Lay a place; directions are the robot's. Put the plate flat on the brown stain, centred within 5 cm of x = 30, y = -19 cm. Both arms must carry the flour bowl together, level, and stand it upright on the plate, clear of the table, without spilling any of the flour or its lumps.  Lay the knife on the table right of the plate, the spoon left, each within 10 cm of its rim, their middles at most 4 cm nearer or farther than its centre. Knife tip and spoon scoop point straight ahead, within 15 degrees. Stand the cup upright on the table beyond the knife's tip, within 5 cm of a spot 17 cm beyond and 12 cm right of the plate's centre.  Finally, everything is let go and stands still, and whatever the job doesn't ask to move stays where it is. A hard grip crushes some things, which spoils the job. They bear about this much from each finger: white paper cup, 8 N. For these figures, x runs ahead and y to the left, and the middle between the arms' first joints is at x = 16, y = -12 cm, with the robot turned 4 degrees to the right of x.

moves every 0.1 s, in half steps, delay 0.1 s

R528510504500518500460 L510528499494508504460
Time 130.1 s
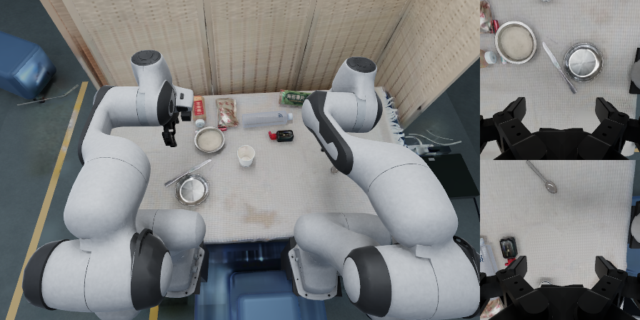C562 R572709379498600500498500400085e571624261 L448707382501600500501500400085e447624264

R558520510500538500460 L518556497490518507460
R603538516498566500460 L534604494479532515460
R637554522498586500465 L544644495471542518464
R659568526496598500475 L550670495465548522474
R667576526494604500485 L552680495461552522483
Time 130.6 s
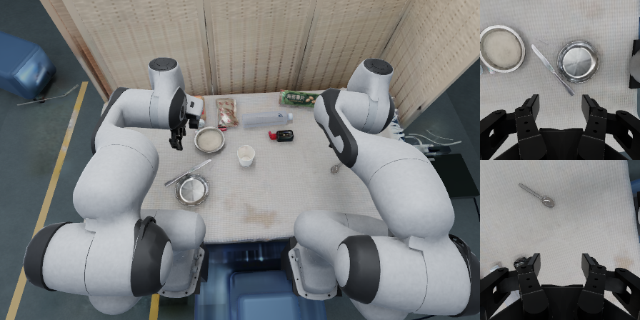C562 R586712381498600502467501406048e568623264 L453719381495600492488491401048e447621271

R669578526492606500494 L552682497459552517493
R668576530492606500500 L552682499457552515500
R668572534492608500500 L552678501455550513500
R670570539492608500500 L554676505453550511500
R672570539492608500500 L549656511457544507500
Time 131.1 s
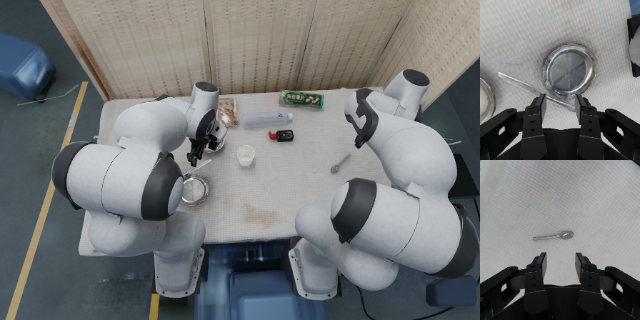C562 R619724385498600503411500454037e569617285 L463752377477593471459463417036e451617306

R674572541492608500500 L545640513462538506500
R674574541492606500500 L529596514474524504500
R672574541494606500500 L517558515484514503500
R652568537494594502500 L507526514492508502500
R632562534496582502500 L501508512496506500500
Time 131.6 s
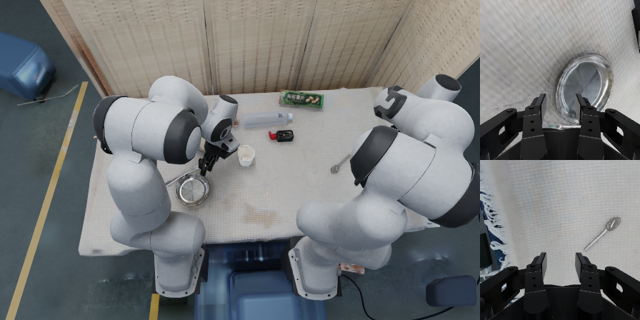C562 R649735389500600501402500518037e580617305 L469770378471587460449450430036e456623331

R586544529498554502500 L498500508498506502500
R549530523498532502500 L496500504
R519518517500516502500 L494502500
R507510512500508502500 L496502498
R503508510500506502500 L498504498
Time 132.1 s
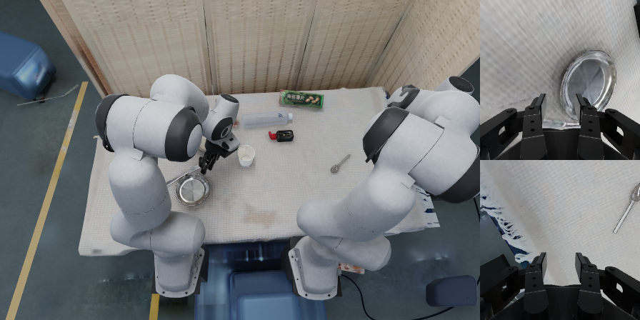C562 R659739392501600500408501539037e588619315 L469770379470587460448450431036e456623332

R502508508
R502508506
R500508506
R500506504
hold
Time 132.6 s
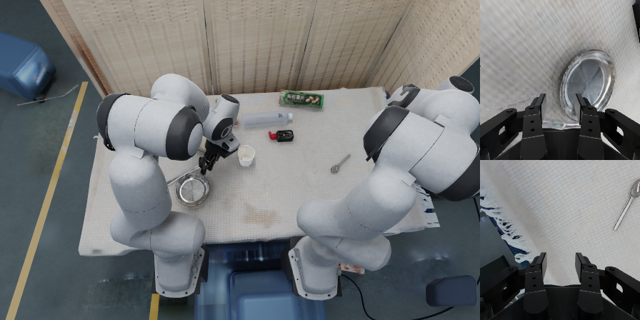C562 R659740393500600500409500541037e589620317 L469770379469586459447449432036e456624333

hold
hold
R498496498
R498498498
R498498496
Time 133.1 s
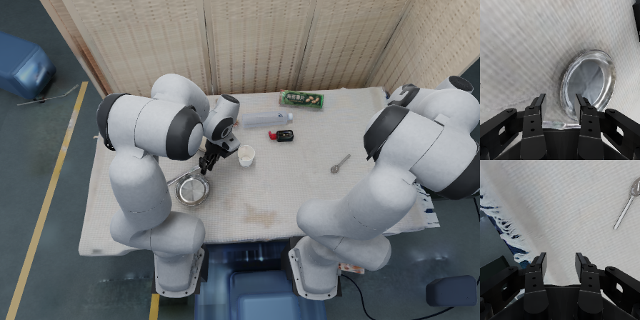C562 R660741393500600500409500541037e589620317 L468770379469586459447449432036e456624334

R498498496
R498498496
R498498496
R498498496
R498498498 L491508491
R498498498 L483518485
R496498498 L481528479
R498498498 L481536477
L487538481
L493538484
L495532488504498496500
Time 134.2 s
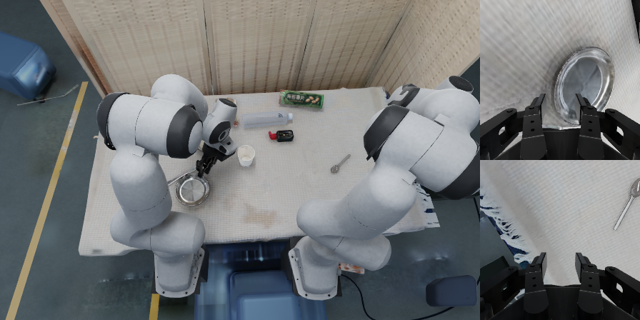C562 R659741393500600500409500541037e589620317 L465774376468585458448447433036e456624335

L497528492504498496500
L498522494506498496500
L498516496506498496500
L500512498
L500510498
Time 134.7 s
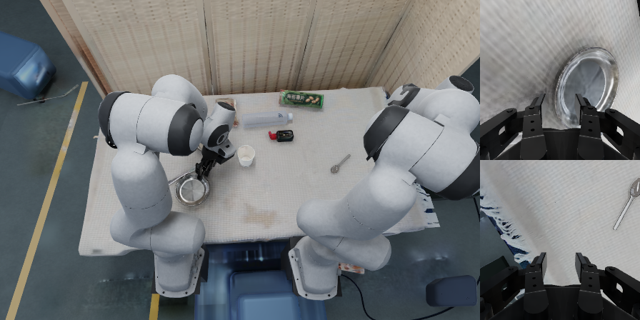C562 R659740393500600500409500541037e589620317 L465776375468585458447448433036e456625336

L500510498504498498464
L500510498504498498464
L500508496504498498467
L498506498502498498476
L498502498500500500486
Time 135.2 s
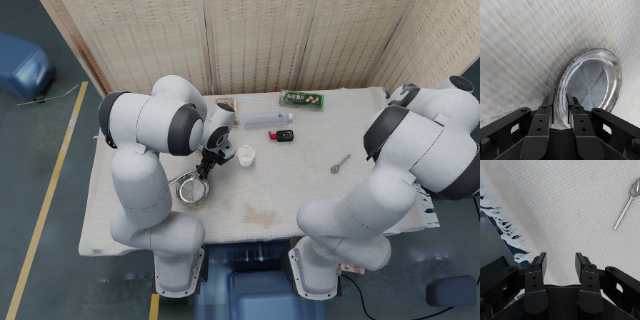C562 R659740393500600500409500541037e589620317 L465777375469586460447450432005e456625336

L498500500500500500495
hold
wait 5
L502482500
L502464500
L502438500
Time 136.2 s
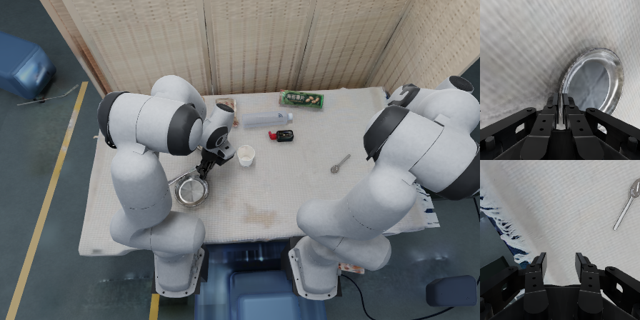C562 R659740393500600500409500541037e589620317 L465777375469586460447450431004e455625335

L500412498
L500402494
L503404490
L505428486
L505452482494500496496
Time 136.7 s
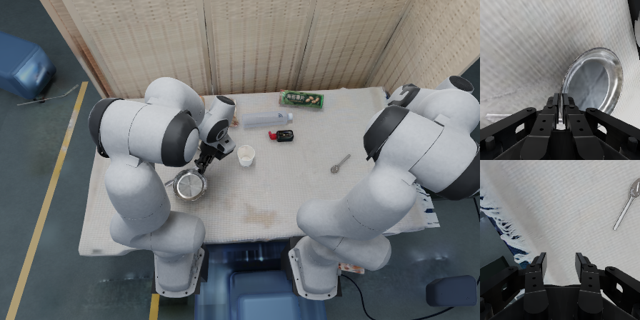C562 R659740393500600500409500541037e589620317 L464765377468587462448450430004e455621327

L507472480494498496496
L507482480492498496496
L509486483492498496496
L509484485492498496496
L507484488494500496496
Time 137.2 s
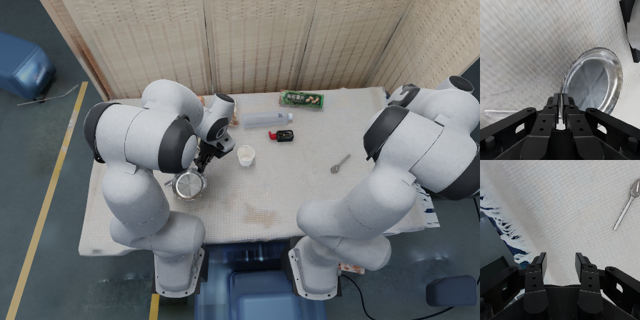C562 R659740393500600500409500541037e589620317 L464763375469586461448450431004e454620324

L506486494
L504490500
L502496500
hold
hold
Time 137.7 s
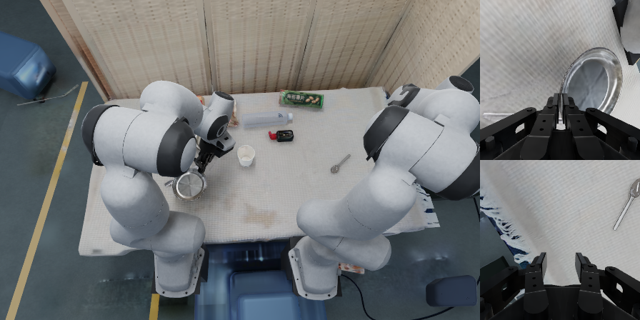C562 R659740393500600500409500541037e589620317 L465761375470586460447450432004e454619322

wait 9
L514502497504488500496
L527502492508478498496
L549502481512460499496
L564502476518446497496
L576500469520436497496
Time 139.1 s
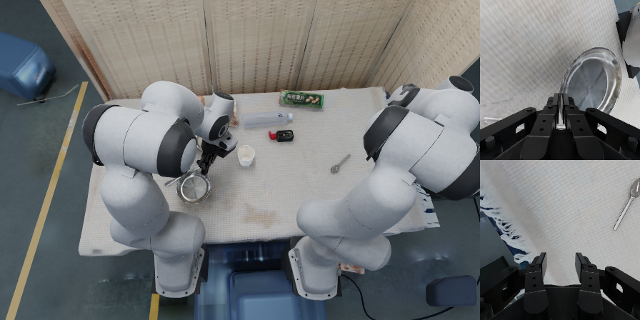C562 R659740393500600500409500541037e589620317 L471762372477587457458451423004e454619321

L580496465520430497496
L580492463518426499496
L580490465516424499496
L580492465512424499496
L578492465508424498496
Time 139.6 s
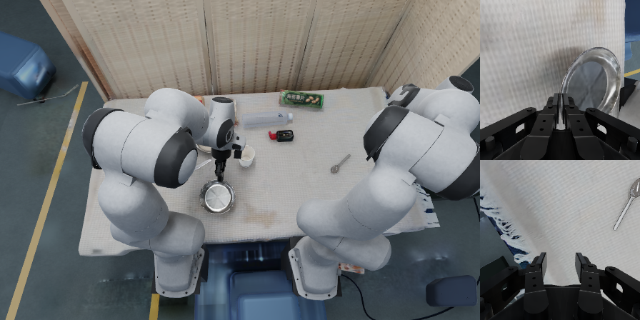C562 R659740393500600500409500541037e589620317 L486763366497590457492457410004e455618317

L578496465504424498496
L576498467502422500496
L576502469498424500496
L576506469496424500496
L568516472494432500496
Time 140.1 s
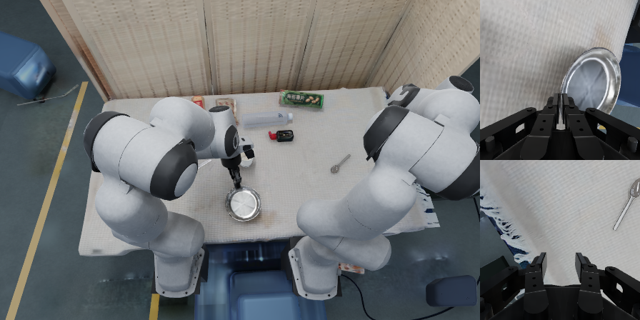C562 R659740393500600500409500541037e589620317 L502763358520589458533454418004e457617313

L558528476492438500496
L539542484494454502496
L524556493496468504496
L512560501498480504496
L506558506500488504496
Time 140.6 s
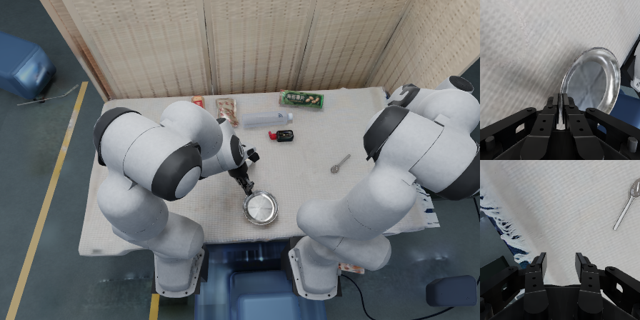C562 R659740393500600500409500541037e589620317 L512768353534586461555448434004e459618315

L505548510502494502496
L507540514
L509532515
L509526515
L507518514
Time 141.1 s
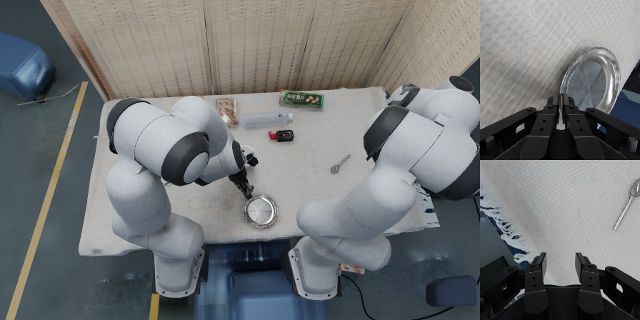C562 R659740393500600500409500541037e589620317 L512775352535585461558448437004e462621323

L507512514
L507508514
L505508514
L505508514504500500524
L503508512504500502524
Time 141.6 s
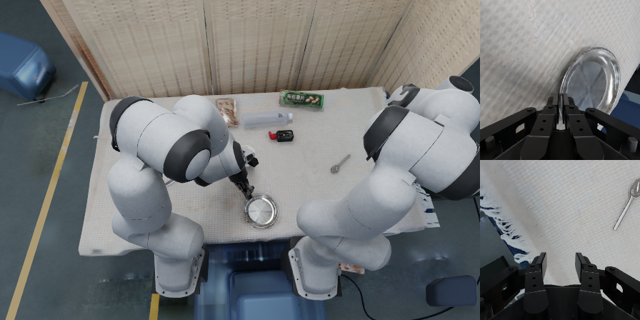C562 R659740393500600500409500541037e589620317 L512776352535586462558448437005e463621325

L501506510502500502522
L502504504502500502513
hold
hold
hold
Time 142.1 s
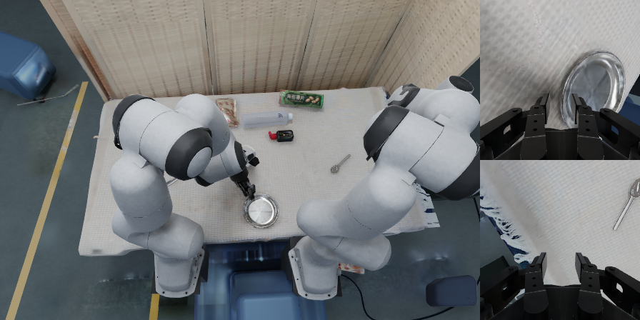C562 R659740393500600500409500541037e589620317 L513777354534586463558450436027e463622326

hold
hold
hold
hold
hold
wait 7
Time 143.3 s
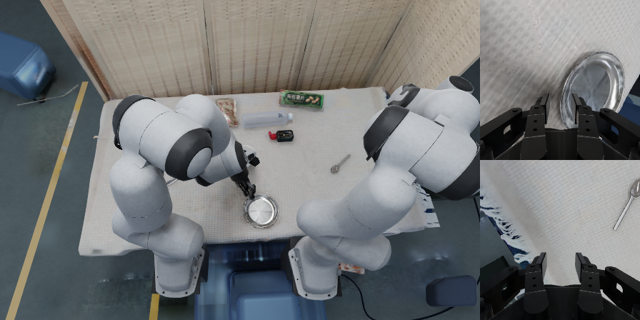C562 R659740393500600500409500541037e589620317 L513777354534587463559450436027e463622326

L496500498
L496500496
L496500496
L496500496
L496500496
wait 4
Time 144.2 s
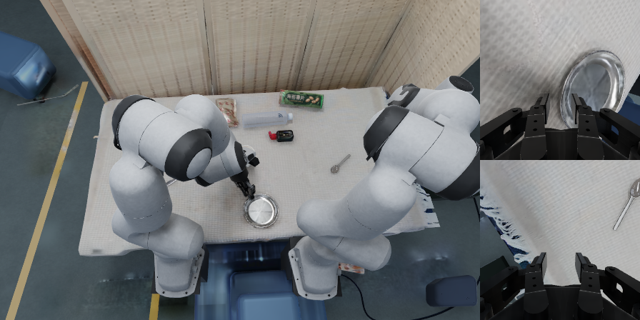C562 R659740393500600500409500541037e589620317 L512777354534587463559450436027e462621324

hold
L491476511
L481452521
L442432536504502506509
L407422548509504515509
L370440556515506523507
L350462557518508529500
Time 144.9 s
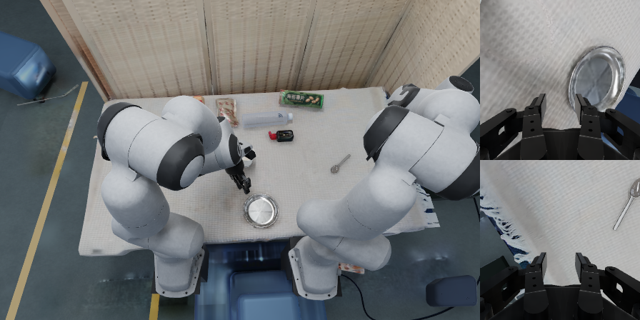C562 R659740393500600500409500541037e589620317 L504769360528589465559455433036e459619319

L340488554518510533500
L340504552516512535500
L342516556516512535500
L346522561518512533500
L348524563518512533500
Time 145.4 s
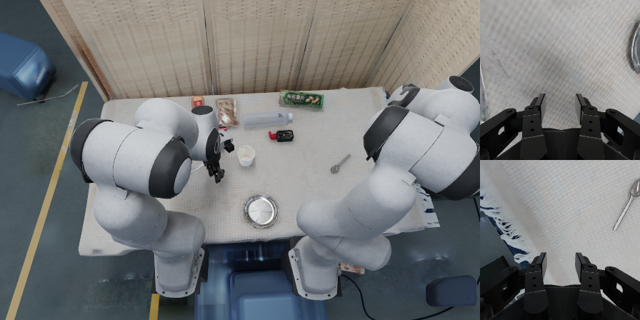C562 R659740393500600500409500541037e589620317 L472767372501597476560480422037e452617312

L350526563516512533500
L372528556514510529500
L393530549511508523500
L436528534505504512500
L470524524
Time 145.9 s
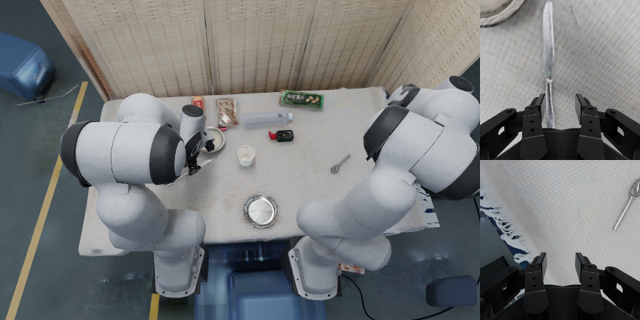C562 R659740393500600500409500541037e589620317 L447768380480597486556499417037e449617314

L493520520
L499516518
L501514516
L501514516
L499514512
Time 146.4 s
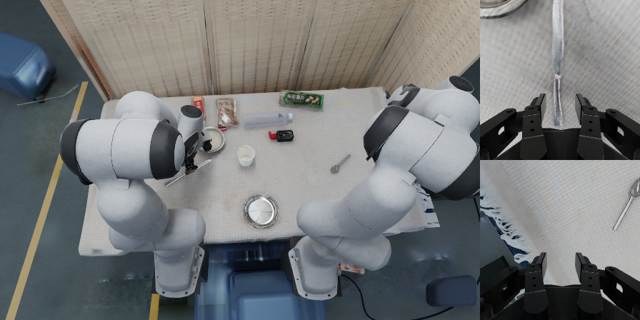C562 R659740393500600500409500541037e589620317 L446769381480597487556500417037e448618317

L497512510
L498508506
L498504502
hold
hold
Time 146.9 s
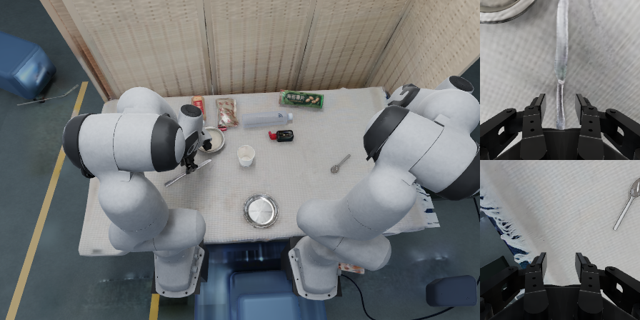C562 R659740393500600500409500541037e589620317 L446771382481597486556499417037e448618320

L498496498
L498496498
L498496498
L500496498
L500496498
L500496498
L500496498
L492510494
L485526489
L483536487
L487544485
L493544490
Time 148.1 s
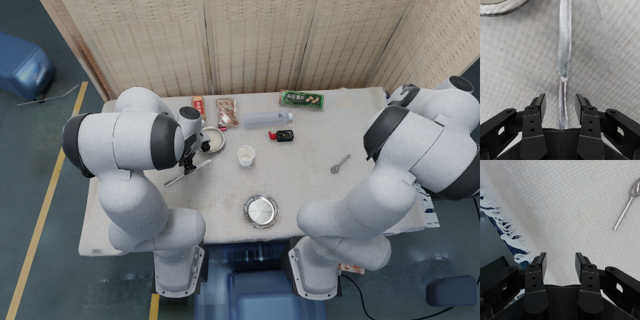C562 R659740393500600500409500541037e589620317 L444773382480597487556501417037e447619321

L498540492
L500532494
L500526498
L500520500
L500516502
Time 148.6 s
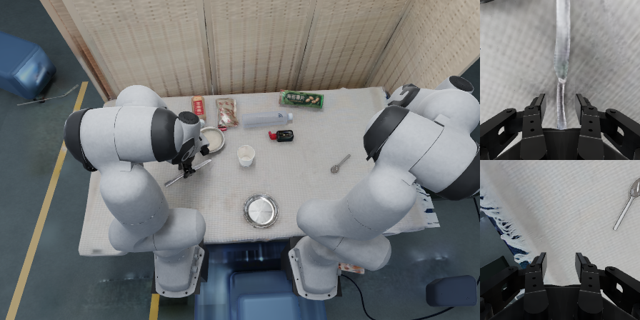C562 R659740393500600500409500541037e589620317 L443777380480597487556500417037e446620326

L500514502
L500512502
L502512502
L502512502
L500510504
L500506504
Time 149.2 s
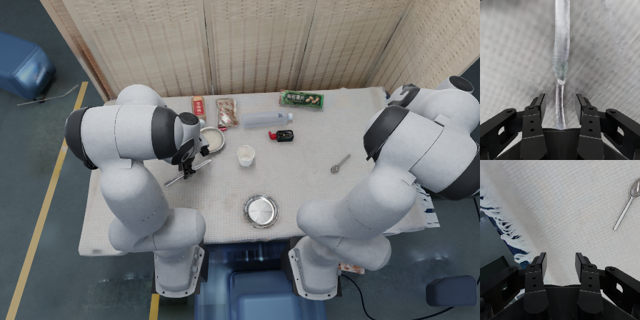C562 R659740393500600500409500541037e589620317 L443778380480597486556499417037e446621327

L500502504500500500463
L500500502500500500463
L500498500500500500466
L500498498500500500476
L500498498500500500485
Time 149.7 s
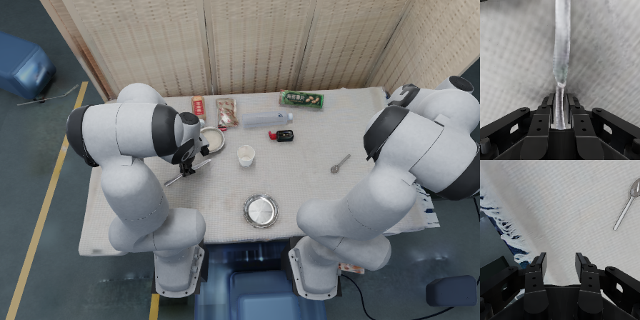C562 R659740393500600500409500541037e589620317 L443779381481597486556499417012e446621328

L500498498500500500488
L500498498500500500488
L500498498500500500488
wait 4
L500474498
L500452498
L500430498
L500414494
L503428490
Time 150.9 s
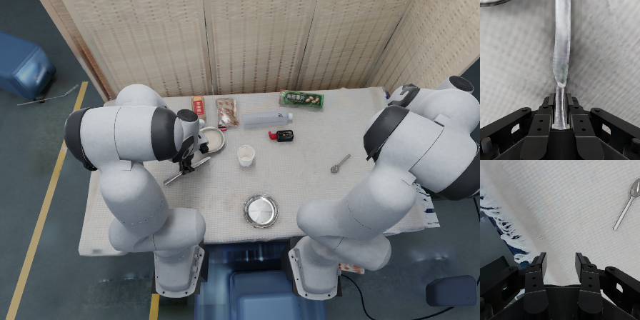C562 R659740393500600500409500541037e589620317 L443774382481597486557499418012e446620324

L505450484
L507472480
L509486479
L509492481
L509492485
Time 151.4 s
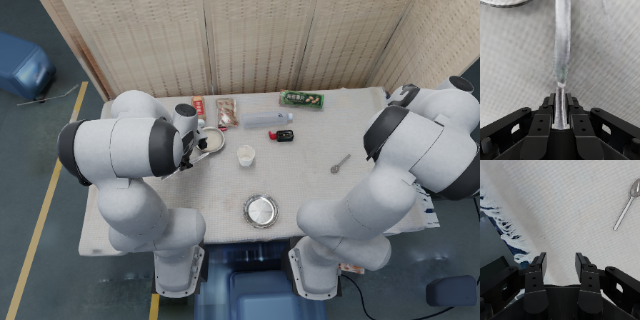C562 R659740393500600500409500541037e589620317 L442769382480597487557500418012e447617316

L509492489
L504492494
L502494496
hold
hold
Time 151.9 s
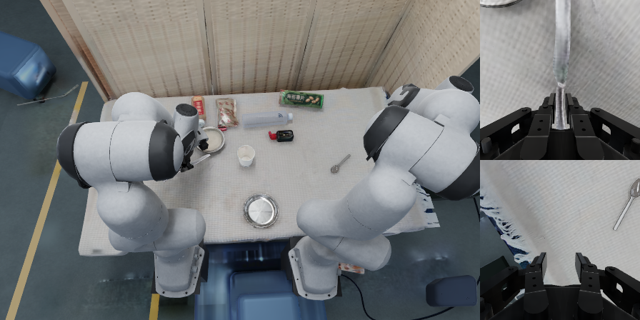C562 R659740393500600500409500541037e589620317 L443768380481597486556499417012e448617314

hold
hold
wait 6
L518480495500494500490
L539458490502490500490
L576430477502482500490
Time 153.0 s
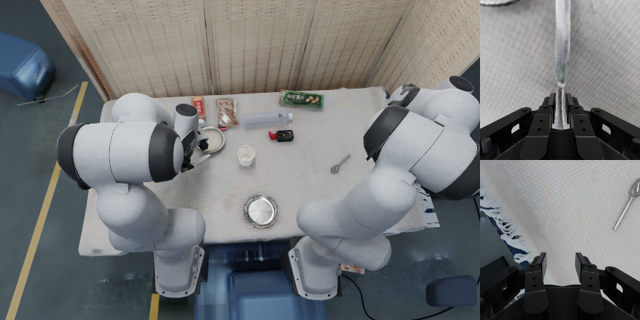C562 R659740393500600500409500541037e589620317 L445767379482597485558498419012e449617311

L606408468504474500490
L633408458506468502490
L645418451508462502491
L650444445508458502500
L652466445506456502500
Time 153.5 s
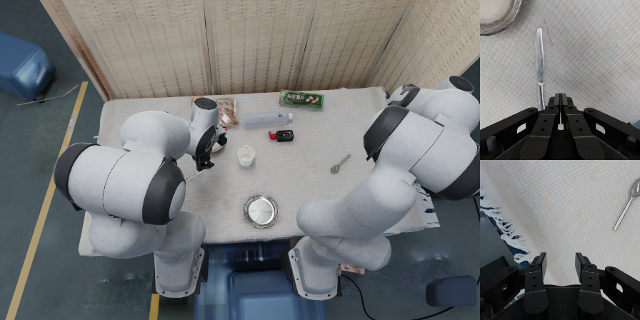C562 R659740393500600500409500541037e589620317 L470753372486598483572498431001e451616297

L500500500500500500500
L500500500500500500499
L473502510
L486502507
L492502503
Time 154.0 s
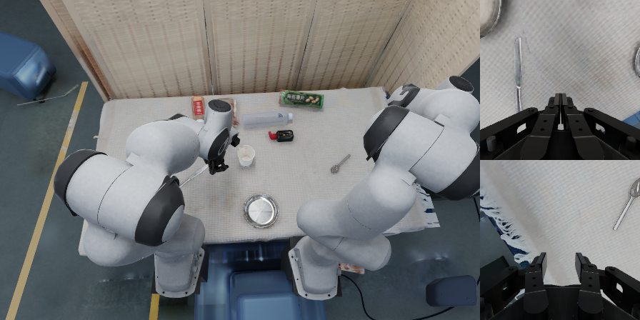C562 R659740393500600500409500541037e589620317 L476752369488598483575498434001e452616292

L492502503
L471516508500502502536
L453530511500504502536
L419554519500508504533
L394574528500510504524
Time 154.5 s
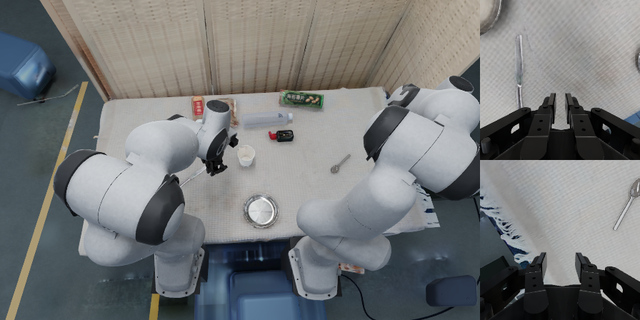C562 R659740393500600500409500541037e589620317 L472754369487598482575498433022e451616295

L380588531500512504515
L376594532498512504506
L394586530498512504500
L412576527498512502500
L449554521500508500500
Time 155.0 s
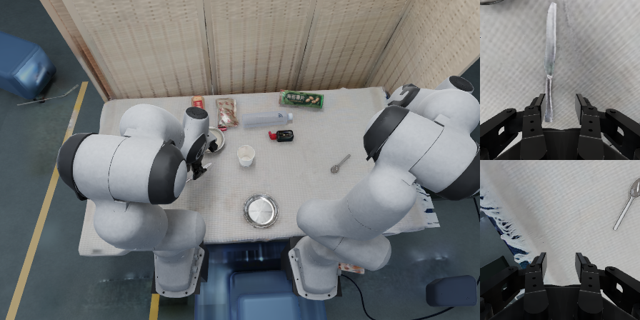C562 R659740393500600500409500541037e589620317 L451767372482597482571500429037e450616307

L475534518500506500500
L493518520
L499508522
L499506520
L497506518
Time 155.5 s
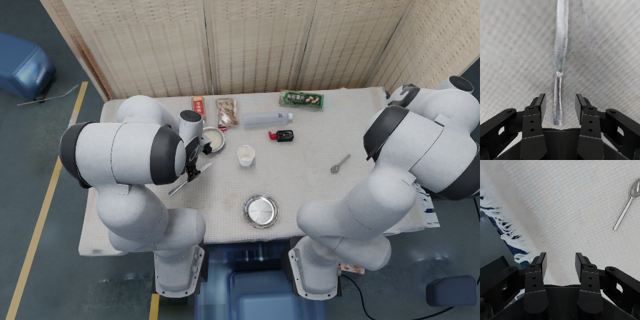C562 R659740393500600500409500541037e589620317 L448770373482597482569499428037e449617314

L497508514
L497508510
L498506504
L498504502
hold
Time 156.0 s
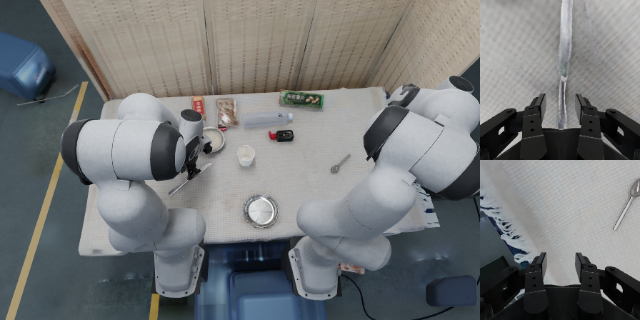C562 R659740393500600500409500541037e589620317 L448771375482597482568499427037e449617316

hold
hold
hold
L502514498502502500500
L504530498
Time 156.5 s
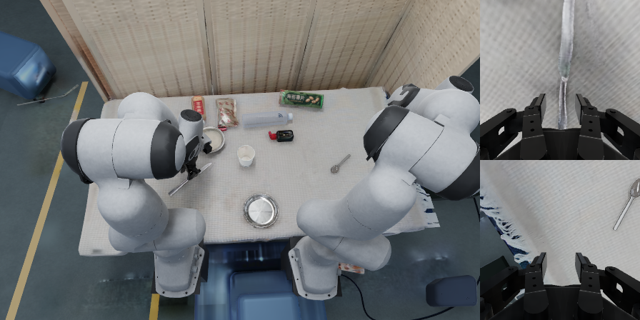C562 R659740393500600500409500541037e589620317 L448771375482597483569500427037e449618317

L502540496
L501546490
L499540490
L497532492
L498522496
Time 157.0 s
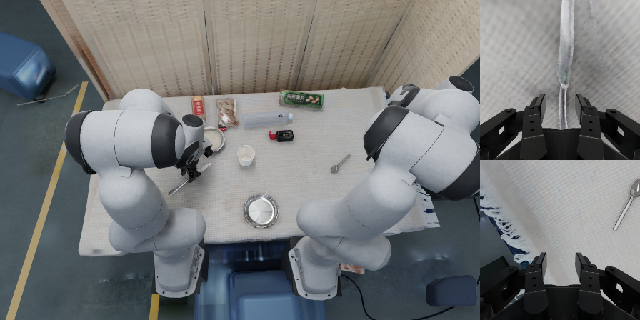C562 R659740393500600500409500541037e589620317 L448778374482597484568500427037e448619323

L498514500
L500508502
L500504502
hold
hold
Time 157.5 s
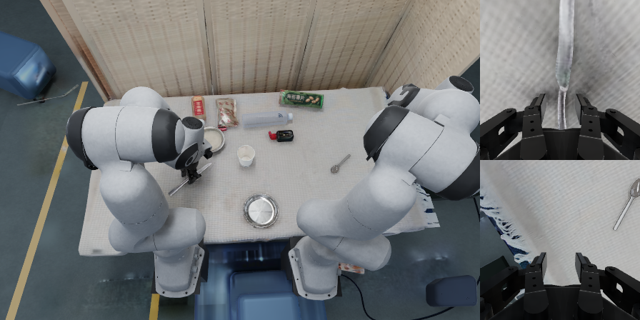C562 R659740393500600500409500541037e589620317 L447779374482597483568500427037e447620326

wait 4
L500502500500500498463
L500500500500500498463
L500500500500500498466
L498498500500500498475
L492498505500498498485
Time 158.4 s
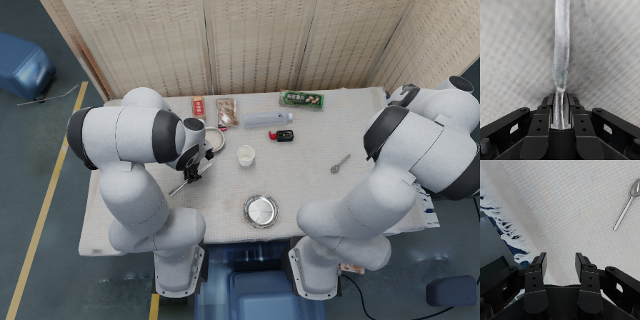C562 R659740393500600500409500541037e589620317 L449779373482597484567500426013e447620325

L492498505500498498488
L498498502498500498488
L502498500498502500488
hold
L504498498
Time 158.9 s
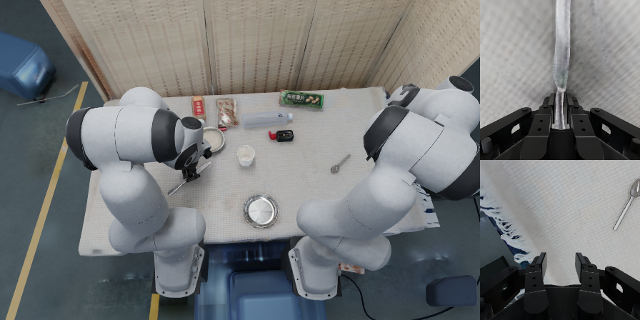C562 R659740393500600500409500541037e589620317 L447779374482597484568500427012e447620326

L504498496
L504498498
L502476498
L502454496
L502432498
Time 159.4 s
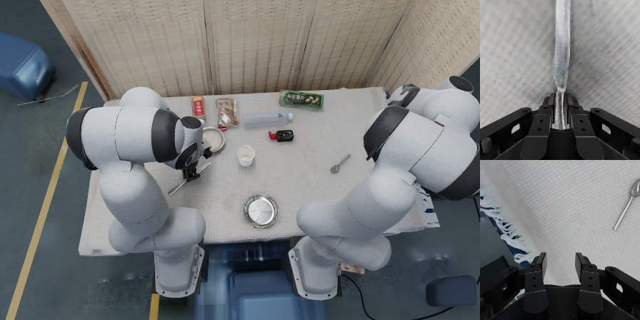C562 R659740393500600500409500541037e589620317 L448779374483597483568499427012e447620325

L500414498
L498426496
L496446494
L495468488
L495484484
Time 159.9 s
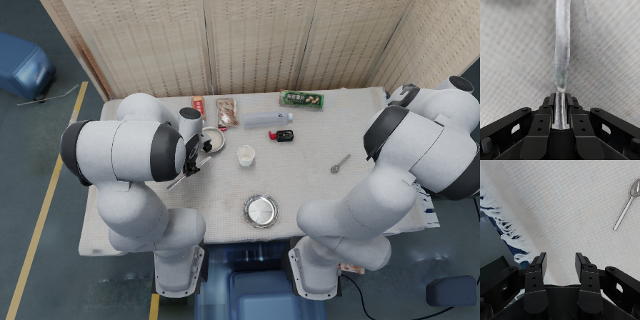C562 R659740393500600500409500541037e589620317 L448769376483597483568499427012e449617315

L497490482
L497492484
L497490488
L498490492
L498492496
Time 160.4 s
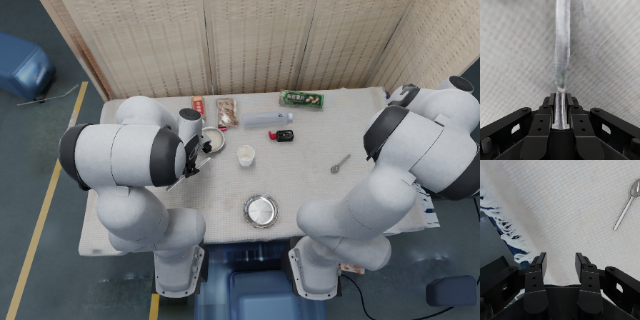C562 R659740393500600500409500541037e589620317 L448769374483597483568499427012e449617312

L500496500
hold
hold
hold
L502504500
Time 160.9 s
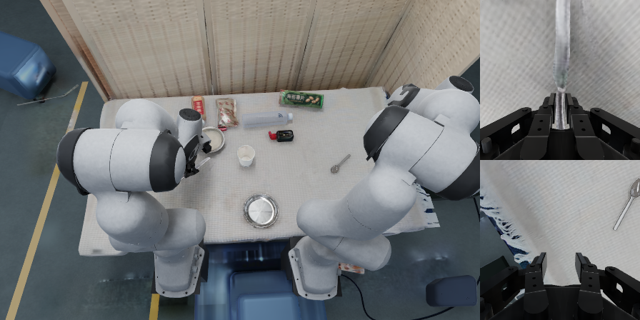C562 R659740393500600500409500541037e589620317 L448767374482597483568500426012e450616309

L502504500
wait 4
L518482495500496498490
L535460492500492498490
L569434482502486498490
L596408478504480500490
L626406470508474502490
L645412463508468502490
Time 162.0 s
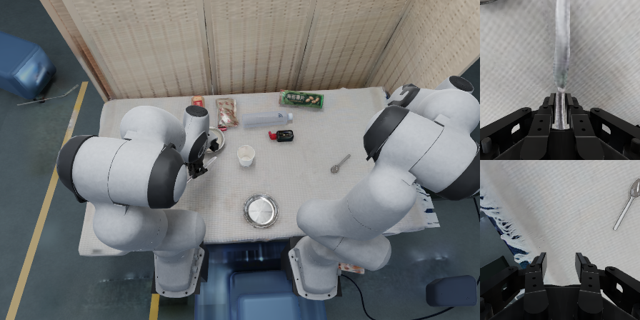C562 R659740393500600500409500541037e589620317 L461760370486597480575497434012e451616301

L657436458508464502490
L661456456508460500490
L663476456506458500490
L665488456504458500490
L667494458500456500490
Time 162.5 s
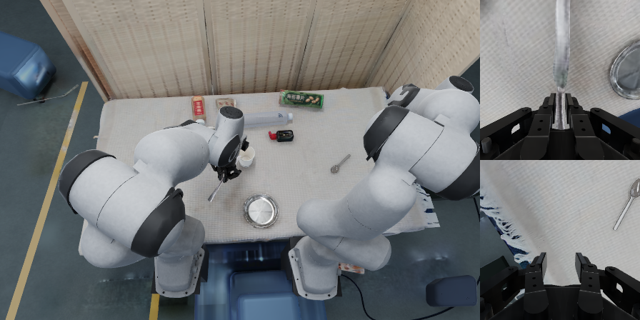C562 R659740393500600500409500541037e589620317 L493752359490598481588500453012e454616291

L673498461498456500490
L677504463496456500490
L680506465496456500490
L684518467496456500490
L688528470496456498490
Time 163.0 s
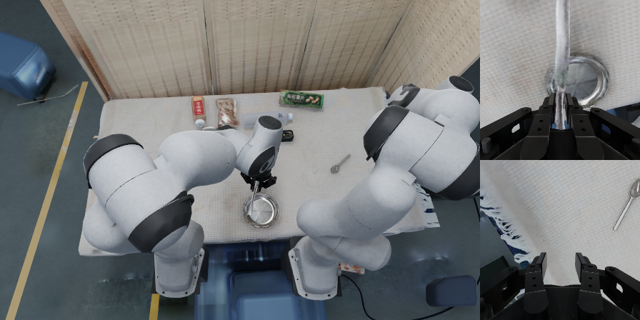C562 R659740393500600500409500541037e589620317 L524751349494598479597501477012e460617299

L680556473496458498490
L668580478496460498490
L635604490494468498490
L608620497494474498490
L578614509494482498490
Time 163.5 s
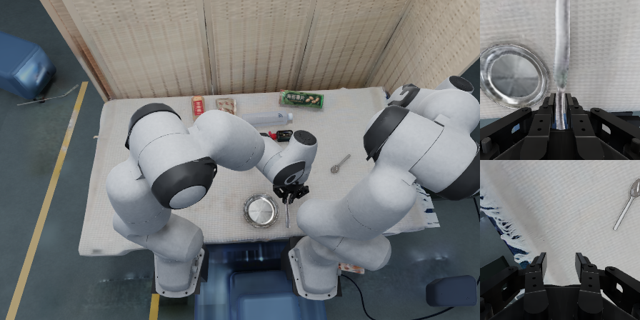C562 R659740393500600500409500541037e589620317 L550762340499597477600500499012e470622319

L555602515498486498490
L537578522500492498490
L526560526502494498490
L520542527504498496490
L516532529506498496490
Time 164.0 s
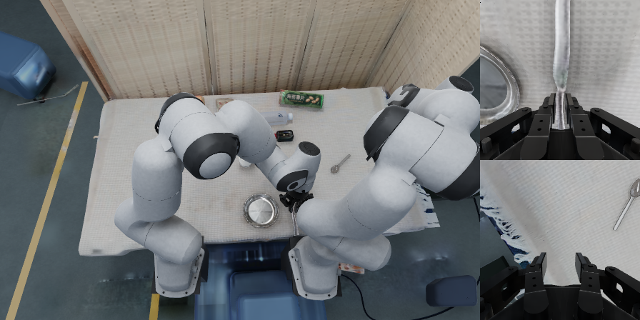C562 R659740393500600500409500541037e589620317 L556776338500596473600501504012e479630333

L514520527506498496490
L512514527506498498490
L512510525506500498490
L510508527508500497490
L510508525508500497523
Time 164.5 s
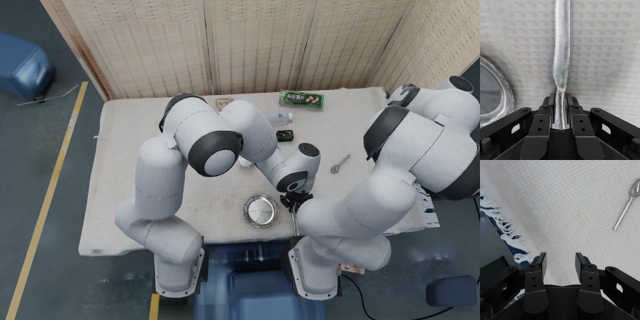C562 R659740393500600500409500541037e589620317 L556778339500596473600501504012e480632335

L509508525506500498523
L507506520504500498523
L505506514502500498514
L504504506502500498505
hold
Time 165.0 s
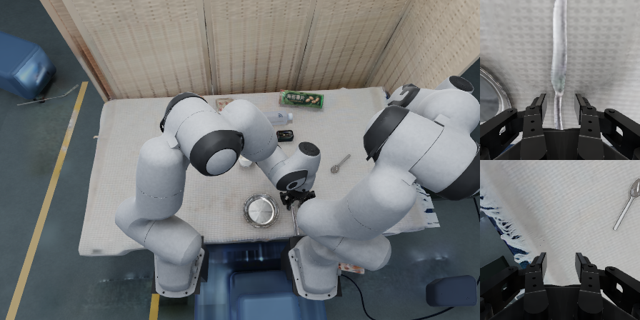C562 R659740393500600500409500541037e589620317 L557779342502597476600499504035e481633336

hold
hold
hold
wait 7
R474516500500506500500 L498468508
R448534501500512500500 L497440516
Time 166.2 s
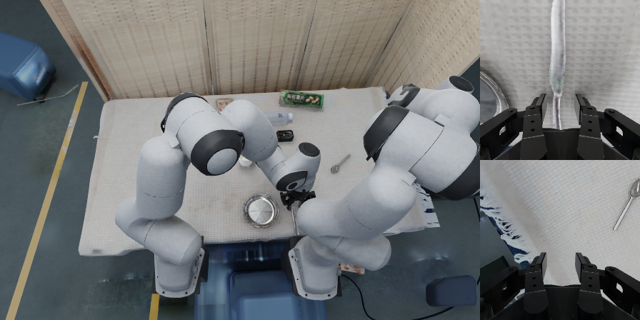C562 R659740393500600500409500541037e589620317 L558779342502597476600499504035e480632335

R408562500500522500500 L464408534500498500500
R376584500500528500500 L429386546498496498500
R354596499500532500500 L386390559496498496500
R344598496502534498500 L350404565498498496500
R346598495502534498500 L330426564498498496500
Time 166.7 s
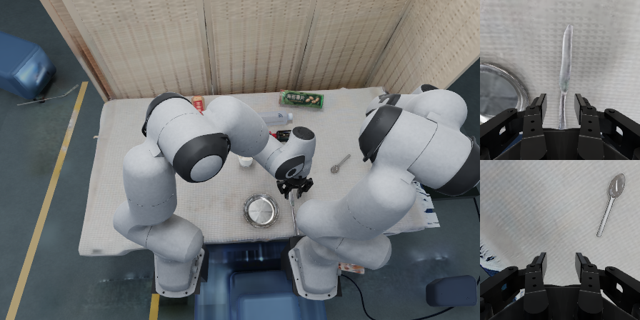C562 R639754394499600499417500556037e586620319 L549764353506597476600496508035e471625326

R350598495502534498500 L324440559498498496500
R372586494500532500500 L326450555498498494500
R392576495500528500500 L330454556496498494500
R436550498500518500500 L336458556497498492500
R468530498502512498500 L340458556497498490500
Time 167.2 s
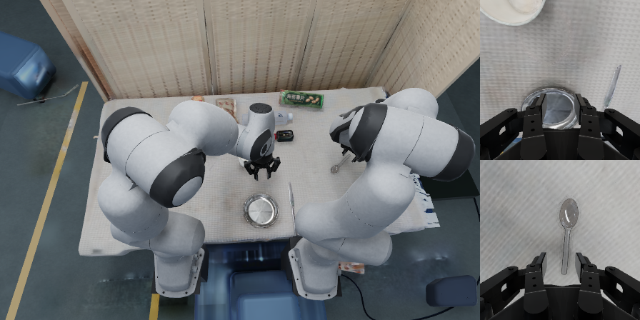C562 R615769393499600499428500570037e584621323 L518755368509597476599493511035e460618312

R492514500502506498500 L344460555495498490500
R500506500 L348460555495496490500
R500504500 L350462555495496488500
R498506498 L352464557495498490500
R498506498 L352464557495500490500
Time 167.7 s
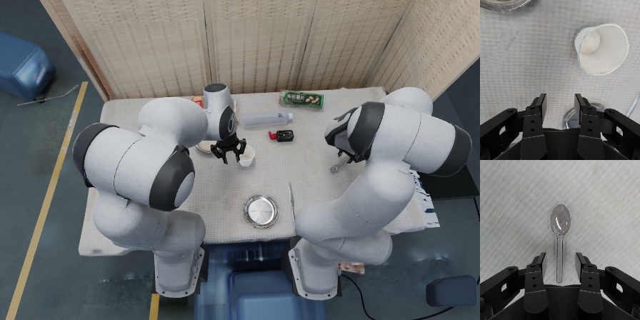C562 R614770394500600500430500572037e583622325 L489749382516596476598488517035e454616307

R498506498 L354462561495500490500
R498504498 L358462565493500490500
Re488502507 L357462569493502490500
Re488500507 L361466572493502490500
L363472576491502487500
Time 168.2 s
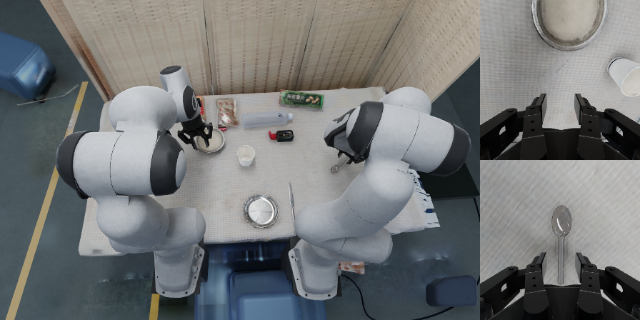C562 R614771393501600500431501572037e583622326 L460742395520595477597484520035e449616310

R496500504 L382480567491502487500
L398484560491502489500
R504500498 L439494540491504491500
R504500498 L475498522492506494500
L499502510492508494500
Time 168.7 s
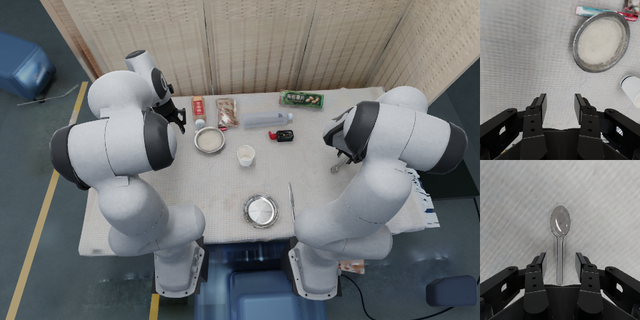C562 R614771393500600500431500572037e582622326 L441739404524594477595481523035e444618317

L508500500494508496500
L508498498494508496500
L508498497494508496500
L506498500496506496500
hold
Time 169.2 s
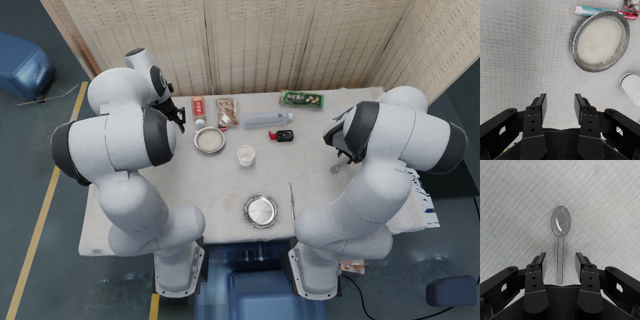C562 R614771393500600500430500571037e582622326 L442739405525593474596480521035e443618320

hold
hold
hold
hold
hold
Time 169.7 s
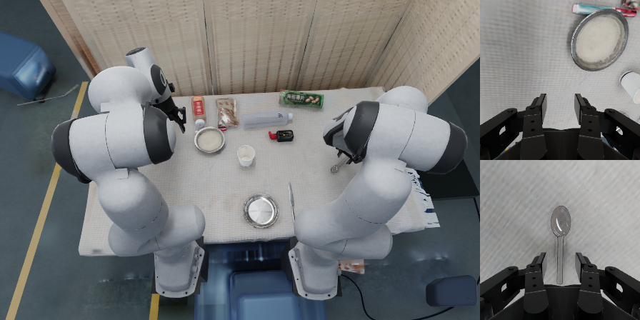C562 R614771393500600500430500572037e582622326 L442739405525593473596480520035e443619321

hold
hold
hold
hold
R500516500500502502500
R500532498498504502500
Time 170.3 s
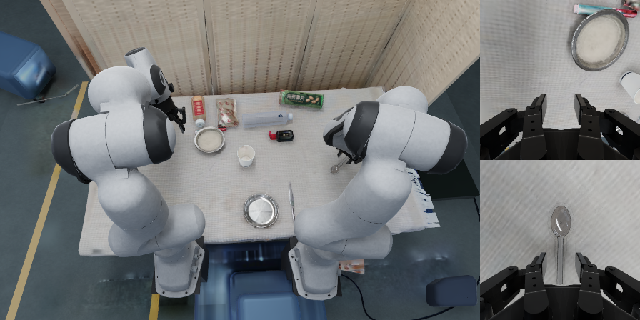C562 R614771393500600500430500572037e582622327 L442739405526593473596480520035e443619321

R500540498
R500544502
R500536506
R499528510
R501520512e494514528
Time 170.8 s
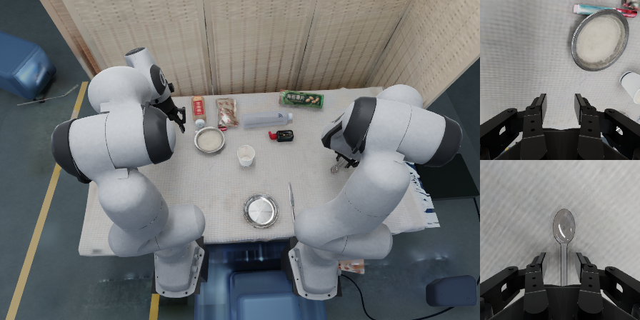C562 R614777392500600499432501573037e583624331 L442739405526593473596480520035e443619321

R501514512e491510523
R501508512
R499504512
R501502510
R503500508
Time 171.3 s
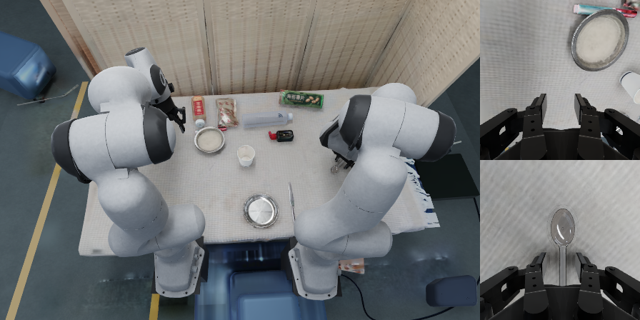C562 R614779392499600499432500573037e582625334 L442739405526593473596480520035e443619321

R504500506
R502502504
R500502502500500500463
R498502500500500500463
R498500500500500500467
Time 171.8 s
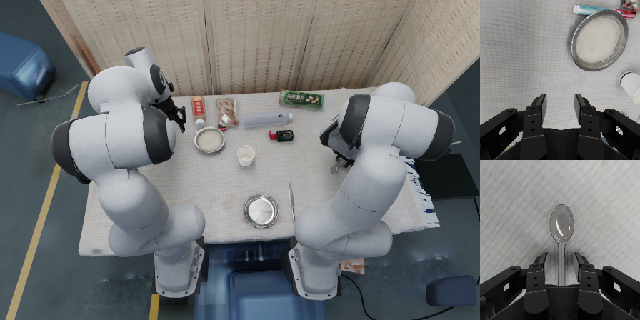C562 R614779393499600499431500573028e582626335 L442739405526593473596479520035e443619321

R498500500500500500476
R500498500500500500486
R500500500500500500493
R500500500500500500493
R500500500500500500493
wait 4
R500476500
R500454500
R498432498
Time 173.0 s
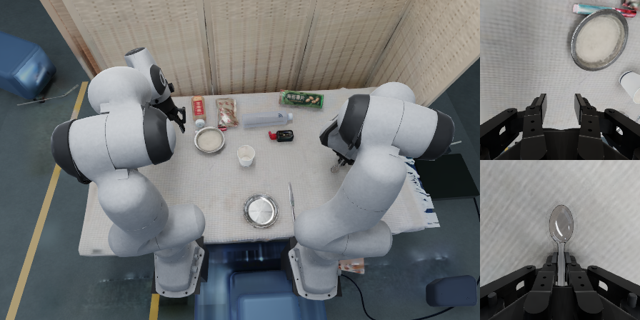C562 R615779394500600500431500573007e581625334 L442739405526593473596479520035e443619321

R494414496
R491428491
R491448487
R489470483
R489484479
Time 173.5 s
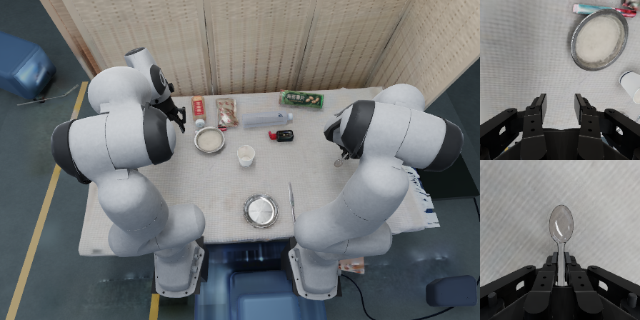C562 R615769396500600501431499572007e581622327 L442739405526593473596479520035e443619320

R489490477
R489490479
R491490483
R493490490
R496492494
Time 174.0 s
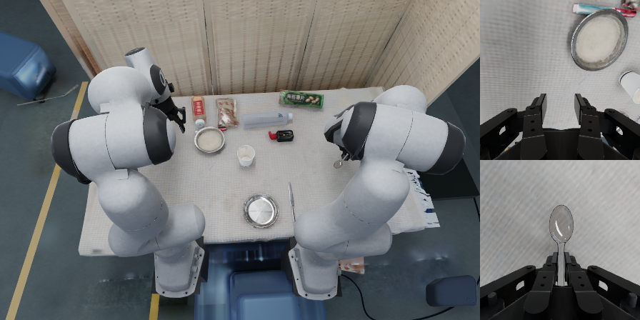C562 R614769393500600499431500573007e580621325 L442739405526593473596479520035e443619320

R498496498
hold
hold
R502502502
R502502502
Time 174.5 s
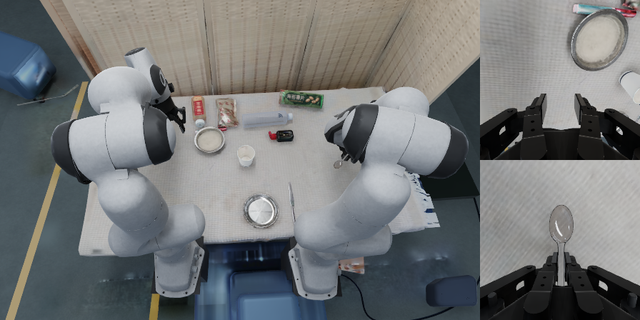C562 R614768393499600499431500573007e580620323 L442739405526593473596479520035e443619320

R502502502
R502502502
R502502502
R502502502
R502502502
R480502499500480500493
R458502495500460500493
R423502487502430500493
R395498481502408500493
R377494474504394502493
R371488472506388502493
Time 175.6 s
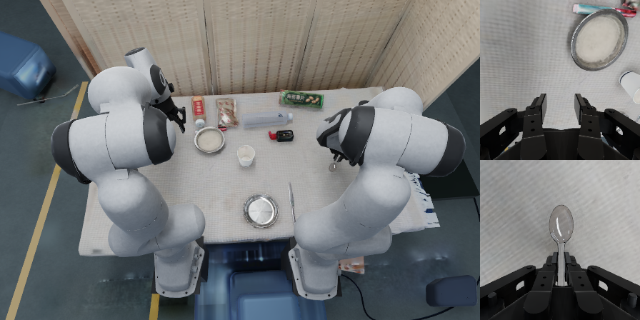C562 R603769392500600497411501546007e578620322 L442739405526593473596479520035e443619320

R374486470508386502493
R378486468508386502493
R378488466508384502493
R380488465508384502493
R380488463508384502493
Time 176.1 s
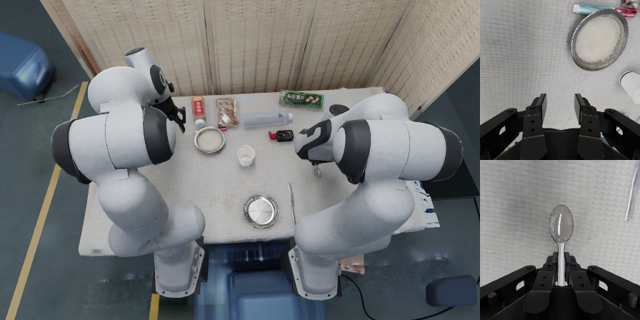C562 R577768386500600497405499470007e573618315 L442739405526593473596479520035e443619320

R380488461508384502493
R382488459506384502493
R382490457506382504493
R385490453506382504493
R385490449506384504493
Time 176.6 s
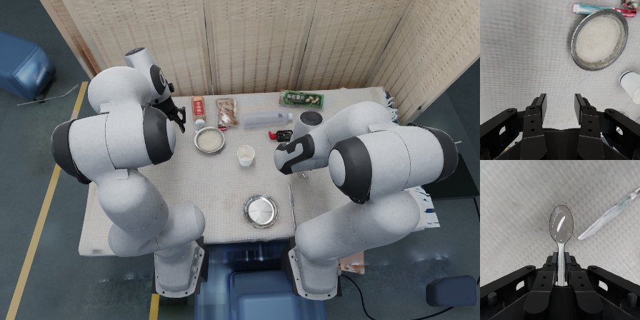C562 R556768379501600497443498418007e570617310 L442739405526593473596479520035e443619320

R385490445506384504493
R383490441506384504493
R386492433506386506493
R386492427504386506493
R389492423504386506493
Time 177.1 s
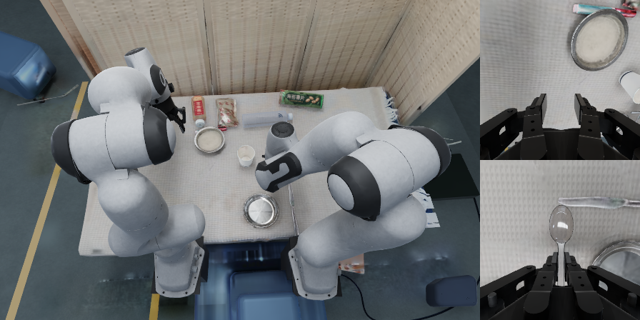C562 R534767368502600498513498401007e567616305 L442739405526593473596479520035e443619320

R389492421504386506493
R387494419502386506493
R387498419502386506493
R385502423500386506493
R382508429500386506493
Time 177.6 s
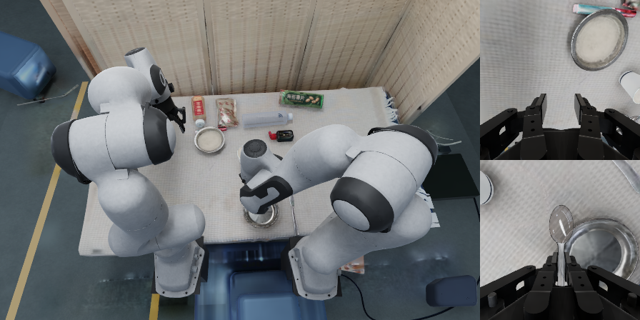C562 R512766351502600500580498441007e564616303 L442739405526593473596479520035e443619320

R381522441500392506493
R385538449498398506493
R404552466496418504493
R423562479496438502493
R450562493498462502493
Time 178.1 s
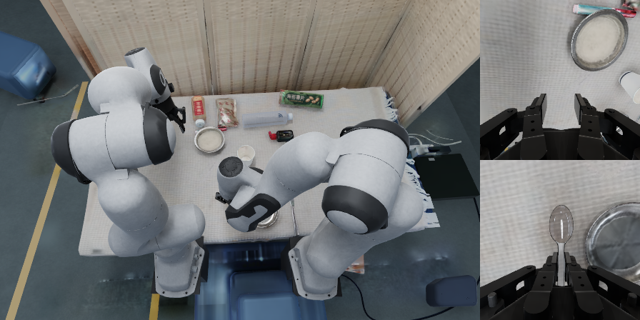C562 R494769340501600501600499495007e556618305 L442739405526593473596479520035e443619320

R468558502498478502493
R478550505498488502493
R484540507498492504493
R483526509500494504493
R485518509500494504493
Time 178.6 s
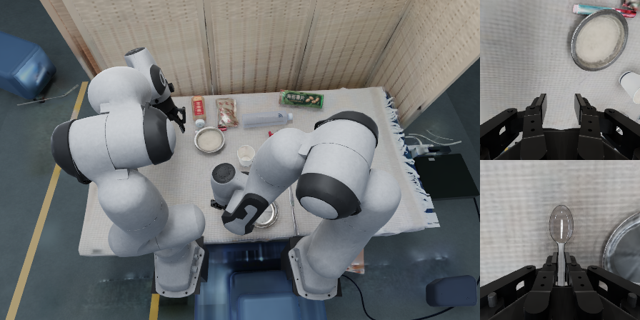C562 R492776339502600500600498503007e548620311 L442739405526593473596479520035e443619320

R487512511500496504493
R487508509500496504493
R487506509502496504529
R487506509502496504529
R491508509500496504527
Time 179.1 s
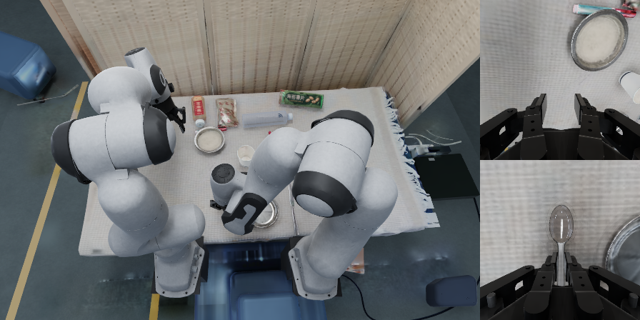C562 R491777339501600500600499504018e546621312 L442739405526593473596479520035e443619320

R494508506500498502519
R498506504500500502510
hold
hold
hold
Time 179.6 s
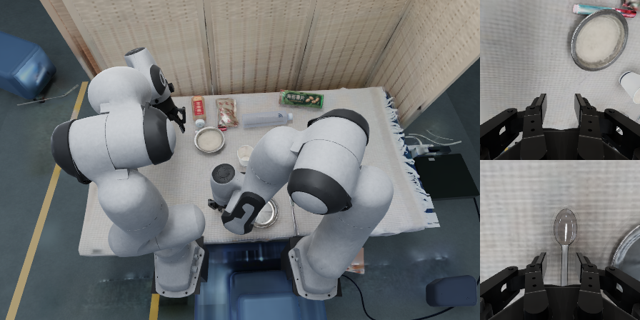C562 R490779340500600500600500505037e545622314 L442739405526593473596479520035e443619320

R502496500
hold
hold
R500496498
R500496498
R500496498
R500496498
R500496498
R500496498
R500496498
R500496498
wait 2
R504500498
R504500498
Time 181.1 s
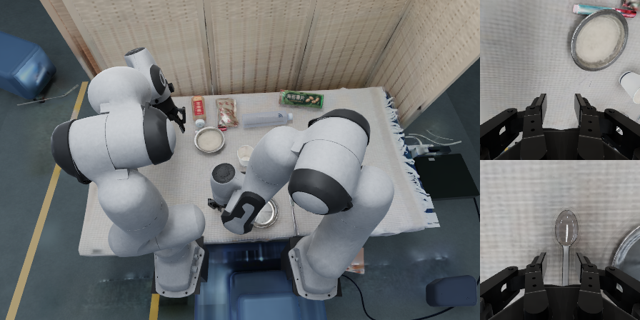C562 R490778340499600500600501505037e546621312 L442739405526593473596479520035e443619320

R504500498
R504500498
R504470498
R504440500
R510412531513514489540
R516394561525528478540
R524416598546548469540
R524444628560562464535
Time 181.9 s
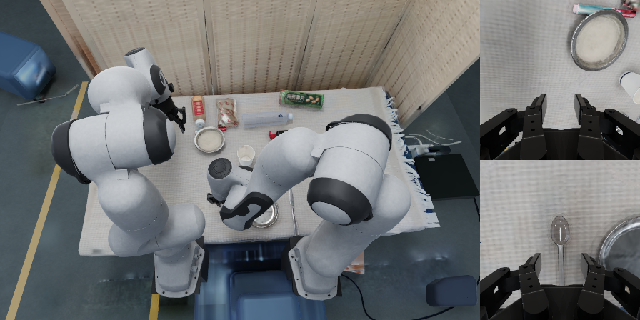C562 R492766345507599507600493496059e553619308 L442739405526593473596479520035e443619320

R525478644572568464526
R523502654580572465517
R514516659586572469509
R506526661590568475500
R495532642583556483500
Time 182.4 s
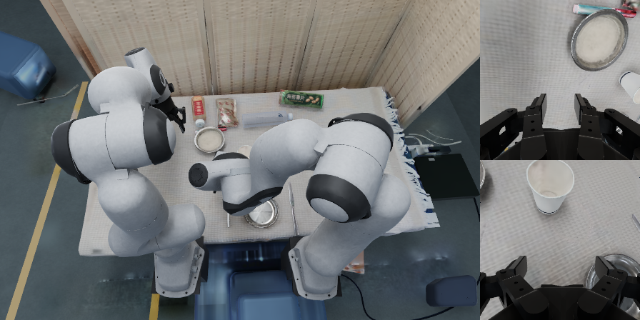C562 R501760370538583541586485451085e550620311 L442739405526593473596479520035e443619320

R488534622573544486500
R483530583551528493500
R479524555534514496500
R478514537522506499500
R480506529516502499500
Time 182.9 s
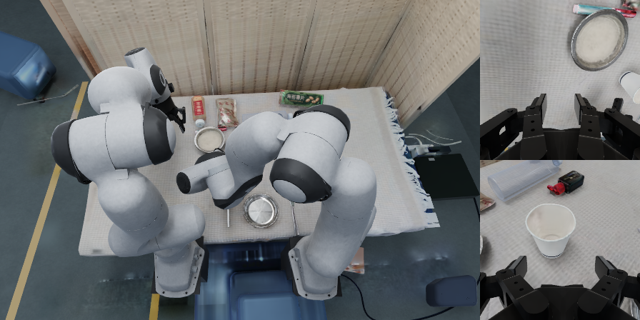C562 R502764381552568552574495433085e537627320 L442739405526593473596479520035e443619320

R482502525514500501500
R485502523514500501500
R489506517510500501500
R491508511506500498500
R496508506
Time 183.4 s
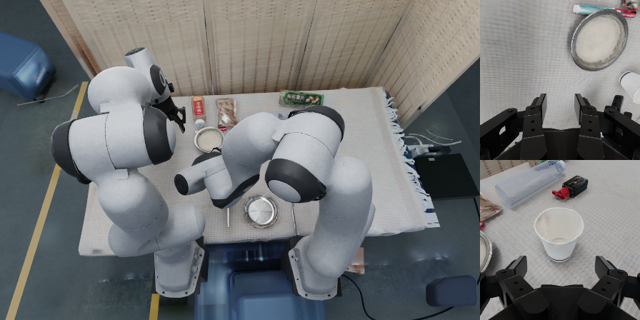C562 R500764384551565556574500433085e535628321 L442739405526593473596479520035e443619320

R498504504
hold
hold
R502496498
R502496498
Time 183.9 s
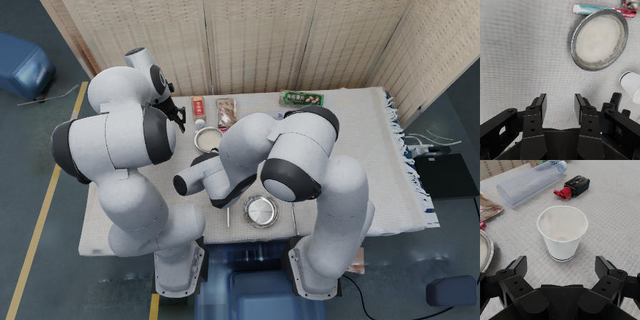C562 R499765385552564557574500433085e533630322 L442739405526593473596479520035e443619320

R502496498
R502496498
R502496498
R502496498
R502496498
R512510507
R521524515
R534532528
R542540535
R540542535
R534542532496500504500
R525536524496500506500
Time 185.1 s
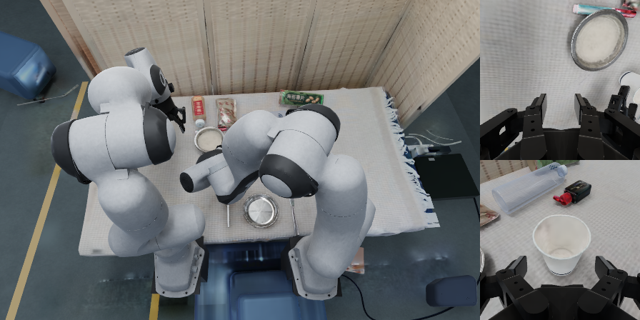C562 R506768391553562558574499433085e534630324 L442739405526593473596479520035e443619320

R519532517496500506500
R513528513496500506500
R511526509498500506500
R508524504
R506524500
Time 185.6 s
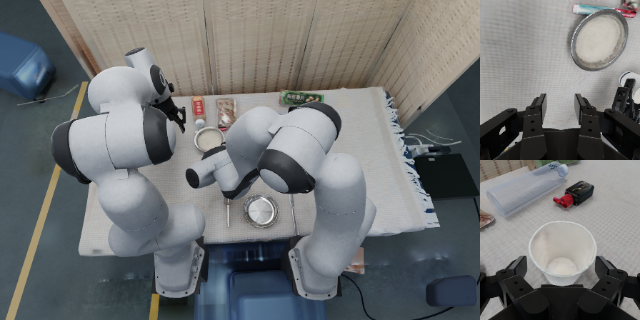C562 R509769395552563558575499433085e534631326 L442739405526593473596479520035e443619320

R504522498496500504500
R502522498496500504500
R502520498496500504481
R502520498496500504481
R502518498498502504485
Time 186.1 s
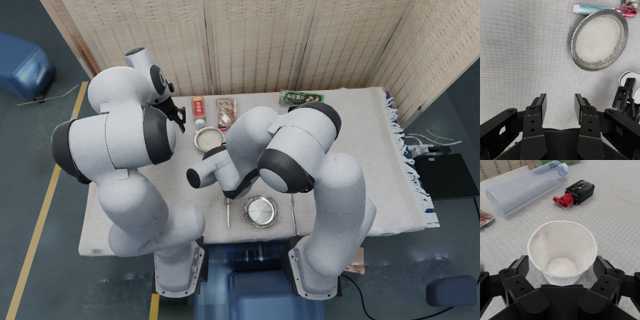C562 R509770394552563558575499434076e534631327 L442739405526593473596479520035e443619320

R502514498498502504495
R500508500
hold
hold
R498496500
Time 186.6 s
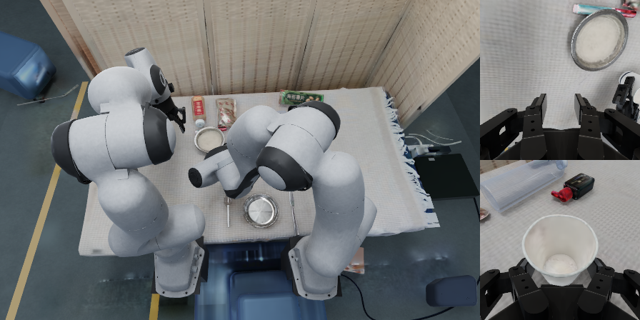C562 R509773394551565556574499433066e534632327 L442739405526593473596479520035e443619320

R498496500
R498496500
R498496500
R498480500
R498462500
R498444500
R500430498
R506426492
R513424487496500496500
R517442485496502494500
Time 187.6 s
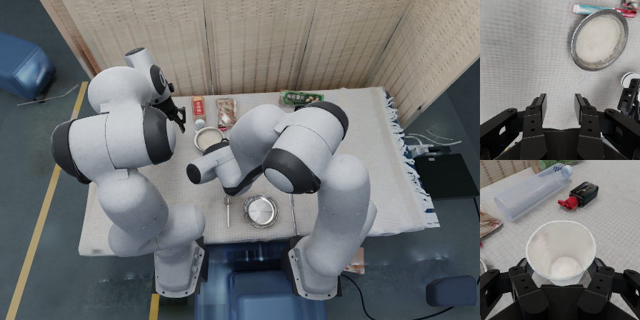C562 R507764396549565558575503434066e537629325 L442739405526593473596479520035e443619320

R519460483496502494500
R519476483494502494500
R519486483494502494500
R517490485494504494500
R515490485494504494500
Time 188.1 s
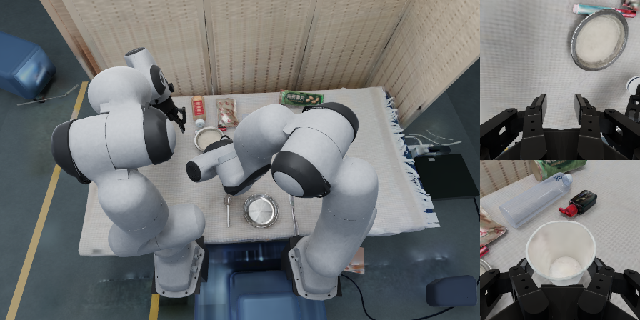C562 R507760396549565558575503434066e540626322 L442739405526593473596479520035e443619320

R511490489496502494500
R506490492
R504494496
R502498498
hold
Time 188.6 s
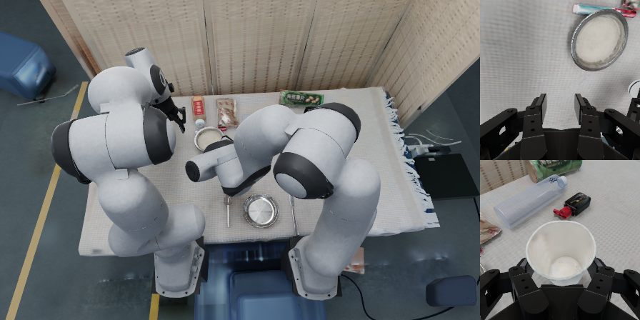C562 R509759394551564557575499433066e541626321 L442739405526593473596479520035e443619320

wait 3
R518500499
R536498494
R567494490
R587488487
R607484487
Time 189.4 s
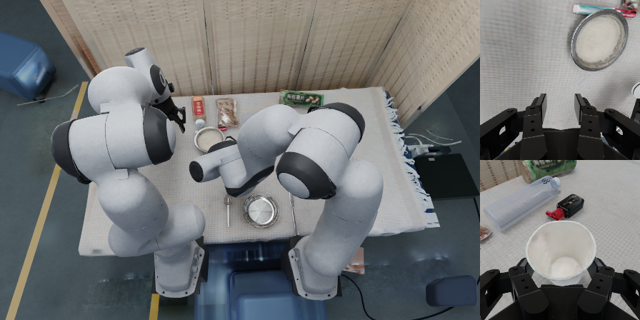C562 R515759393554564555573497432066e544624320 L442739405526593473596479520035e443619320

R619482483502496506500
R627486480502496508500
R630488476503496510500
R622500475503496510500
R614510473503496510500
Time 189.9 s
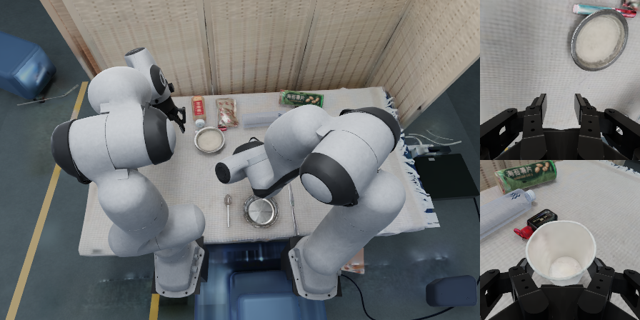C562 R541757390555563555573496432066e555619315 L442739405526593473596479520035e443619320

R579534479503496510500
R551554485501498510500
R519562491502498508500
R500566498502498508500
R492566503502498506500
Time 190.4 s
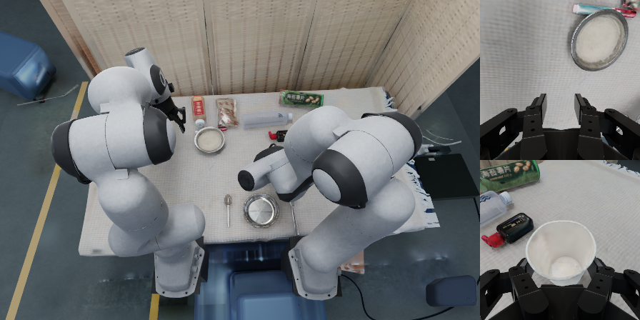C562 R553761387553563556574497433066e560618314 L442739405526593473596479520035e443619320

R490562507500498506500
R487554511
R485548515500498506500
R485538515502498506500
R487530513502498506500
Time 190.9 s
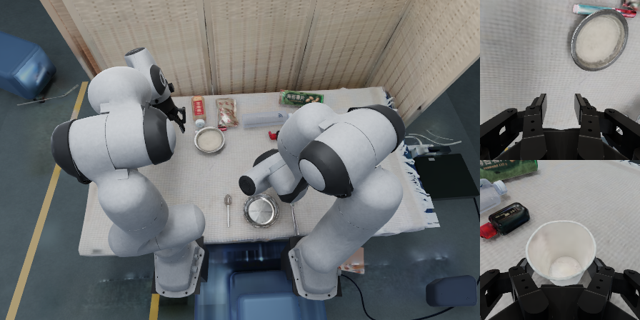C562 R553768386553563556574497433066e555621319 L442739405526593473596479520035e443619320

R487526513502498506500
R487522511502498506500
R487520513502498506500
R487520511500498506500
R489518509
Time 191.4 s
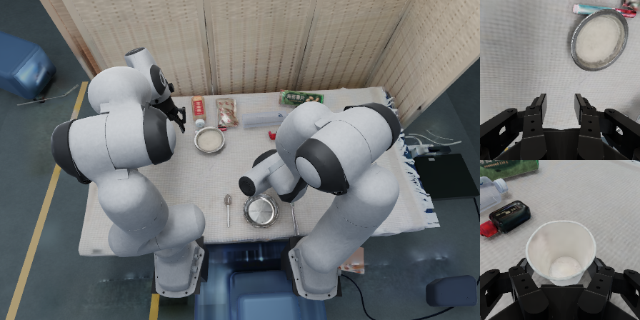C562 R553769386552564557574498433066e554621321 L442739405526593473596479520035e443619320

R496514508
R498508504500500502519
R500504502500500500519
R498498500500500500515
R498496498500500500506
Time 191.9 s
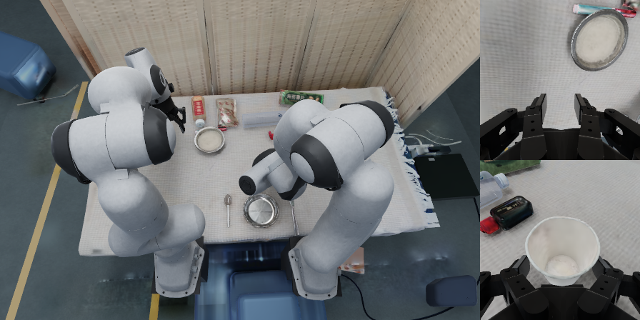C562 R552772387551565556574499433085e552623324 L442739405526593473596479520035e443619320

R498496498
R498496498
R500496498
R500496498
R500496498
R500496498
R500496498
R500496498
R502496498
R502496498
R502496498
R502496498
R502496496
R502498496
R502498496
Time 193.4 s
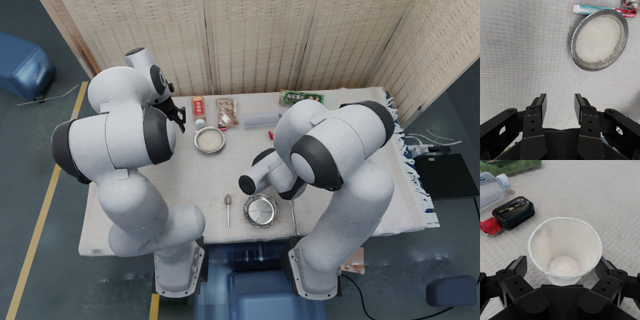C562 R551771388551565557574500433085e552622323 L442739405526593473596479520035e443619320

R502500496
hold
hold
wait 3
R483488481 L509530513498498496500
R464476460 L520558525496494494500
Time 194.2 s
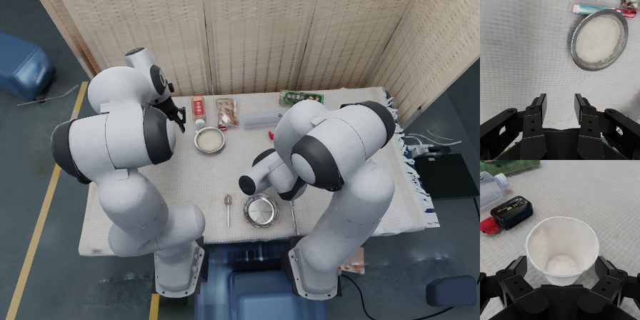C562 R552771387551565556574499433085e553622321 L442739405526593473596479520035e443620323

R437448442496496500500 L537604544495490488500
R420422433494494500500 L550638559491488483500
R411408482470482502460 L550640563491488481500
R408404534449472507460 L546632563491490483500
R407428582429460512460 L531586550493494488500
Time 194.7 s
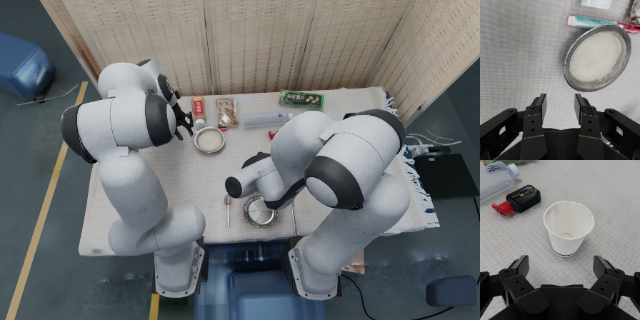C562 R537762378549572549577491437071e557618312 L449760412535590472592473528035e441625336

R405454606423458517466 L520544535497498492500
R424478601435462516475 L510510525
R421502605435460518485e462518568 L507492518
R436516590449466515494 L507486512
R434532588451466515500 L508488506
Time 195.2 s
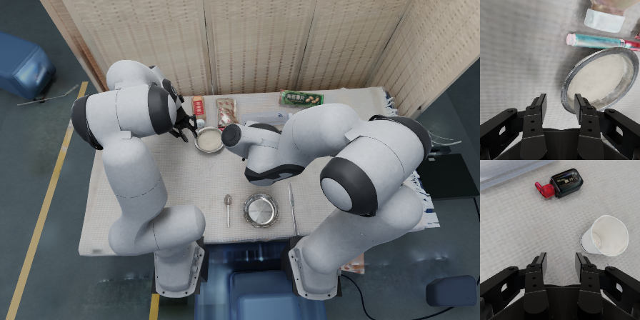C562 R524753389533590527589480459037e563617310 L450767416537588471591471529035e439631346

R443540575461470512500 L508492502
R435544582455466515500 L506494498
R445542575465472514500 L502496496
R434544590455466519500 L498496496
R449538573465472514500 L498496496
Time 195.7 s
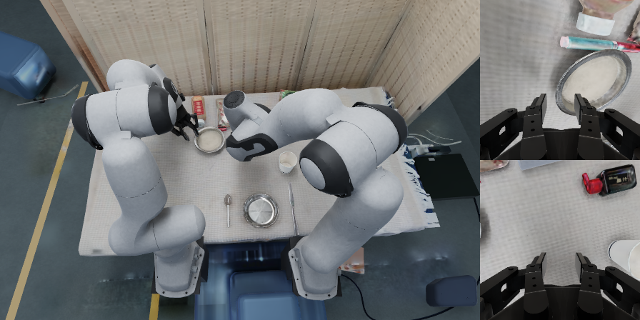C562 R512756401517598505598484486037e555622322 L452766417538588471591470529035e439631346

R430542588454464523500 L498496498
R414546601446456531500
R397550616437448542500
R390554631435444550500
R398558624443452551500
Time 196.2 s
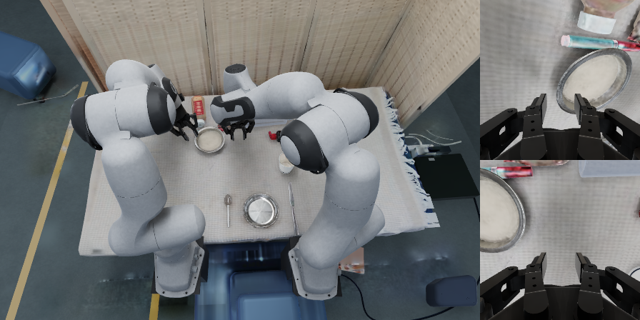C562 R498757414499597476598505517037e549633340 L451766417538588471591470529035e438631346

R411560615451460547500
R439552584466476532500
R462542558479486519500
R482530535487494509500
R491518521492498503500
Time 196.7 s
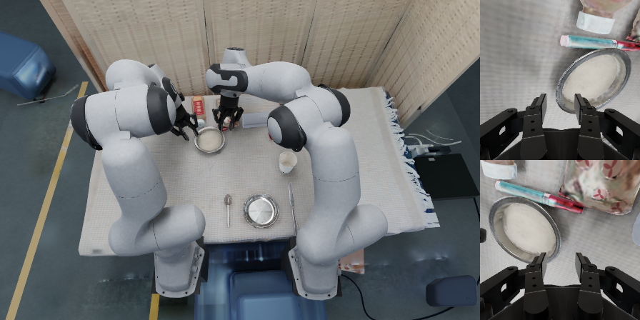C562 R487763426487589456591528531037e546651359 L451765417538588471591470529035e438631346

R499512518494502502500
R503512516
R507514514
R507512512
R504508506
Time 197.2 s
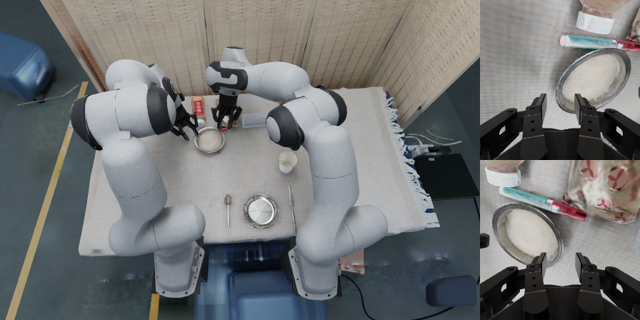C562 R487765428486588454591530530037e546655361 L451765417538588471591470529035e439631346

hold
hold
R498496498
R502496498
R504498498
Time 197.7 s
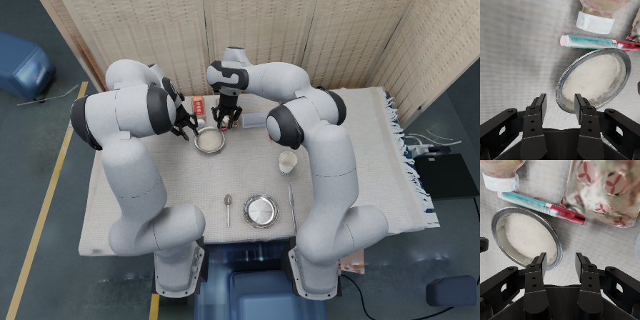C562 R486765428485587454590531529037e546656363 L451765417538588471591470529035e439631346

R506500498
R506500498
R504498496
R504498496
R502498496
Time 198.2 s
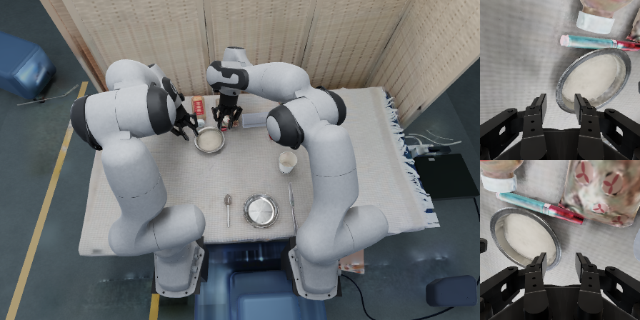C562 R486765428486588454591530529037e546656363 L451765417538588471591470529035e439631346

R502498496
R495510486 L500514492
R491520479 L503526488
R491524477502498498500 L503528488
R491528479 L504532494
R493530486 L506532500
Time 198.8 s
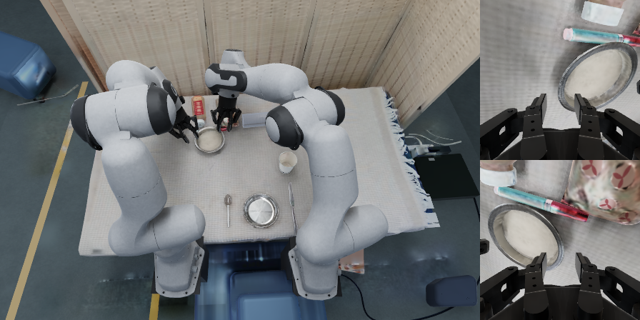C562 R485767425487587453591529530037e545656362 L452767414538587469591470530035e439631346

R495528490 L510534505
R498522494 L510530507
R498522496 L509530509
R498522498 L509530509
R496522498 L509530511
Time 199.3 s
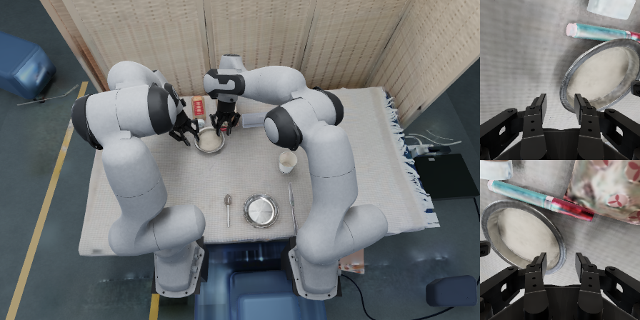C562 R485770423488587453591529530037e544656362 L452769412538587470591471530035e439631346

R494522496 L509532509
R494524496 L509532509
R494520498 L507528510
R496516500 L507524512
R496512504 L505520512
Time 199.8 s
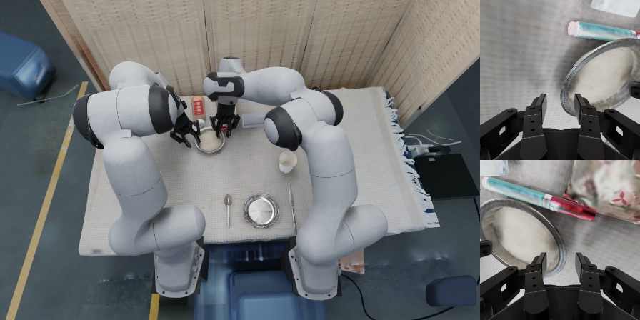C562 R485772422488587453591529530037e544656362 L453772412538587469591471530035e439632347

R496512506 L505518514
R496510506504502504463 L505518514504502498464
R496510506504502504463 L505516510504502500464
R496510502504502502467 L505512508502502500467
R496506500502502502476 L503506508502500500477
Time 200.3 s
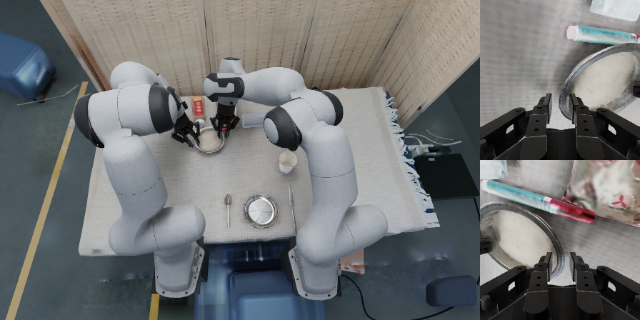C562 R484773422487588454591529530014e544656362 L455773413538588471591470529013e439632348

R502504500500502502485 L494506504500500500487
R500504500500502502486 L494506504500500500487
R500504500500502502486 L494506504500500500487
R500504500 L494506504
R500504500 L494506504
R500504500 L494506504
L494506504
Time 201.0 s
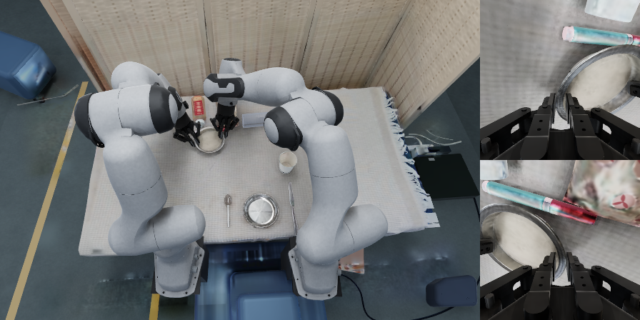C562 R484773422487588455591529529014e544656362 L455773413538588471591470529013e439632348

L494506504
L494506504
L494506504
L494506504
L494506504
L494506504
L494506504
L494506504
L494506504
L494506504
L494506504
L494506504
L494506504
R506484492 L498486494
R513466487 L505468486
R528454464 L520454463
R544442441500500500490 L534442442500502500490
R542442440 L534442440
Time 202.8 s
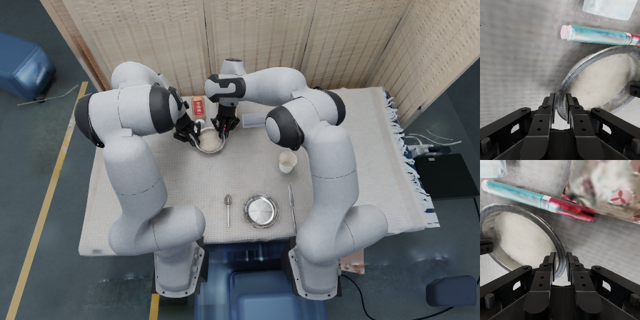C562 R486772420485588456592529528014e546652360 L456772412539587471591470529013e440631346

R549442427 L540442428
R553446419498498500490 L545444419500502502490
R551452419 L543450419
R555456413498498502490 L547454413
R558460409 L550458409502500502490
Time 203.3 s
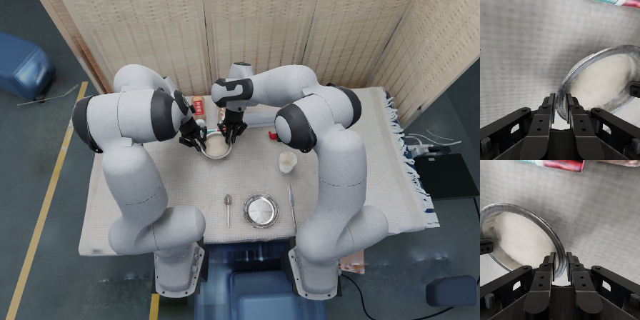C562 R494767409485588456593528525014e550641352 L464768401538587469591469526013e443626339

R553462415500498502490 L545460413
R556464411 L548462411502500504490
R556464409500498502490 L548462409
R551466417 L543464415502500504490
R553468413500498502490 L545464413
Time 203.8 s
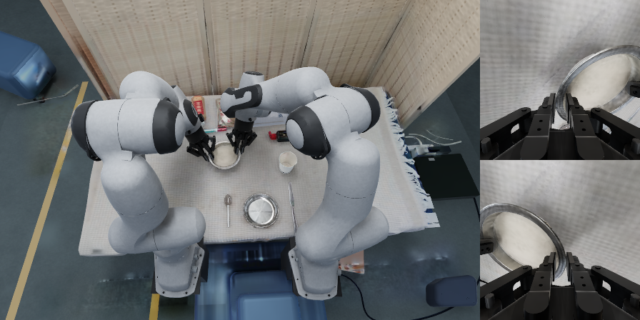C562 R503766397485588456593528523014e554633344 L473766389538587468592469524013e447622331

R554468411 L546466411504500504490
R549470419 L541468416
R551472415502498504490 L543468415
R551472413 L543468413504500504490
R547472419 L539468418
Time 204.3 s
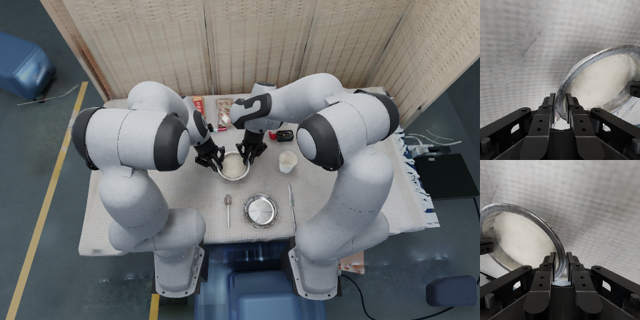C562 R513764382484588456594528521014e559625332 L483765375537587467592469522013e451619321

R549472417500498504490 L541468416
R549474417 L541470414504500504490
R545476423 L537472420
R547478421502496504490 L539474418
R549480419502498504490 L541476416504500504490
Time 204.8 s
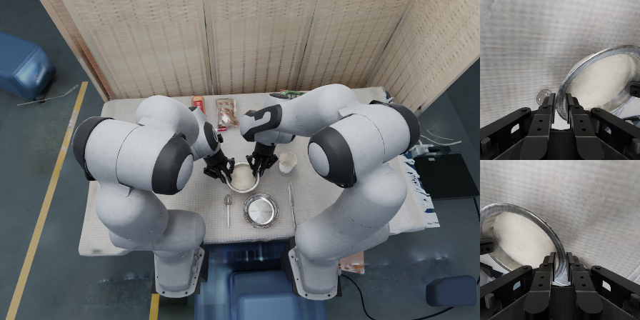C562 R522763368483588456594528519014e562620320 L492763362537587466593469520013e454617311

R545482425 L537478422
R547486423 L539482420
R549490421502498504490 L541488420504500504490
R545494427 L537490426
R540498432 L532496432
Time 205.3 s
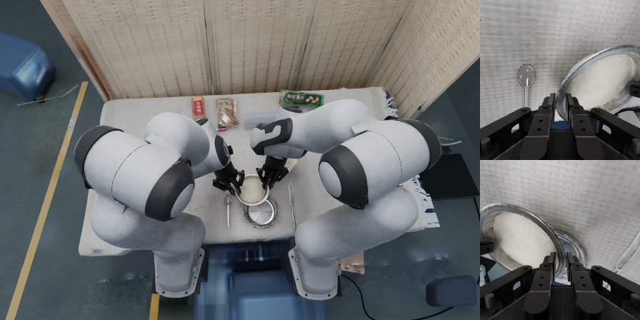C562 R532763354482588456595528517014e565617309 L501764349536587465593469518013e456616303

R534502442 L526498439
R527502452 L521500449504498504490
R523502459502496504490 L515498457
R514498473 L508496468
R511500479502496504490 L504498474
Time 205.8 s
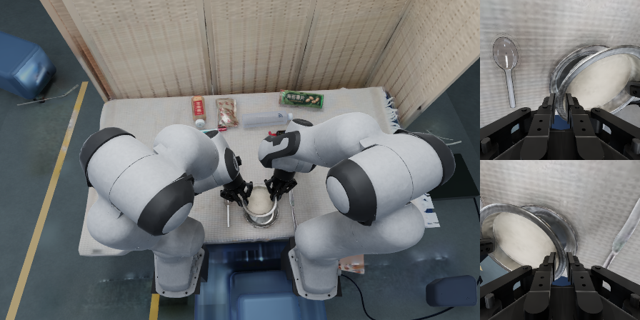C562 R538765346481588457595528516014e567616302 L507766340535587465594469517013e457616300

R507502484500494504490 L501500480
R507504484500494504490 L499502480
R507504484500494504490 L499502480
R507506484 L499504480
R507506484 L499506480
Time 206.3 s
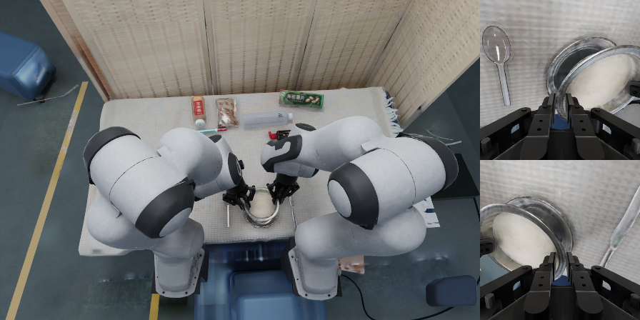C562 R539767343481589458595528516014e568616301 L509767338534587466594470517013e458616300

R505504488 L499504484
R502502492 L495500488
R500498496 L492498494
R498496498 L490496495
R498496498 L490496495
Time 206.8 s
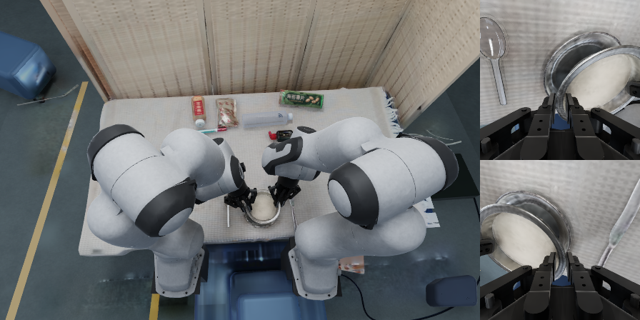C562 R540768342481589458595528516014e568616301 L510768336534587466594470517013e458616301

R498496498 L490496495
R496496498 L490496495
R496496498 L488496495
R496496498 L488496497
R496496498 L488496497
R498496498 L490496497
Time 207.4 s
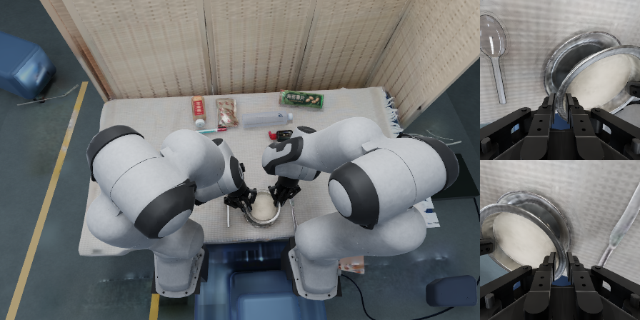C562 R540768342481589458594529517014e568616301 L510768336535587466594470518013e458616300

L492498498
L492498498
R502500496 L494500498
R502500496 L494500498
R502500496 L494500498
R502500496 L494500498
R502500496 L494500498
R502500496 L494500498
R502500496 L494500498
R502500494 L494500498
R498508492 L490508493
R497516490 L489516491
R497522490 L489522491
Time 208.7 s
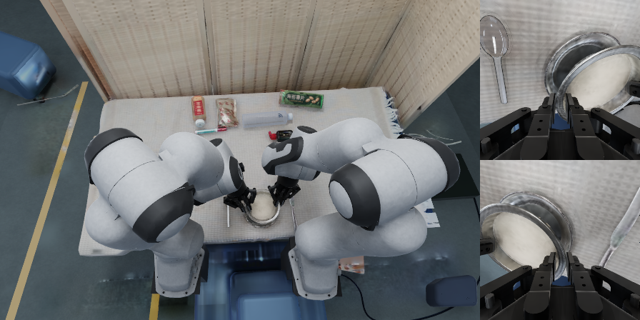C562 R540767342480589458594529518014e568616301 L509767336535588467594470519013e458616299

R497526492 L488528493
R498526494 L490528497
R502526496 L494528500
R502528496 L494528500
R504526498 L496528502
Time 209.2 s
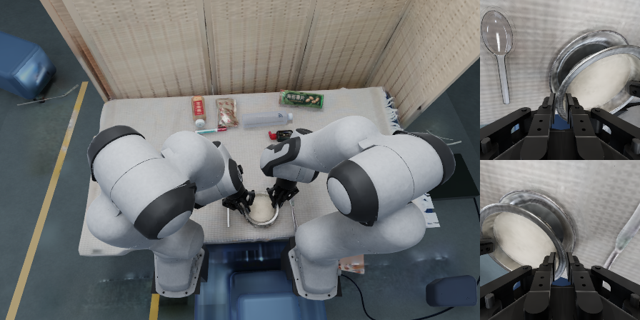C562 R539770341480589458594530519014e567616303 L508770335535588467593470519013e458616300

R506526500 L496526502
R506522500 L498524504
R506518500 L498520504
R506516504 L500518506
R506514506500500498490 L502516506
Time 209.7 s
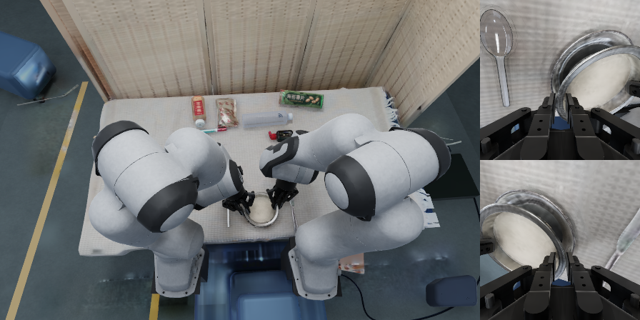C562 R539771340480588458594530518014e567616305 L508771334535588467593470519013e459617303

R506514506500500498517 L502514506500502500518
R506512504500500498517 L502514506500502500518
R506512504498500498517 L500514504500502500518
R502510506498502498508 L506512500498502500510
R499508512 L510510501
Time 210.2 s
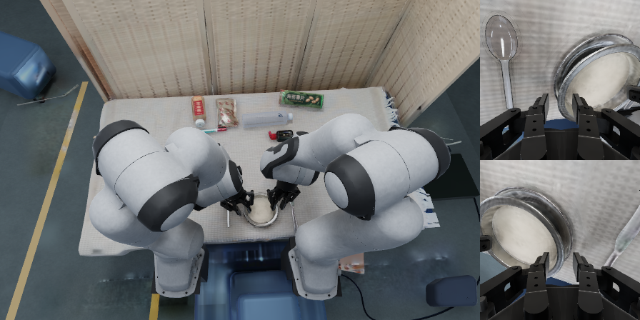C562 R540772340480589458593530520031e566616306 L507772335534589468594471518030e460617303

R497506512 L512508501
R495502512 L514506503
R495500510 L514504505
R496500508 L510502505
R498498504 L504500504
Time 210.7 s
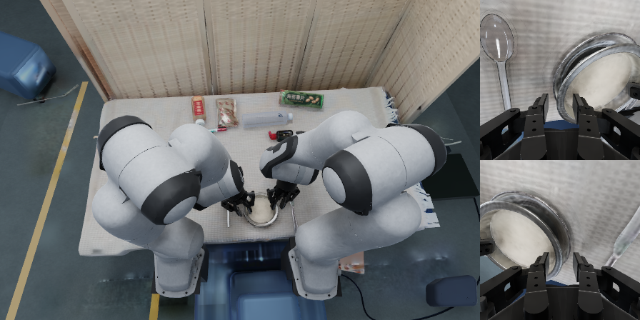C562 R539773341481589458594530519031e566617308 L508773335534588467594471518031e460617306

hold
hold
R500498496
R500498496
R500498496
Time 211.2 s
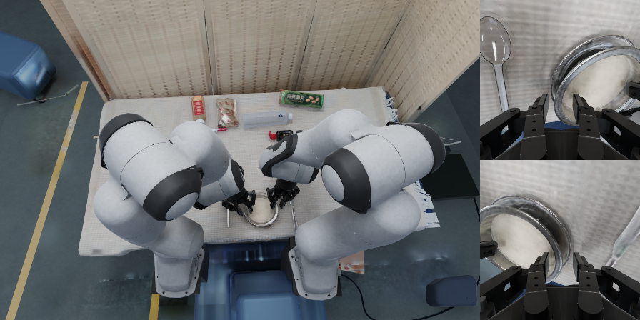C562 R539773342480589458594529518031e566617309 L509773335534588467594470518031e461617308

R498498496
R498498496
R498498496
hold
hold
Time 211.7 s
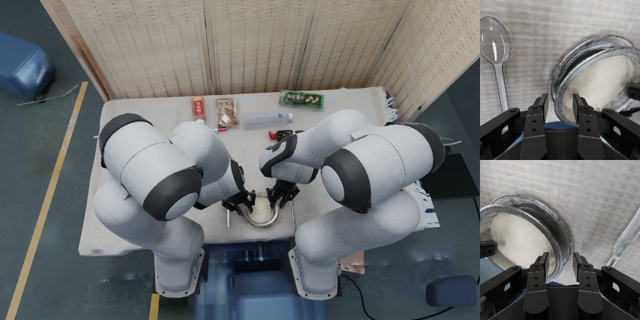C562 R539773341481589458594529518031e566617309 L509773335534588467594470518031e461617307

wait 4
L498498496
L498500496
R507470512 L490474505
R512442527 L481448515
R530398534502502500540 L468404526498494502540
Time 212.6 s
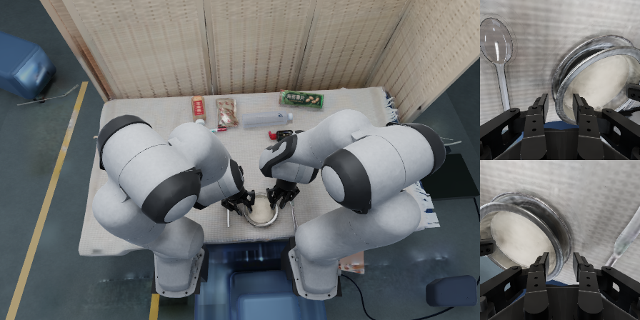C562 R540772341481588457594529519031e566617306 L508772336534588467594470518031e460617304

R544364537504502500540 L460370534496486504540
R572350533506502502540 L442352538493474510540
R593348526506502502540 L425346541493464516540
R593372518506504502532 L424368537493462518533
R583394513506504502524 L428392532493464518524
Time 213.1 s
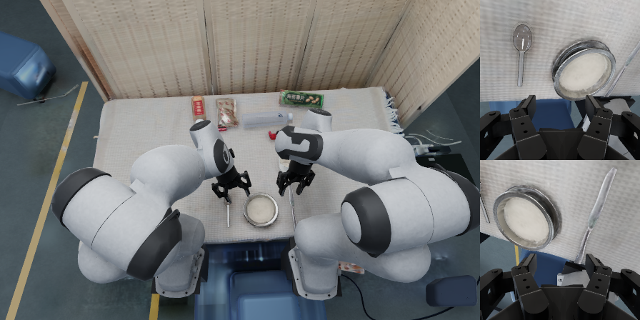C562 R551750347482588456594528518066e572617285 L501750343536587465592474529066e452618280

R552436507506502502515 L453432519495476514515
R524466503504498504506 L475464510495486510505
R506488502502496504500 L492484503496492506500
R498498500500496504500 L500494502496496504500
R498500502500496504500 L500496502496498504500
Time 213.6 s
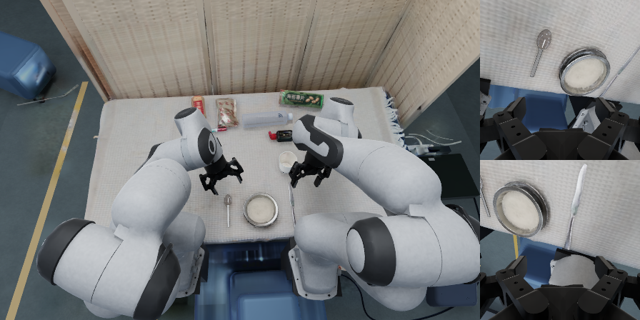C562 R560739348482589458595527516085e573620271 L493740346535588469589479540085e451623264

R498500502500496504500
R498500502500496504500 L500496502
L502496504
L502496504
R496500502 L502498502
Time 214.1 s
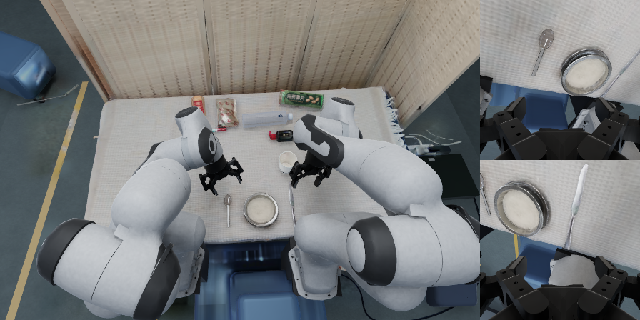C562 R560739348481589458594528517085e573620271 L493739346534588468589481541085e451623265

R496502502
hold
hold
hold
hold
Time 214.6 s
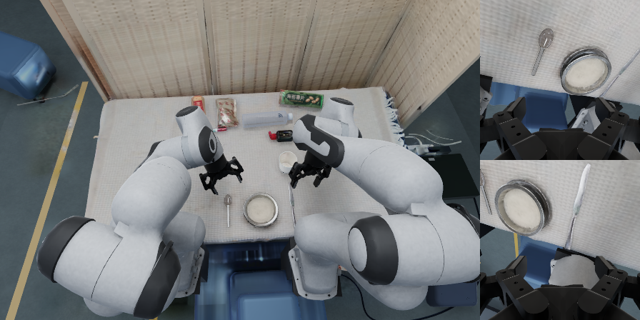C562 R559739347481589458594529518085e574619272 L493739346534588467589481542085e451623265

hold
hold
hold
hold
hold
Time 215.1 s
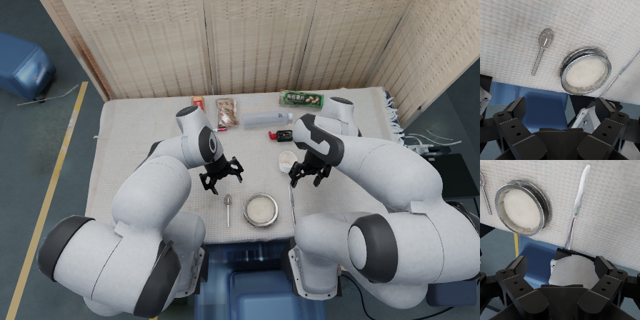C562 R559739348481589457594529518085e574619273 L493739346534588467589481542085e451623266

hold
hold
hold
hold
hold
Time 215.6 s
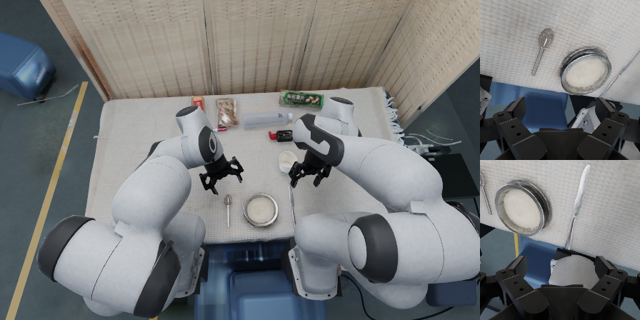C562 R559739348481589457594529518085e574619273 L493739346534588467589481542085e451623266

hold
hold
hold
hold
hold
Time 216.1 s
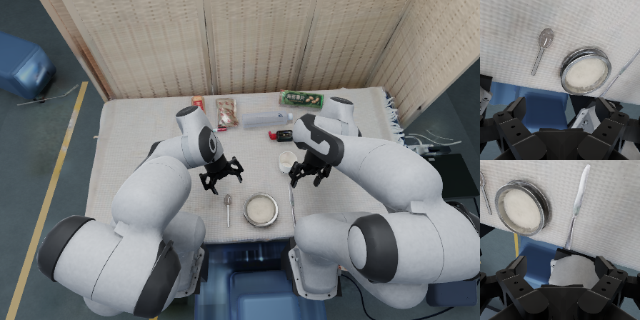C562 R559739348481589457594529518085e574619273 L493739346534588467589481542085e451623266

done
